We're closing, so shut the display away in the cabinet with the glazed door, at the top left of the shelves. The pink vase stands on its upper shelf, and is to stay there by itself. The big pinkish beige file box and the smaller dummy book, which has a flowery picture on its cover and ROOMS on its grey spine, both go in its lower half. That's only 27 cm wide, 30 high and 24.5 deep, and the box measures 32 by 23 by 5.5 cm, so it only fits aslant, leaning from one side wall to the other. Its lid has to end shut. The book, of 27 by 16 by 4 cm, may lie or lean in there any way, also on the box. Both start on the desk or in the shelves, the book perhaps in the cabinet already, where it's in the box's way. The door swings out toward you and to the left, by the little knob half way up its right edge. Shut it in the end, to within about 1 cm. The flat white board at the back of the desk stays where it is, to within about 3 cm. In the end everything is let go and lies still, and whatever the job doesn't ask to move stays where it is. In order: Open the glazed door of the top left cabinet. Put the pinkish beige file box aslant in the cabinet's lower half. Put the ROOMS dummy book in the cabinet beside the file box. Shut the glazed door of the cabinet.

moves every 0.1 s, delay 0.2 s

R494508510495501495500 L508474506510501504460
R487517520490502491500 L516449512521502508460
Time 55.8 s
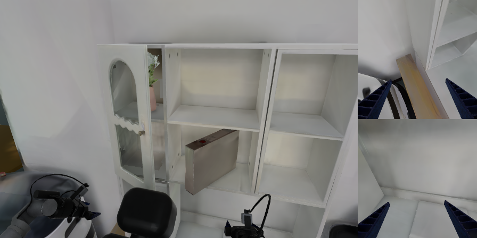C521 R572706436499526596600503500104e560717315 L388708458548560564579502439103e345671349

R476517531489505486500 L521438513525503507460
R473518538488510481500 L522439511524502506467
R464503537497513481500 L522437509524500504479
R463491532506515481500 L523437506523501502492
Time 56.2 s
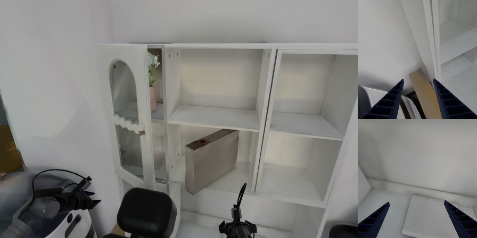C521 R569714445515540591598485491104e560719328 L394688463544544578577526442051e346671348

R462482522513514482500 L522437503522501498500
R459474516517513481500e455516523 L522437500522501495500
R456467509521507482500e468511508 L523437495521502493500
R455463504524502482500 L523438491519503491500
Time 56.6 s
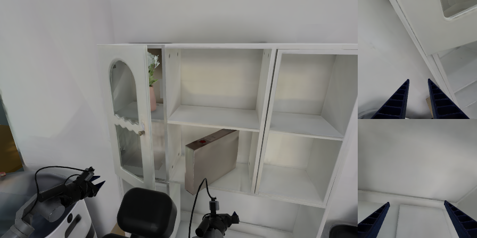C521 R559709455544524587587463467104e548725346 L403662465544516588577543454037e346673349

R459468497524499486500 L523439487517505488500
R464471494524497489500 L525440484515506487500
R464470489524496491500e503499500 L527442480513508487500
R463469485525495492500e506497506 L530444477511510487500
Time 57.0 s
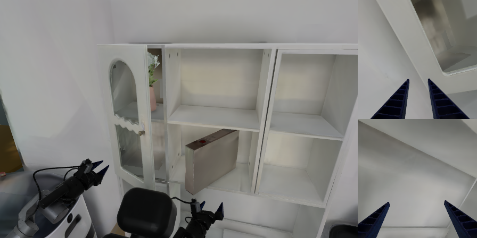C521 R542692455549480585575460448104e539729346 L412636462548486587582542461037e346678354

R461466479526492495500 L531447475507511487500
R461467475525490497500 L534450473505512489500
R464468471523487501500 L534452468504513490500
R466471470521484503500 L534455465501514490500
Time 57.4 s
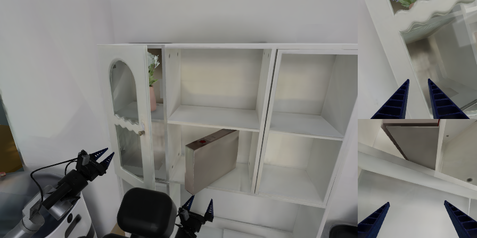C521 R527678447538444574578476442104e540728347 L424614452555466576584529454037e346678367

R475473473518485505500 L535459461497515492500
R482477477515487505500 L535463458495515493500
R491487486508493503500 L532469458492514495500
R498496497 L530475458490513498500
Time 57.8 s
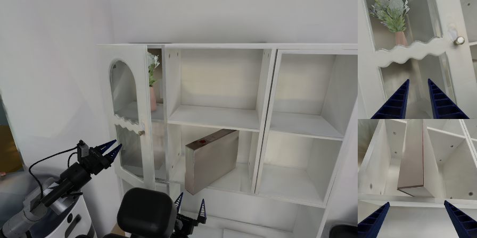C521 R515666436527426561589496455104e542727349 L439596437564459565575516436037e346667377

R500499500 L524480465489510499500
L519486471488507501500
L509493485494503501500
L501495494
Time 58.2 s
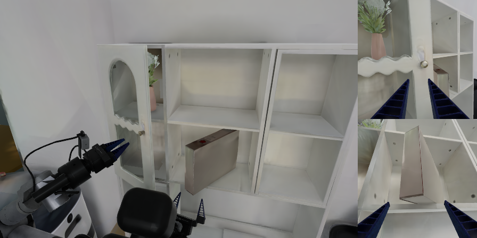C521 R513664434526424559591500459104e543727350 L451588422574468559563502422037e348652381

hold
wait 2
L507497505500497500500
L514495511500494500500
L520497515500494501500
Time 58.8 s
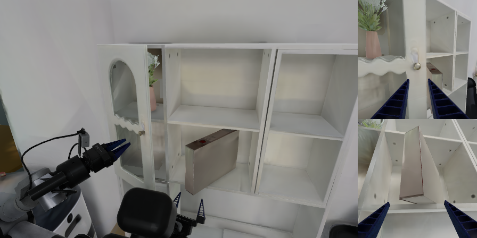C521 R513664434526424559591500459104e543726350 L453586420575470559562500422037e350647382

L521497517499493501500
L517497515499496501500
L513496512
L509497511
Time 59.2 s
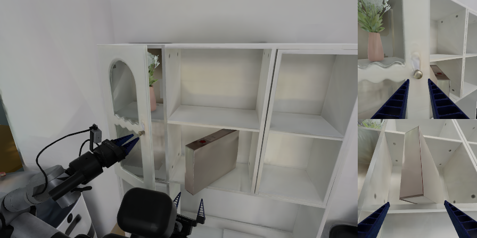C521 R513664434526424559591500459104e543726350 L460584425569470566569500427037e354636383

L509498509
L505499506
L502500503
hold
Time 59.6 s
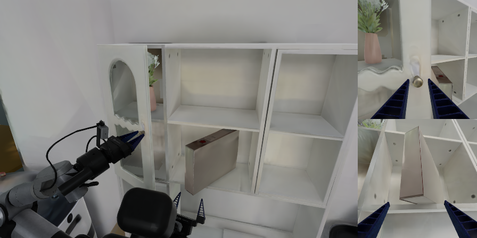C521 R513664434526424559591500459104e543726350 L464583429569470566569500428037e356632384

hold
L501500500500500500463
L501500500500500500463
L501500501500500501478
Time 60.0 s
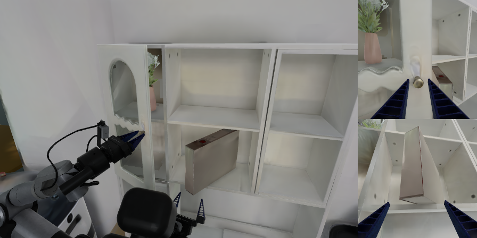C521 R513664434526424559591500459104e543726350 L464582429569470566569499428030e357632384

L500501501500500501481
L500500500500500500481
L500500500500500500481
hold
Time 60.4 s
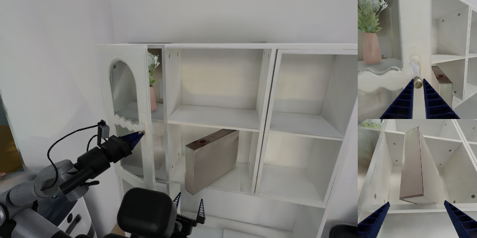C521 R513664434526424559591500459104e543726350 L464582429569471566569500428019e356632384

hold
L495500496500502499490
L491500491501503499490
L485500486501505499490
L481500483501507499490
L473500479501509498490
L466500476502511497490
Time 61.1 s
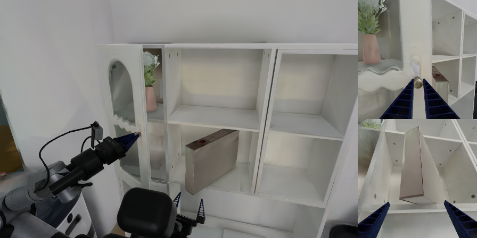C521 R513664434526424559591500459104e543726350 L460582425573469561564500423019e353639383

L460500476501513497490
L457500477500514499490
L455500481499514499490
L454500484499514499490
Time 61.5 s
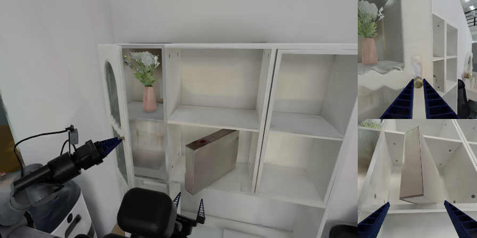C521 R513664434526424559591500459104e543726350 L445582415582466547550501413019e348656381

L453500488500514500490
L452499491500514500490
L452499495499514499490
L451499498499514499490
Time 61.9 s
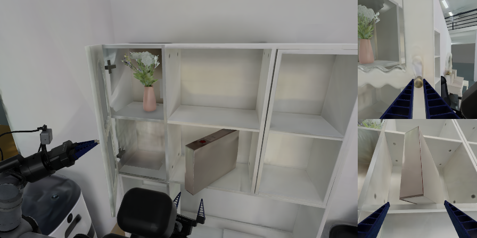C521 R513664434526424559591500459104e543726350 L425582410589466530531500405019e348667384

L450499503500514499490
L451499506500514500490
L457499508500512500490
L463499509500510499490
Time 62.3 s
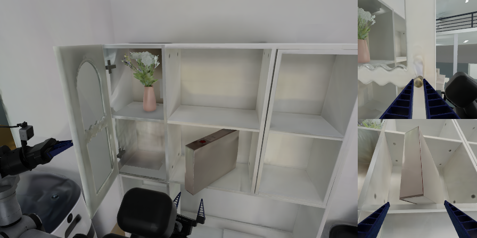C521 R513664434526424559591500459104e543726350 L405583411593466511511500401020e349665387

L472499508500508499490
L478499507500506499490
L483499505500505500490
L485499505500504499490
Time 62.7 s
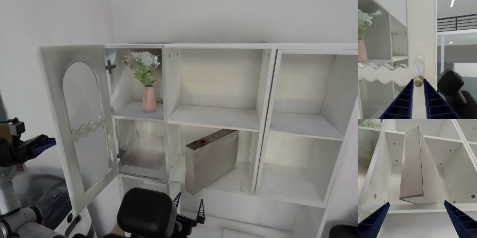C521 R513664434526424559591500459104e543726350 L392583415594466498498499400021e351656389

L491499502e505490506
L496499500e503497506
L498499498
L498499498
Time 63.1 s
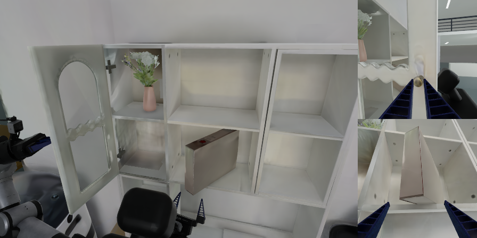C521 R513664434526424559591500459104e543726350 L388583416594466494494499400021e352650390

L499499498
L499499498
L499499498
L499499498
R503492505502502499500 L499499498501501500540
R506485511503503499500 L499499498501501500540
R508481515504503498500 L496503500500500500540
R509479516504503498500 L492508501500500500540
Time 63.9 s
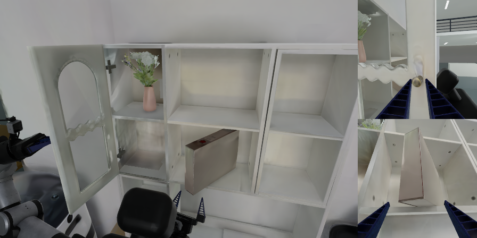C521 R514661435527422557590500457104e543726352 L387582416594466493493500400038e352649390

R508482514503502498500 L487511501500500500532
R507486511503502498500 L485512502500500500518e503502507
R509493504 L491491496501502493505e504506511
R511498499 L496468487503506486500
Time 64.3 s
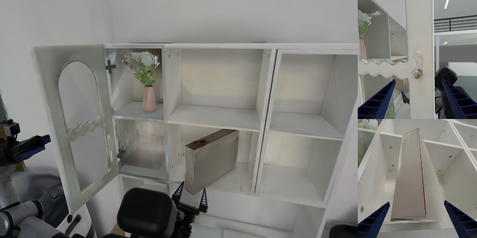C521 R517653440527419552589500454104e544723358 L383586416594466494493499400091e353650391

R513500493499497501500 L493457477504508485500
R514500490498494501500 L486451470505510483500
R518499485498492501500 L485452462505510486500
R522499482498490501500 L487456456504511491500e506482503
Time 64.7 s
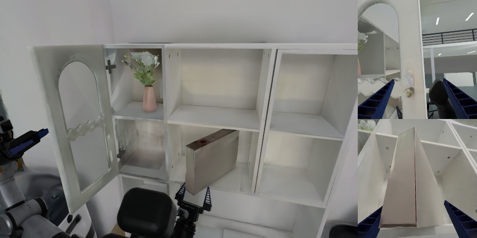C521 R522652439525419552590500456104e549722356 L379572410584449484485505401094e354651394

R526499481497488501500 L501462452502509499500e505475496
R528499482496488501500 L513467447500508506500
R528499483496488501500 L535482459493499516500
R529499484497488500500 L548495476487491521500
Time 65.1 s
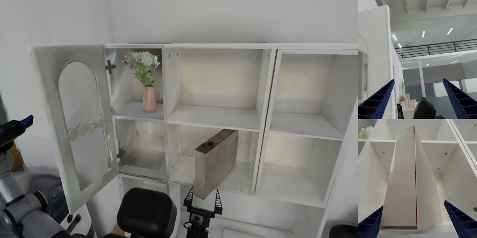C521 R531651432518421559596500472104e564715344 L377555391577443470471510405094e355644393

R530499486497488500500 L549506485487486521500
R531499487496488500500 L545512494487483520500
R531499489496488499500e528430472 L540519499487481518500
R531499491496488499500 L537522503486479516500
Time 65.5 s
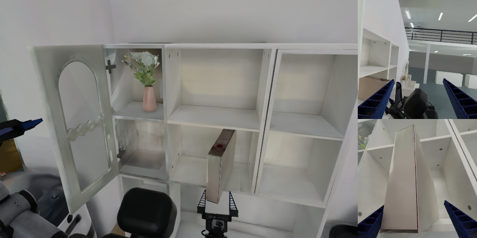C521 R543651426507424565600501491104e580696328 L395554382593463492485484402094e354635382

R531500494496489498500 L533527504486479514500
R530500495496490498500 L532531506486478514500
R525501497497492498500 L530536507486478512500
R520501498498494498500 L528540509486477511500
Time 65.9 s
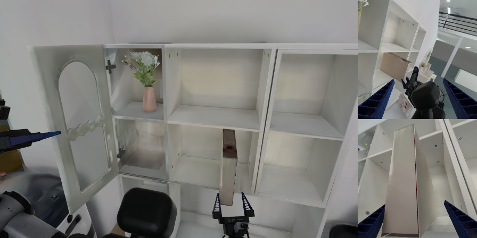C521 R556650422494427568599501510104e588669320 L410563385595487528521462410094e354632376

R512501499499497499500 L527547510487476509500
R504501500 L527552512486474508500
L516533507493485506500
L504511502499496503500
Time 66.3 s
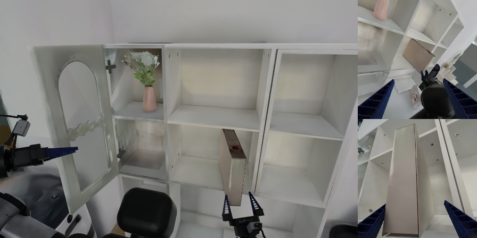C521 R562650421487429569598500518104e588656321 L422581389580508559554448434094e354631372

L499502501
hold
hold
hold
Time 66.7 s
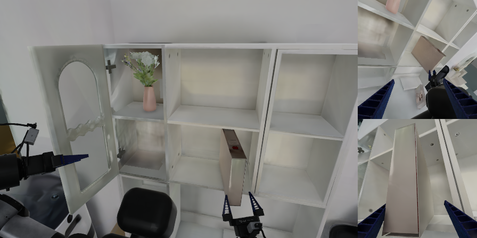C521 R562650421487429569598500518104e588656321 L424586390575513565561448440094e354630371

hold
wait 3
L504501498501499501500e500499497
L513506494502497503500e500497488
L524513490503494505500e501495477
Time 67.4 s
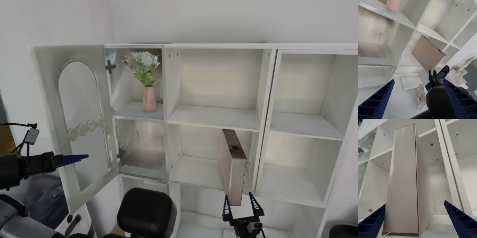C521 R562650421487429569598500518104e588656321 L424586390574513565562449440094e354630369

L530522491503491507500e501495466
L531531495502488507500e501499458
L526538503500486505500e501505453
L517544511498485502500e501513450
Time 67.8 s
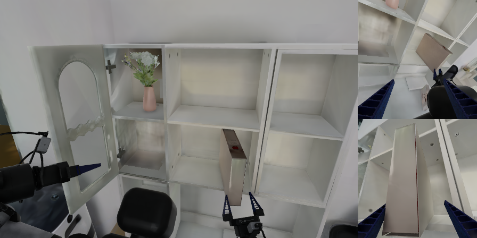C521 R562650421487429569598500518104e588656321 L435593386567516573571455445094e354629359

L507546518495485497500e501521451
L499545521493486493500e502527455
L493541522493488490500e502530462
L491534519493490489500e502529470
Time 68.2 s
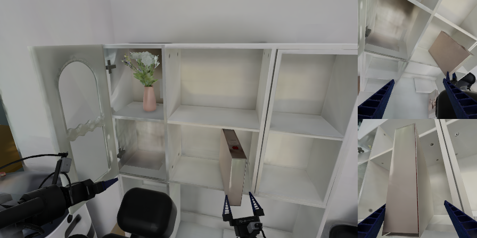C521 R562650421487429569598500518104e588656321 L441611391551520584580452463094e355635340

L492526514494493490500e503524478
L495515509497496493500e502516487
L498506504499499497500e500506496
hold
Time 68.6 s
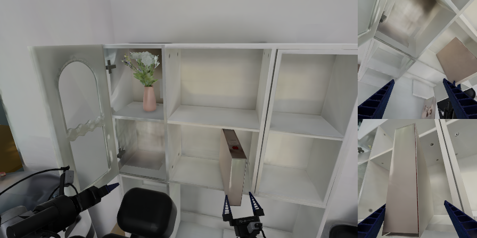C521 R562650421487429569598500518104e588656321 L438623397543521588575438478094e356645328

hold
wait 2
R498509491500500500494
R496518481500500500494
R500522475500500503500
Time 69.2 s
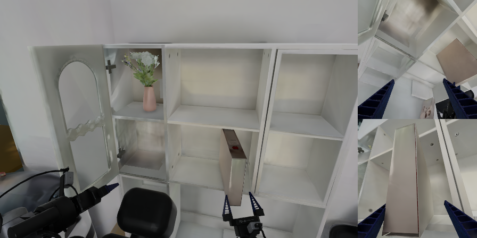C521 R562650420487429569598500518103e588657320 L438624398543521588574437479094e356647327

R504520472502500505500
R517491482508500514500
R529462493513500523500
R531449496516498526500
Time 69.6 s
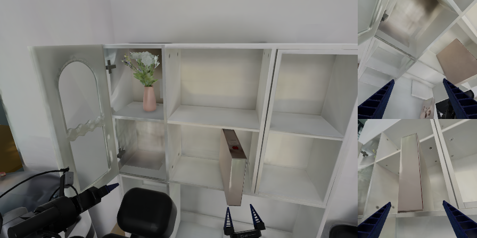C521 R563656411492426567598506518098e587660318 L438624398543521588574437479094e356647327

R533452496515498527500
R535453494514497526500e500502499
R535453493514495526500e499499497
R535456491514494526500
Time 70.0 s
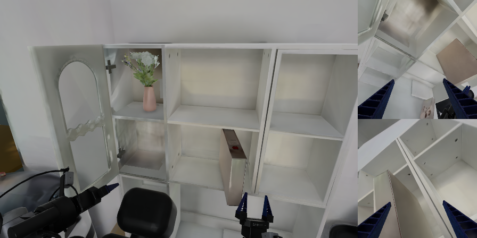C521 R579638409522417551589538524098e588662319 L438624398543521588574437479094e356647327

R533457489514492526500
R529460489513491525500
R526462488513490524500e498527487
R525467487513488524500e498536489
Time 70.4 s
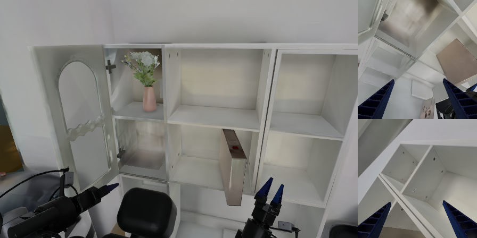C521 R595621406551423538565564541098e587660318 L438624398543521588574437479094e356647327

R522468486514486524500
R514472490512485523500
R510475492512484522500
R503480495510483521500
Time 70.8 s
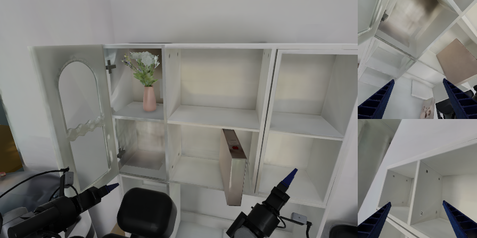C521 R606610402571441538529574561098e587668315 L438624398543521588574437479094e356647327

R499485497509482522500
R490490498508480521500
R486494498507480520500e502509515
R479498498506480520500e502508516
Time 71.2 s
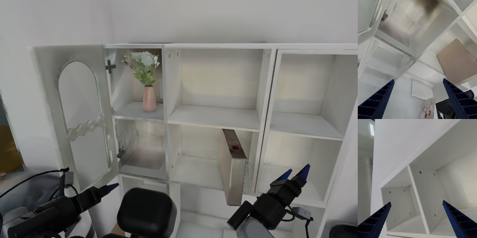C521 R607604402576461552486568572098e587671319 L438624398543521588574437479094e356647327

R475500498506479520500
R470502497505478519500
R468505497504478519500
R463507497502478519500
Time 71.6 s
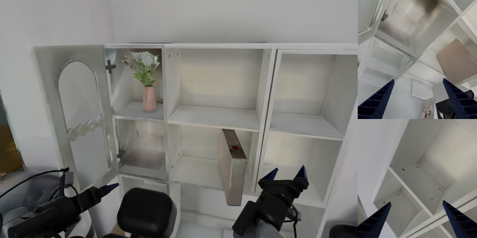C521 R598606403566480573445553564098e588673324 L438624398543521588574437479094e356647327

R460510498500478519500
R457512500498478518500
R455515502496478518500e501494497
R455518505492481519500e501486491
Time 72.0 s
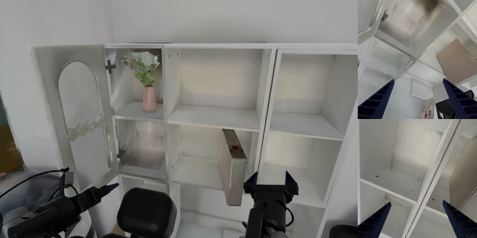C521 R581612403541497591414532540098e588672328 L438624398543521588574437479094e356647327

R456522509488483519500
R465521514488488516500
R473519516488493514500
R486511510493496507500
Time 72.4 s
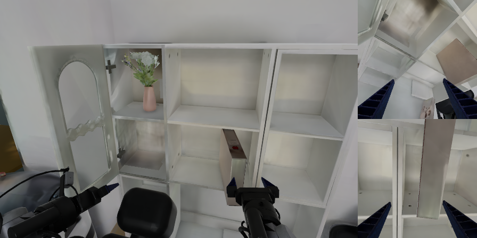C521 R562620407513517598401508512098e589667327 L438624398543521588574437479094e356647327

R497503503
hold
hold
hold
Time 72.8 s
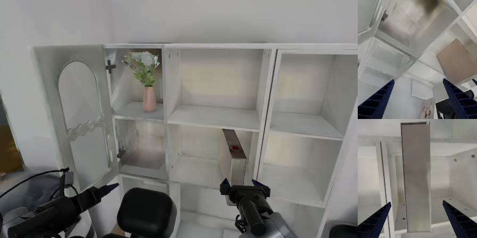C521 R557624410507526596400500507098e589662326 L438624398543521588574437479094e356647327

R500503513500500500487
R500506526500500500487
R501511534499500500493
R501513538
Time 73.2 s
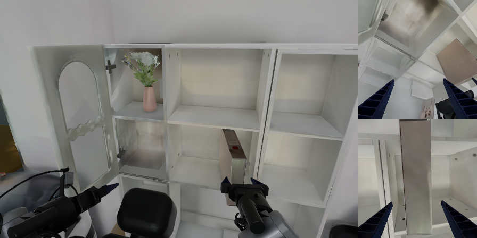C521 R557624413507525596400500507090e589662326 L438624398543521588574437479094e356647327

R501512533
R502510527
R502507521
R502506516
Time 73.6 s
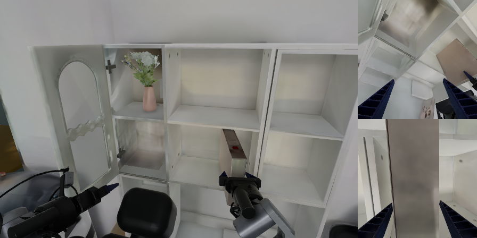C521 R558628427506526596400500507086e589660326 L438624398543521588574437479094e356647327

R501503508
R501501502
hold
hold
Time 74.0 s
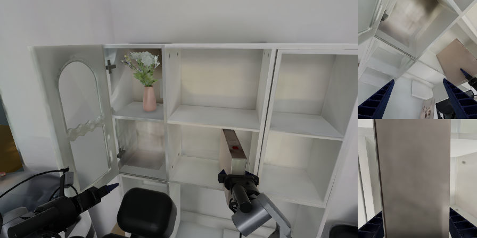C521 R558630433506526596400500507086e589658326 L438624398543521588574437479094e356647327

R500500500500500500460
R500500500500500500460
R500499500500500500460
R500499500500500500460
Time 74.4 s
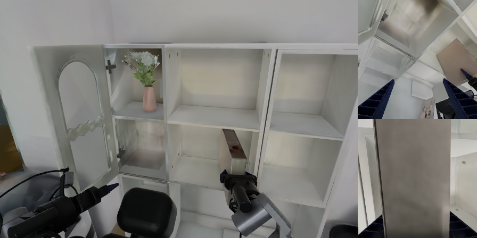C521 R558630433506526596400500507064e589658326 L438624398543521588574437479094e356647327

R500500500500500500460
R500500500500500500460
hold
hold
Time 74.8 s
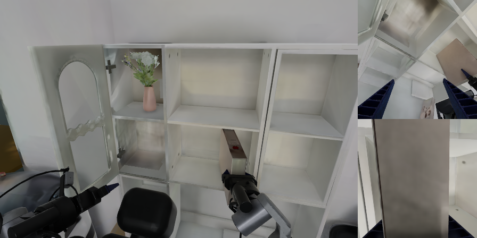C521 R558630433506526596400500507056e589658326 L438624398543521588574437479094e356647327

R500495500
R500490500
R500487494
R499486488
R498486483
R499488480
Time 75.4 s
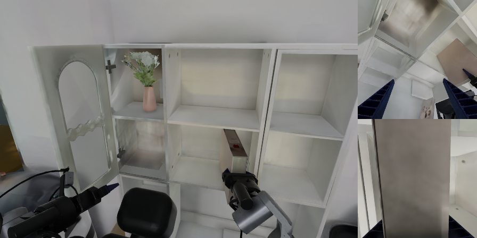C521 R558628431506528596400500507056e588656326 L438624398543521588574437479094e356647327

R499492487
R499495496
R499498499
R499498499
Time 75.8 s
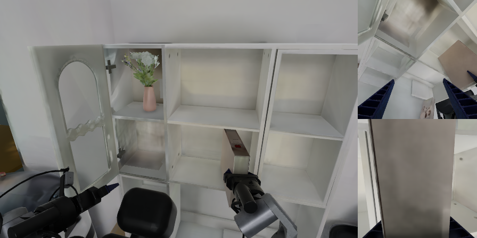C521 R558624426507527596400500507056e588657326 L438624398543521588574437479094e356647327

R499498499
R499498500
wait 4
R500495490503498499490
R500491480505495499490
R503491469505491500490
R506492462504489501490
R504493463501486501490
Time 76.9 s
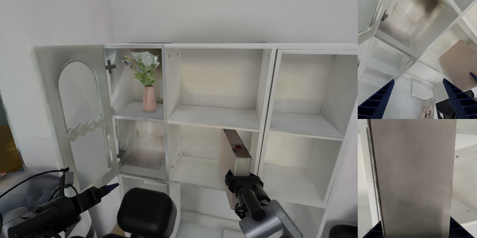C521 R558622420501523597400501501056e589663327 L438624398543521588574437479094e356647327

R499495467498483499490
R482494480498479497490
R467492491498476495490
R458492495498474495490
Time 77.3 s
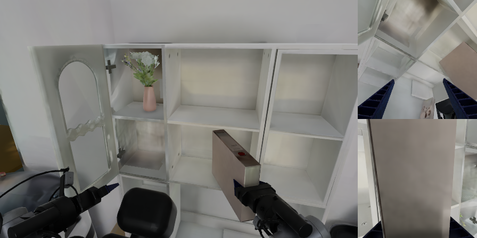C521 R556621406479524595403504477056e589670330 L438624398543521588574437479094e356647327

R456491495499474497490
R455490496502475500490e500490505
R453488497504475502490e500493507
R454485502507477505490
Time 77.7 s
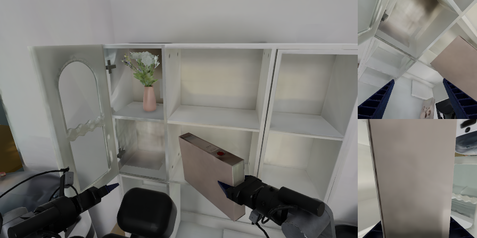C521 R538617403446527580419510442056e589665333 L438624398543521588574437479094e356647327

R453481506510478507490
R454478511513482510490
R455476516516485512490
R458477516518488514490
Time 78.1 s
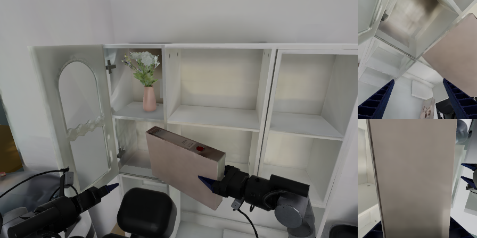C521 R518609404421511560441515420056e588666340 L438624398543521588574437479094e356647327

R461478515517490516490
R461479515518493516490
R461481517519495516490
R462486515519499515490
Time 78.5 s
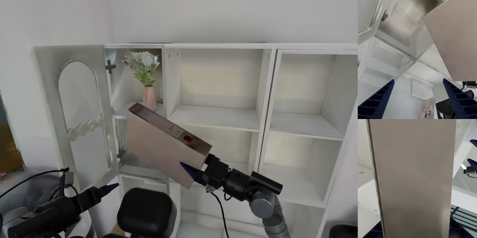C521 R502598412414478547449526418056e584675355 L438624398543521588574437479094e356647327

R464489514519503515490
R460497512519506514490
R455504512519507513490e485496522
R453520509517510508490
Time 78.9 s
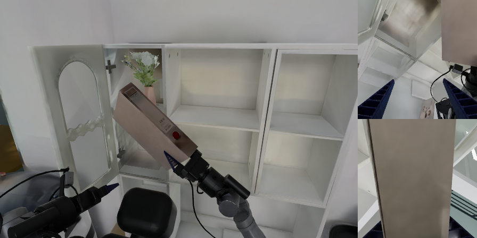C521 R487591419425446538439538431056e574684371 L438624398543521588574437479094e356647327

R455532510514513504490
R461540511515519503490e474517518
R464546508514521501490
R477544505514519499490
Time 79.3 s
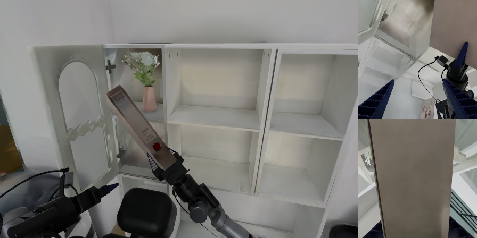C521 R471598423438429532424546455056e567686378 L438624398543521588574437479094e356647327

R484545505514519496490
R488550507512520494490
R490554506510519493490
R494549506507515494490
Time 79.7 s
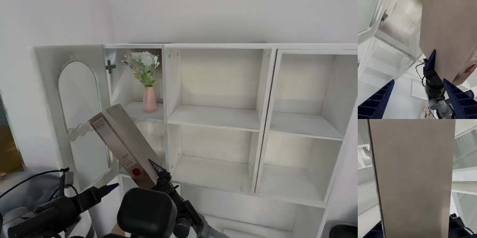C521 R462616424445423532417556493056e559696380 L438624398543521588574437479094e356647327

R496543505505511495490
R497534504503509496490e497517488
R497529504501507497490e496516488
R499515503500503499490
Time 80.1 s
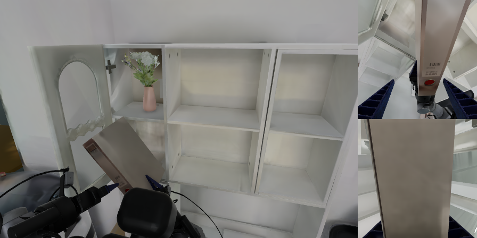C521 R459635425446423534423562517056e558703375 L438624398543521588574437479094e356647327

R500505502
hold
hold
hold
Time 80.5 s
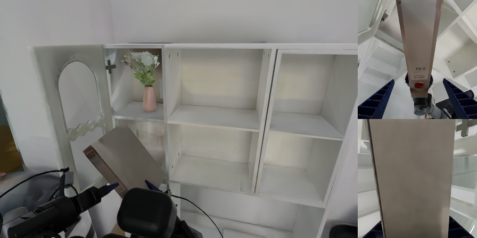C521 R459640426446424536425563521056e557706373 L438624398543521588574437479094e356646327

L505501512
L510502524500501501500
L513506534
L514507537499501502500
L513509532
L511509525
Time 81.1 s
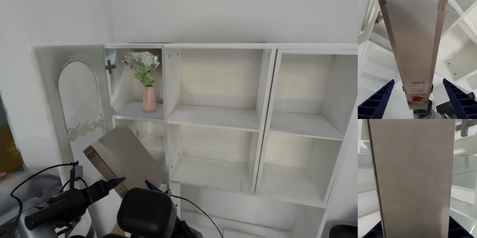C521 R459640426446424536425563521056e557706373 L442624408544520587575438477094e357641328

L508507519
L506506515
L502504508
L500502503
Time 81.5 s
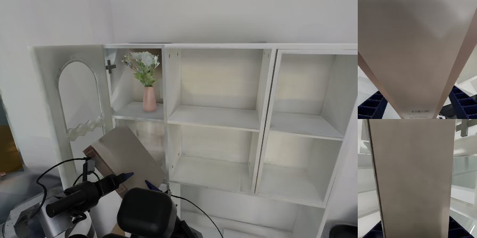C521 R459640426446424536425563521056e557706373 L447627418545521587575438477094e360634329

hold
hold
hold
L499500500500499500460
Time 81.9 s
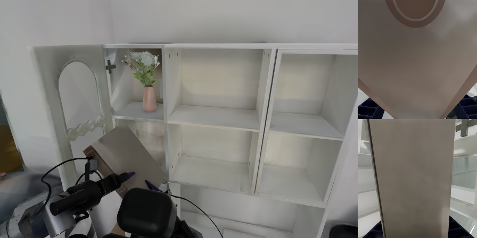C521 R459640426446424536425563521056e557706373 L447628419544522587575438477094e361632329

L500500500500499500460
L500500500500500500460
L500500500500500500460
L500500500500500500460
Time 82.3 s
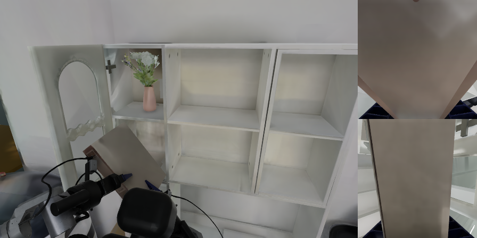C521 R459640426446424536425563521056e557706373 L447628419544522587576438478059e361632329

L500500500500500500460
L500500500500500500460
hold
hold
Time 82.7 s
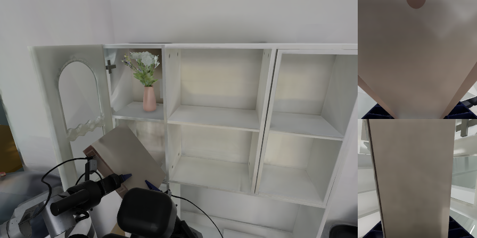C521 R459640426446424536425563521056e557706373 L447628419544522587575438478056e361632329

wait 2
R500500500500500500540
R500500500500500500540
R500501500500500500537
R500501500500500500518
R499501500500500500505
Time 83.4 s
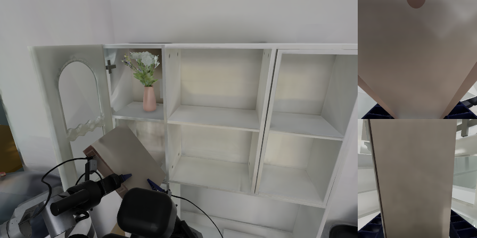C521 R459640426446424536425563521088e557706373 L447628419544522587575438478056e361632329

hold
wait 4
R508511495
R517523490
R526533485
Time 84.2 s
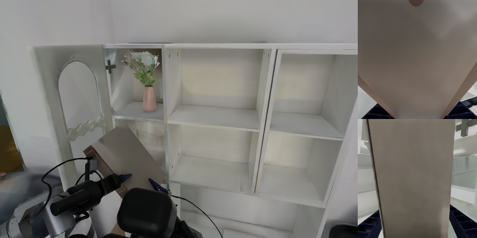C521 R459641425446424536425563521099e558706372 L447628419544522587575438478056e361632329

R532536481
R544528481 L495502503
R554517481 L490504506500499499490
R548524484500513498500 L491504508
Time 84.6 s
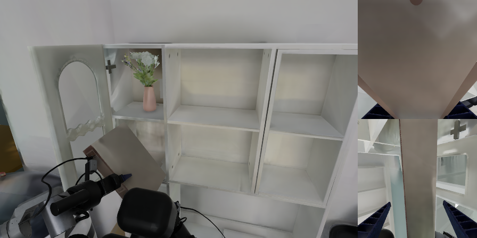C521 R472653418446424536425563521099e567705361 L447628420544522587576438478056e361632329

R539535489500525497500 L493503510500499498490
R532542490498527495500 L499502512
R527545491497527493500e498512448 L502501513
R525547491496526491500e495509449 L504501516
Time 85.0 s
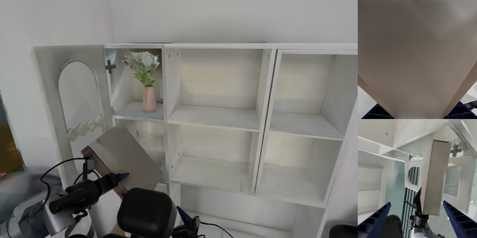C521 R490666413453425548435565538099e576702343 L444629423543521588575437479056e360633330

R525547491495525489500 L505500518
R524549490493525487500 L506500524
R523550489492524487500 L507500529
R523550487491522486500 L509501534
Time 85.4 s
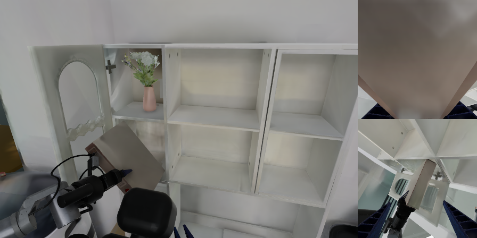C521 R501685408465435567464576555099e575704323 L446629430543521588575437479056e364627331

R524549486490522484500 L509501538
R524549485489521483500 L510501539
R524549483489521483500e484494462 L510501539
R525548481488520483500e482493463 L510501539e538469520
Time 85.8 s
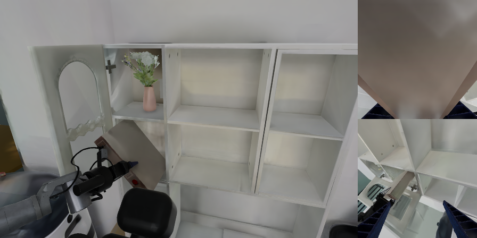C521 R510706403478451584502586550099e571703307 L450629445543521588574437479056e374614335

R525547480487519482500 L509501539e525476531
R525546479487517481500 L510502538
R525545478487516481500 L510500539e491495554
R527544476487516481500 L511502536499500498490
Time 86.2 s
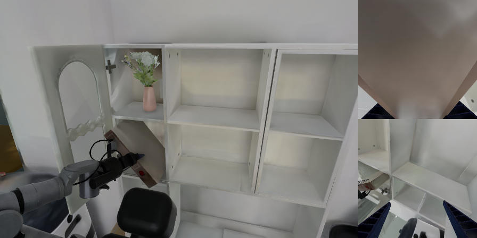C521 R520725395494471595538588529099e564700294 L454630461543521588575437479056e385604346

R527542474487516480500 L510505533499500496490
R528540473486516480500 L508507526499500495490
R529538473486515480500 L506506520498500496490
R529536472486514479500 L505504515499500497490
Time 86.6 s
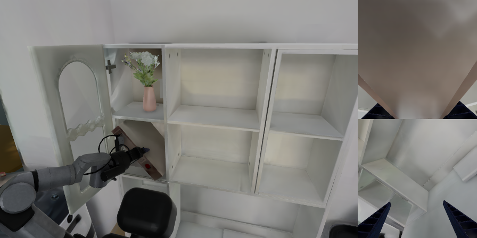C521 R531743384511489599566575501099e556697284 L458631475543521588573434479056e381603366

R530534472486514479500e469499483 L503503512e497505517
R533530473487515479500e467502485 L502503510499500498490
R535528473488515479500 L502502510
R536523477489515478500 L501502506
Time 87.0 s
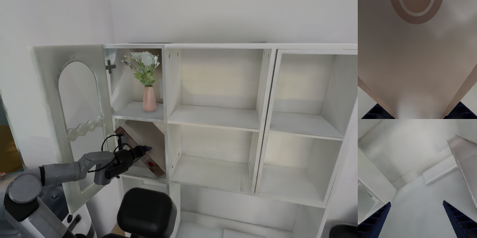C521 R543758373531502595583548472099e545697278 L460633481544520587570431480056e380605375

R537520480489515478500 L501501502
R536514488491514479500
R535510494493512480500
R521504499498507489500
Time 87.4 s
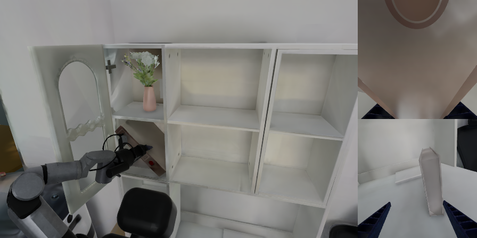C521 R558767364552504586585513448099e534701276 L461633483544520587569431481056e381606377

R507501500500502497500
hold
hold
hold
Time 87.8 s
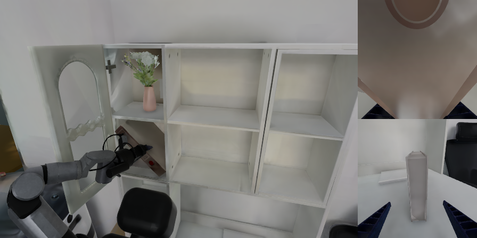C521 R565769363559500581581500441099e530706278 L461633483544520587569430481056e381606377

R509500508500500500472 L500501500500500499524
R517500516500500500472 L500501500500500499524
R521498523501500500484 L500500500500500500520
R520498526 L499500500
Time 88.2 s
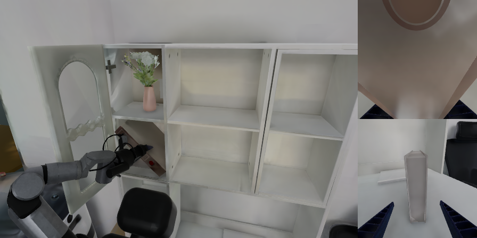C521 R567770365559501581581500441081e531706279 L461633483545520587569430481067e380606378

R517498523
R513498519
R510499515
R509498513
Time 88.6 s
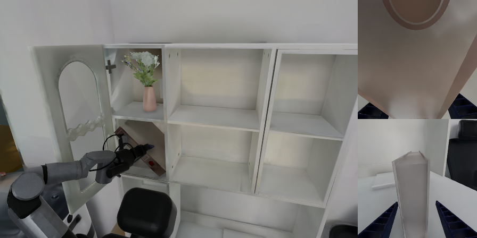C521 R574769374559500581581500441072e534709282 L461633483545520587569430480079e380606378

R505499507
R501499503
hold
hold
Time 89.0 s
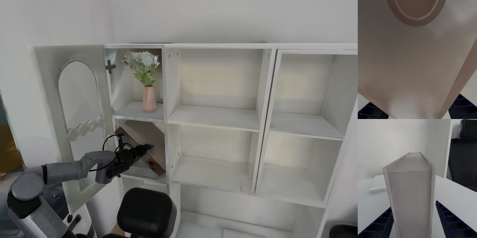C521 R577769378559500581581500441072e536710284 L461633483545520587569430481079e380606377

R500500501500500500460 L496500491
R500500501500500500460 L493499482
R500500500500500500460 L490499472
R500500500500500500461 L488498467
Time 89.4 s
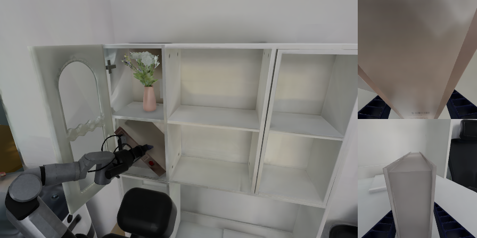C521 R577769378559500581581500441048e536710284 L460633481544520587569430481079e378606375

R500500500500500500464 L486495458
R500500500500500500464 L483492452501499499500
R499489498500500500464 L483484451e490513440
R499478496 L484479452502499499500
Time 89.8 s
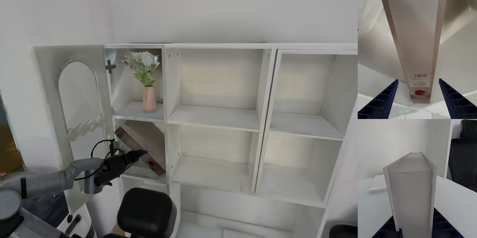C521 R577769378559500581581500441037e536710284 L454632466544520588569430482079e372609361

R493463500506497496490 L484473453503498498500
R486455505510494492490 L484475453503498499500
R476451511513490489490 L485474452503498498500
R469448514515488488490 L486474452503498498500
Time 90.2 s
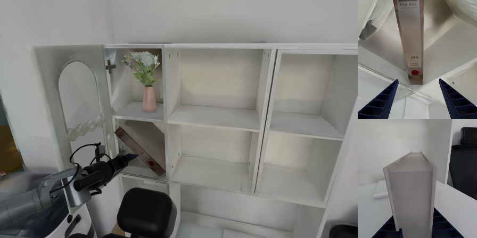C521 R575759378556494582583499444037e537706280 L446624446542518589568429482079e367618340

R463449518516485488490 L487472453504499498500
R460451520516483488490 L487473455504499498500
R458454520515482487490e510505508 L488477462503499499500
R456455520515481486490e510506510 L490480468503499499500
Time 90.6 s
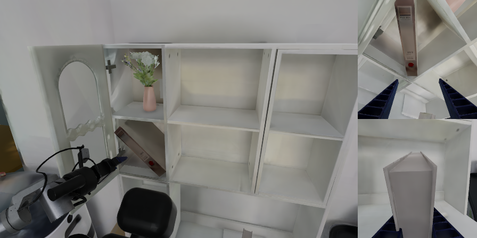C521 R561738384536468588592494460037e541705282 L440615426540515591567428482079e359631334

R457456519515481485490 L495488483
R455457519515480485490 L498495495
R452459518516479485490
R450459517516479484490
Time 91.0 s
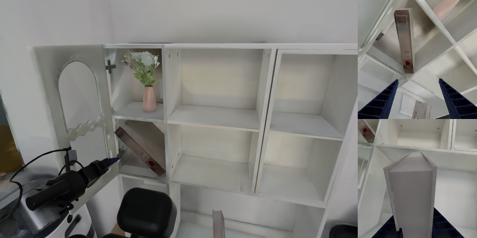C521 R542721393501446584597479485037e547708287 L437609416539512591566428481079e358635331

R450460517517480483490e519511531
R450461517518481483490e518512536
R453461519519484483490
R451461519519485482490
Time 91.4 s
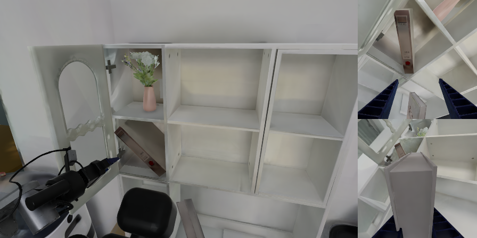C521 R520705400463434565590456507037e557711299 L437609416539512591566428481079e358636331

R453461521517489483490
R455460523516491484490
R457458525514494486490
R460457527512497488490
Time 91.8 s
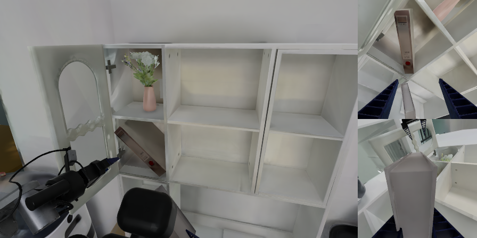C521 R500690410435435539573433509037e564715318 L437609416539512591567428481079e358636331

R463455527510499491490
R465452528508500493490
R467449525507502496490
R469447523507503498490
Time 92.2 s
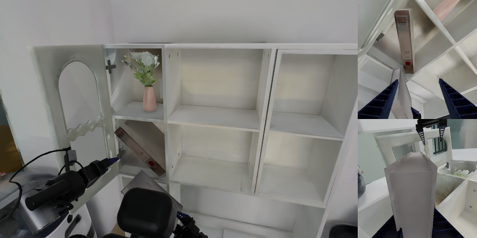C521 R484673423424442529560420500037e566714339 L437609416539512591567428481079e358636331

R471444517508501500490
R472442513509501502490
R475442510508501505490
R479444508507500508490
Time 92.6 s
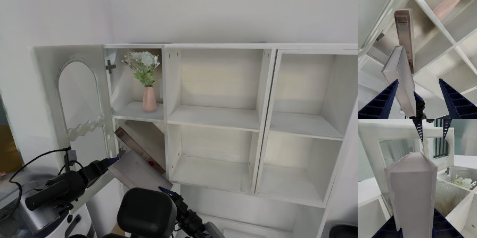C521 R472652433423441526558419490037e562712358 L437609416539512591567428481079e358636331

R484453505506500507490
R488462503505500506490
R494479502503500503490
R499493500
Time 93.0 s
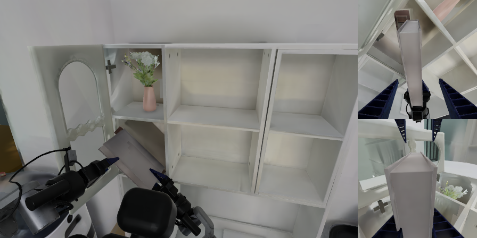C521 R463631436429433521565426482037e552711372 L437609416539512591567428481079e358636331

hold
hold
hold
L506501512499500501487
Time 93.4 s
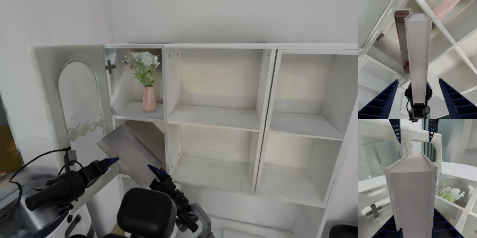C521 R462628436430431520566427481037e549710375 L437609416539512591567428481079e358635331

L511503523499501501487
L512505526499501501493
L511507525
L510506520
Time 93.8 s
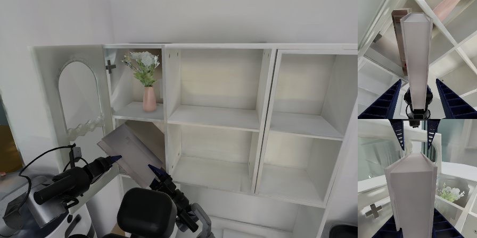C521 R463628436430431520566428481037e549710375 L439609422539512591567428481067e359632332

L508505516
L504503509
L502502502
hold
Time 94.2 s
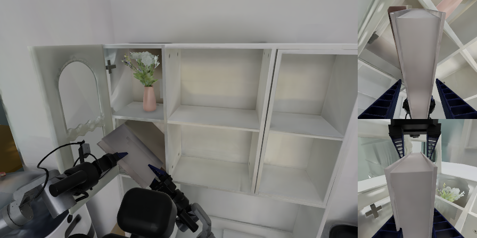C521 R463628436430431520566428481037e549710375 L442611429539513591567428481067e362626334

hold
L501501500500500500460
L501501500500500500460
L501500500500500500460
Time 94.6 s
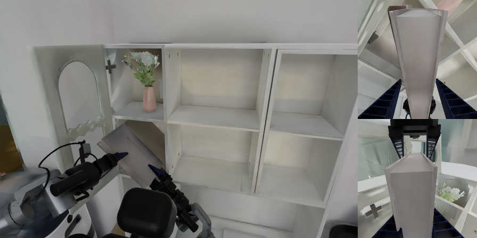C521 R463628436430431520566428481037e549710375 L443611430539513591567428481060e362626334

L499501501500500500463
L499501501500500500463
L499501501500500500463
hold
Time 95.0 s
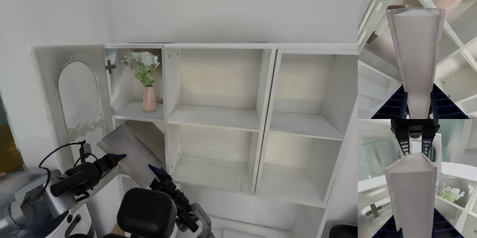C521 R463628436430431520566427481037e549710375 L443611430539513591567428481037e362626334

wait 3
R500500500500500501540
R500500500500500501540
R499501500500500500540
R499502501500500499527 L501497499
R499502501500500499512 L501497499
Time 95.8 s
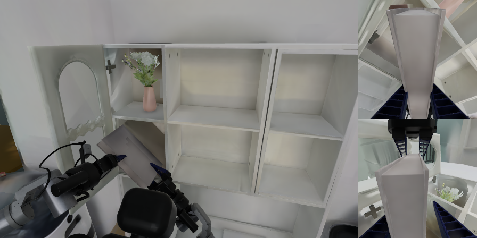C521 R463627436431430519567428481070e549710375 L442612430539513591567428482037e362626334

R499501501499500500505 L501498499
L501498499
hold
hold
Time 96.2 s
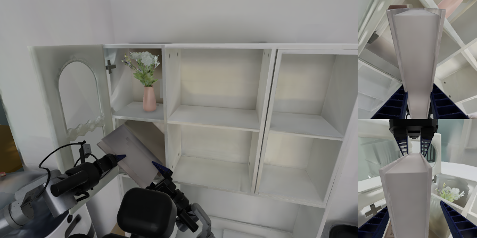C521 R463628436430431520566428481089e550710375 L443611430539513591567428481037e362626334

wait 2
R507507498
R514514496
R523521495
R528524494
R535524493 L499500506
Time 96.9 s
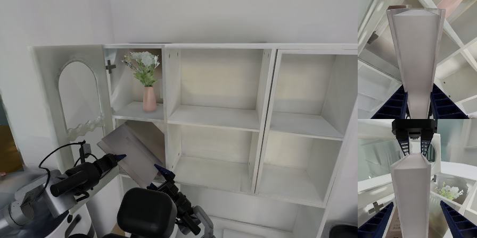C521 R466632435430431519567428482089e552712371 L443611430539513591567428481037e362626334

R539521491 L497499512500499499490
R542516490 L499500516
R543513489 L501500515
R542516489 L502501515
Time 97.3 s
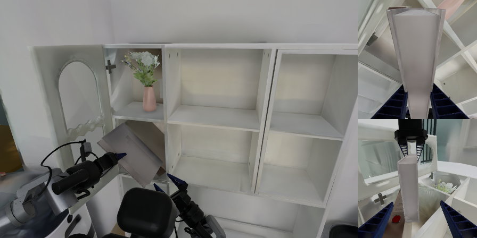C521 R481641431431431519567428482089e560713359 L443611433539512591567428481037e363625335

R541521490 L503501516
R538523493 L504501521
R534522494 L505500524
R528519495 L507501531
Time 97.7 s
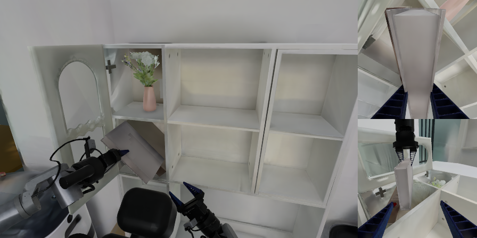C521 R498648425431431519567428482089e567712348 L444611439539512591566428481037e366620337

R523515497 L508501536
R513508499 L508503536
R505503501 L508503534
L506505527
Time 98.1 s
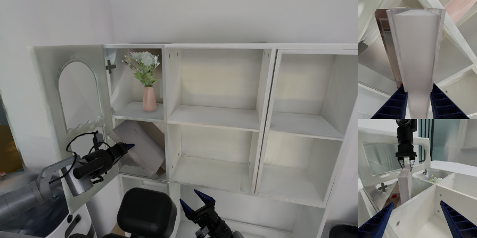C521 R508654423431431519567428482089e569711341 L448610452539512591566428481037e372612342

L504506521
L503506516
L502506513
L501506511
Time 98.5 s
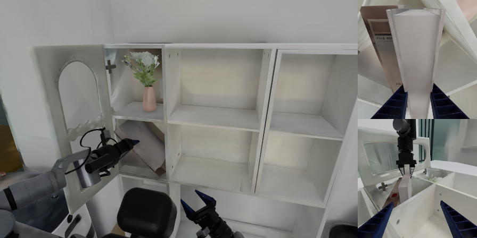C521 R508655423431431520567428482089e570711341 L451612462539512591566428481037e380605347

L501505510
L500503506e495500510
L499502503e491503508
L499501501
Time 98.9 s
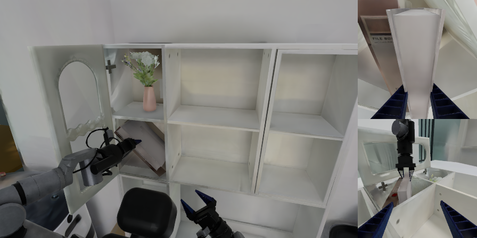C521 R509655423431431520567428482089e570711341 L452613466539512591567428481037e385603348

hold
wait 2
L499501500500499500517
L499501500500499500517
L499501500500500500515
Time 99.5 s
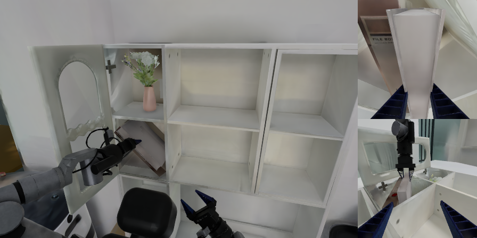C521 R509655423431431520567428482089e570711341 L452614467539512591567428481038e383603350

hold
hold
hold
hold
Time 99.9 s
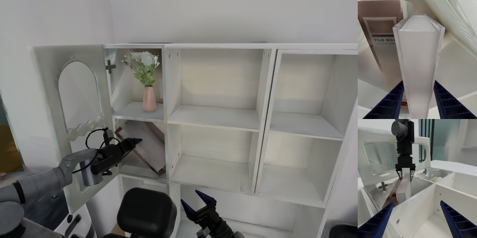C521 R509655423431431520567428482089e570711341 L451614467538512592567428481053e383603350

L499500494
L497500488
L495500483
L493500480
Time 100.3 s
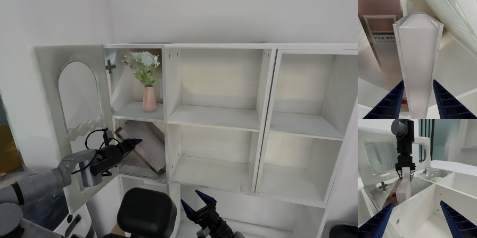C521 R509655423431431520567428482089e570711341 L451614465539512591566428481053e381604349

L499505477499501500500e481514492
L505511475497503501500e481513496
L517519481495506502500
L524523489494507501500
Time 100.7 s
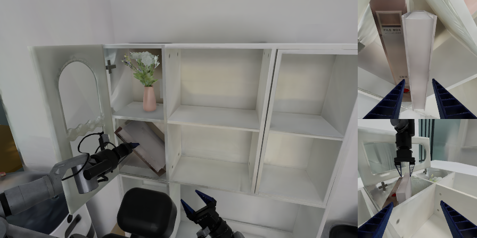C521 R509655423431431520567428482089e570711341 L450615456540514591567428482053e377608345

L525526494494506502500
L523525494494506502500
L518520495495505502500
L515516496496504501500
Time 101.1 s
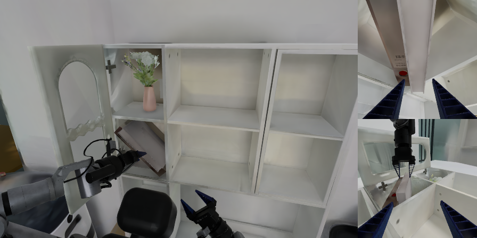C521 R509655423431431520567428482089e570711341 L459624451547521585566428481053e376608347

L508509498498502500500
L502503500
hold
hold
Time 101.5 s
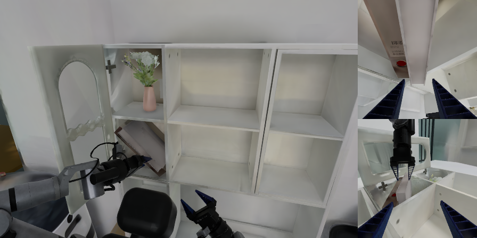C521 R509655423431431520567428482089e570711341 L464630450551526582566427481053e377607350

L501500504500500501460
L501500508500500501460
L502499510500500500461
L502499510500500500480
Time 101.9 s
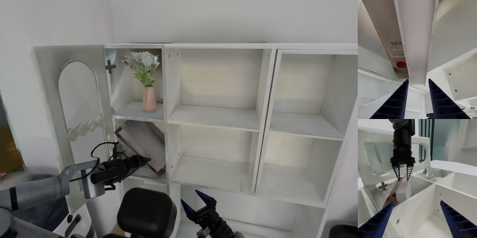C521 R509655423431431520567428482089e570711341 L464630451551526582567428481030e378606350

L502499509
L502499509
L502499510
L502499510
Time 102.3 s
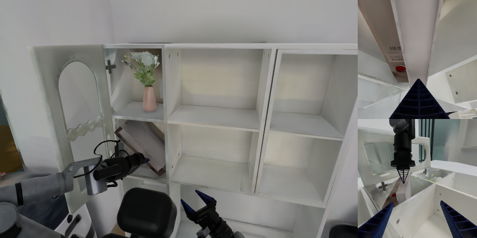C521 R509655423431431520567428482089e570711341 L465629455551526582567428481000e380604353

L502500510
L502500509
L501500506
L501499505
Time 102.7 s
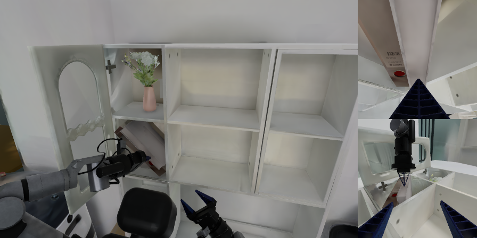C521 R509655423431431520567428482089e570711341 L466629458551526582567428481000e382603355

L501499506
L501500507
L501500506
L501500506
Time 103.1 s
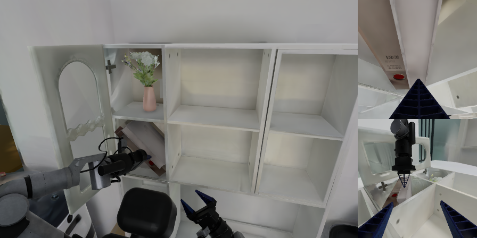C521 R509655423431431520567428482089e570711341 L467629461551526582567428481000e384602356

L501499506
L501499505
L501500505
L501500505
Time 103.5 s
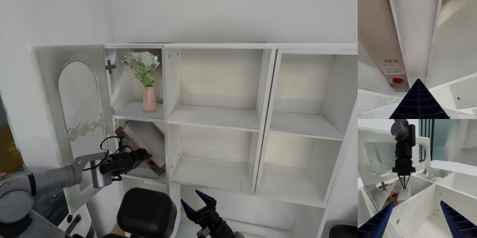C521 R509655423431431520567428482089e570711341 L467629463551526582567428481000e385601358

L500500505
L501500505
L501500505
L501500506
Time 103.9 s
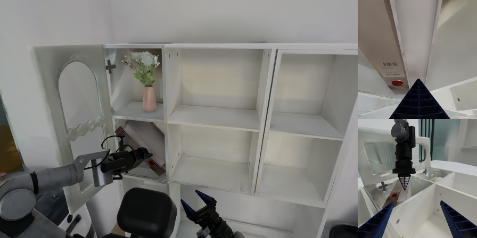C521 R509655423431431520567428482089e570711341 L468629464551526582567428481000e386601359

L501499506
L501499505e498501507
L500500503
hold
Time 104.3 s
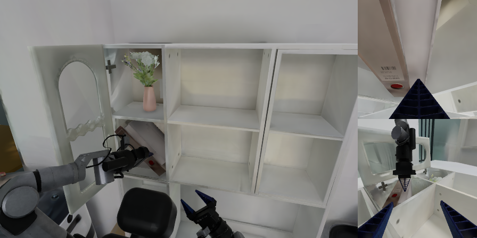C521 R509655423431431520567428482089e570711341 L468629466551526582567428481000e387600360

hold
hold
L493497489
L486494477
L493490467499504503500
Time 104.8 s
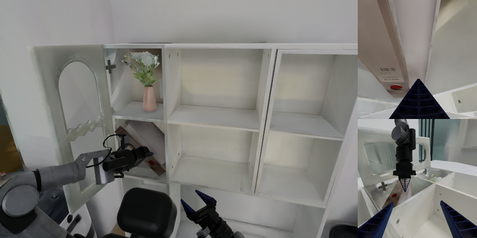C521 R509655423431431520567428482089e570711341 L468629466551526582567428482000e385601361

L500490464499507508500
L516485462502516511500
L528483463505523514500
L524483461507525513500
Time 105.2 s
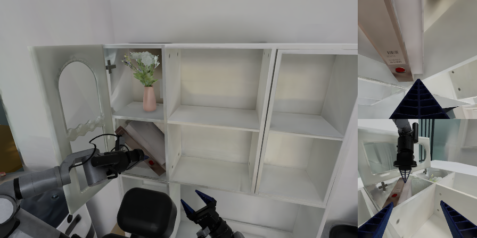C521 R509655423431431520567428482089e570711341 L466626453555532577572435476000e372609363

L517482457509525511500
L506482455511525508500
L498481453513525506500
L488482453517524504500
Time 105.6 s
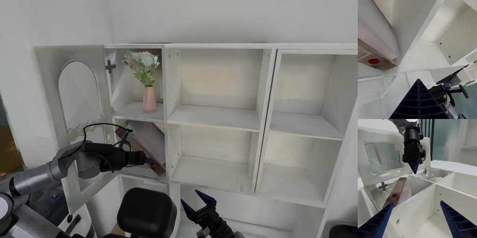C521 R509655423431431520567428482089e570711341 L474620436573537558568454443000e366616373

L482481452520523502500
L472483452522520502500
L463482452524518500500
L456482456523517496500
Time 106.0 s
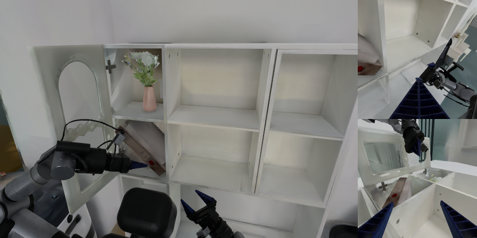C521 R509655423431431520567428482089e570711341 L468613416587530538546477414000e357630382

L451483461521516493500
L446484467519514490500
L442484470517511488500
L440485476514508487500e514529526
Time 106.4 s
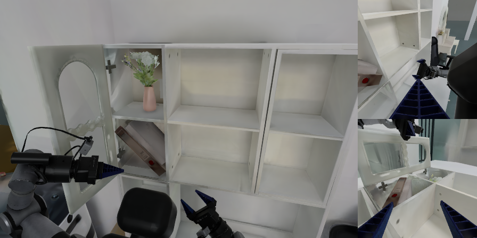C521 R509655423431431520567428482089e570711341 L448607400596514523523505403000e355650395

L438486481512506485500e512522519
L436486488509504484500
L435487493507503483500
L435487501504502483500
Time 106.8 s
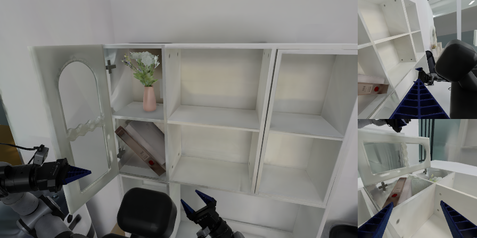C521 R509655423431431520567428482089e570711341 L423601391599492514515520403000e359663404

L435489507501501483500
L437490516497499485500e491511488
L439492523495498487500e487508482
L455496537490497494500
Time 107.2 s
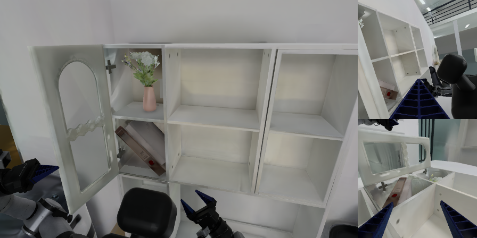C521 R509655423431431520567428482089e570711341 L396596393594468512519520404000e359667404

L469499548488497501500
L493502544488501507500
L510504535488505509500e492483486
L517504517493504507500e494496490
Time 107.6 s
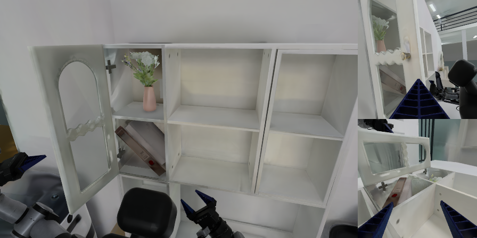C521 R509655423431431520567428482089e570711341 L380595409592466520523507403000e355666398

L518501502496501502500
L512501497
L504501498
hold
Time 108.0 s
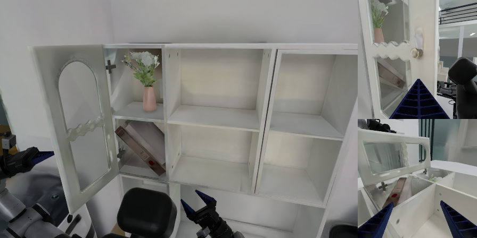C521 R509655423431431520567428482089e570711341 L386596415595474519519499402000e353664395

hold
L506500497
L512500494501499500500
L518500492501497500500
L521500492500496500500e497514493
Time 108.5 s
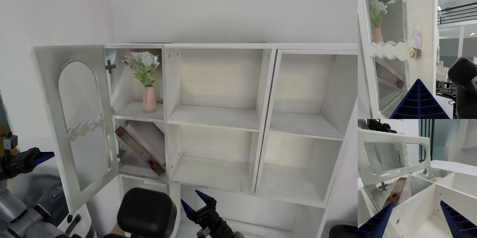C521 R509655423431431520567428482089e570711341 L388596414595474519519499402000e353666395

L530501490501495501500e497516492
L537502490500494501500
L545502490501493501500
L550502492501492501500
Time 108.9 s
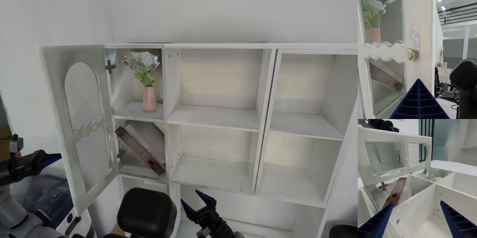C521 R509655423431431520567428482089e570711341 L398595410593473525525499403000e353671394

L552503496501492502500
L552503500501492502500
L552503505500492502500
L552504507501492502500
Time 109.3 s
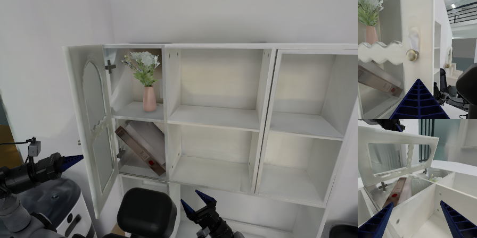C521 R509655423431431520567428482089e570711341 L418595408590473535536499407000e353674394

L551504512501493502500e498484499
L550504516500493502500e497477499
L548503519500493502500
L547505522501493502500
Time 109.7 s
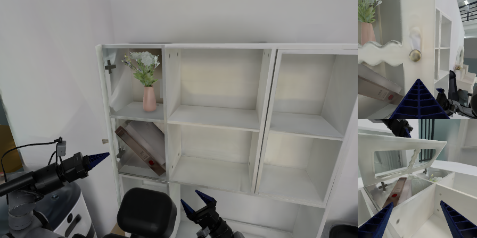C521 R509655423431431520567428482089e570711341 L439595413585473545547499412000e352669392

L544505527500492502500
L542506530499492502500
L539506534499493502500
L537506537500493502500
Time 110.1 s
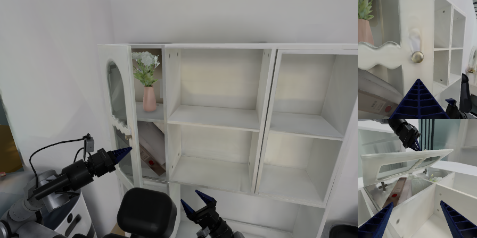C521 R509655423431431520567428482089e570711341 L457595423579473555557499418000e351653388

L531505540499492502500
L527505541499492502500
L519503536500494501500
L514504530499495501500
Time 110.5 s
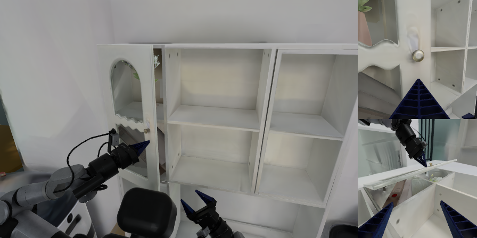C521 R509655423431431520567428482089e570711341 L471595438573473563565500424000e357633385

L509502523499496500500
L506501518500497501500
L504500514500497500500
L504499510e508490498
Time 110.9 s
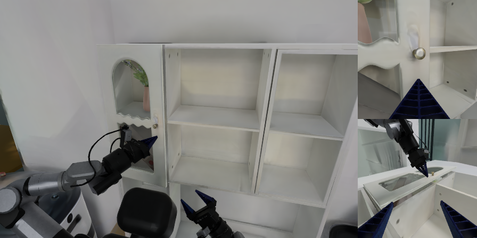C521 R509655423431431520567428482089e570711341 L477596449569474568570500429000e364621384

L503500509500498501500
L502499509
L502499505
L501500502
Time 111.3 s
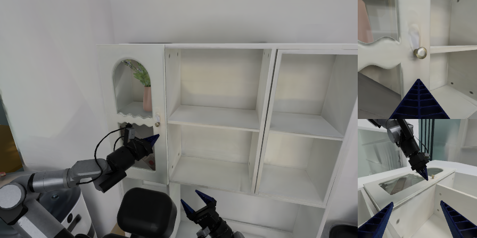C521 R509655423431431520567428482089e570711341 L479596453567475570572500431000e367618384

hold
hold
L494501494501500500540
L487503488501500500540
L480505483500500499540
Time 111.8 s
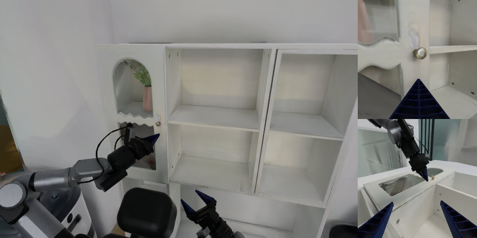C521 R509655423431431520567428482089e570711341 L478596454567475570572500431006e367618384

L477505478500500499529
L475506475500500500516
L475506474500500500505
L479503477
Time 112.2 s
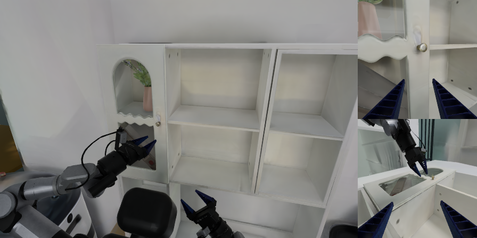C521 R509655423431431520567428482089e570711341 L470599447566475570573500431056e359628384

L483502481
L490501490
L497499496
hold
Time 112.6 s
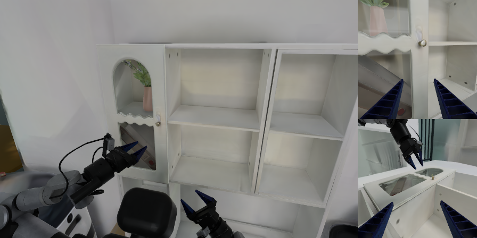C521 R509655423431431520567428482089e570711341 L461601439566475570573499431059e354641387

hold
hold
hold
hold
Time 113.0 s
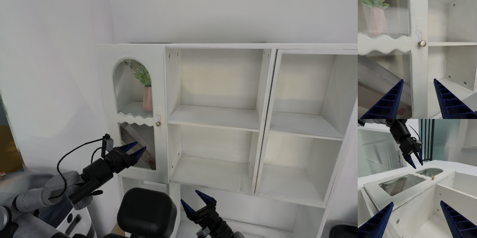C521 R509655423431431520567428482089e570711341 L461601439566475570573499431059e353642387

hold
hold
hold
hold
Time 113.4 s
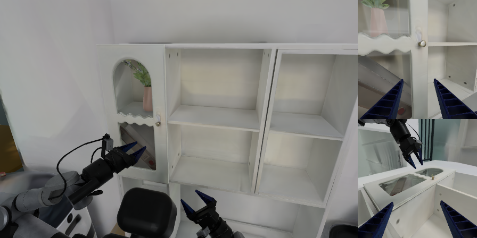C521 R509655423431431520567428482089e570711341 L461601439566474570573500431059e353642387

hold
hold
hold
hold
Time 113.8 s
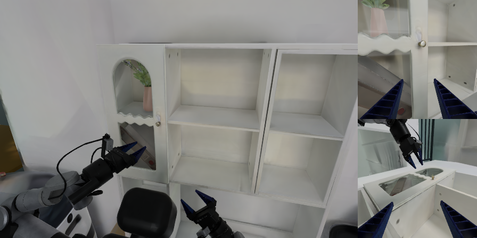C521 R509655423431431520567428482089e570711341 L461601439566474570573500431059e353642387

done
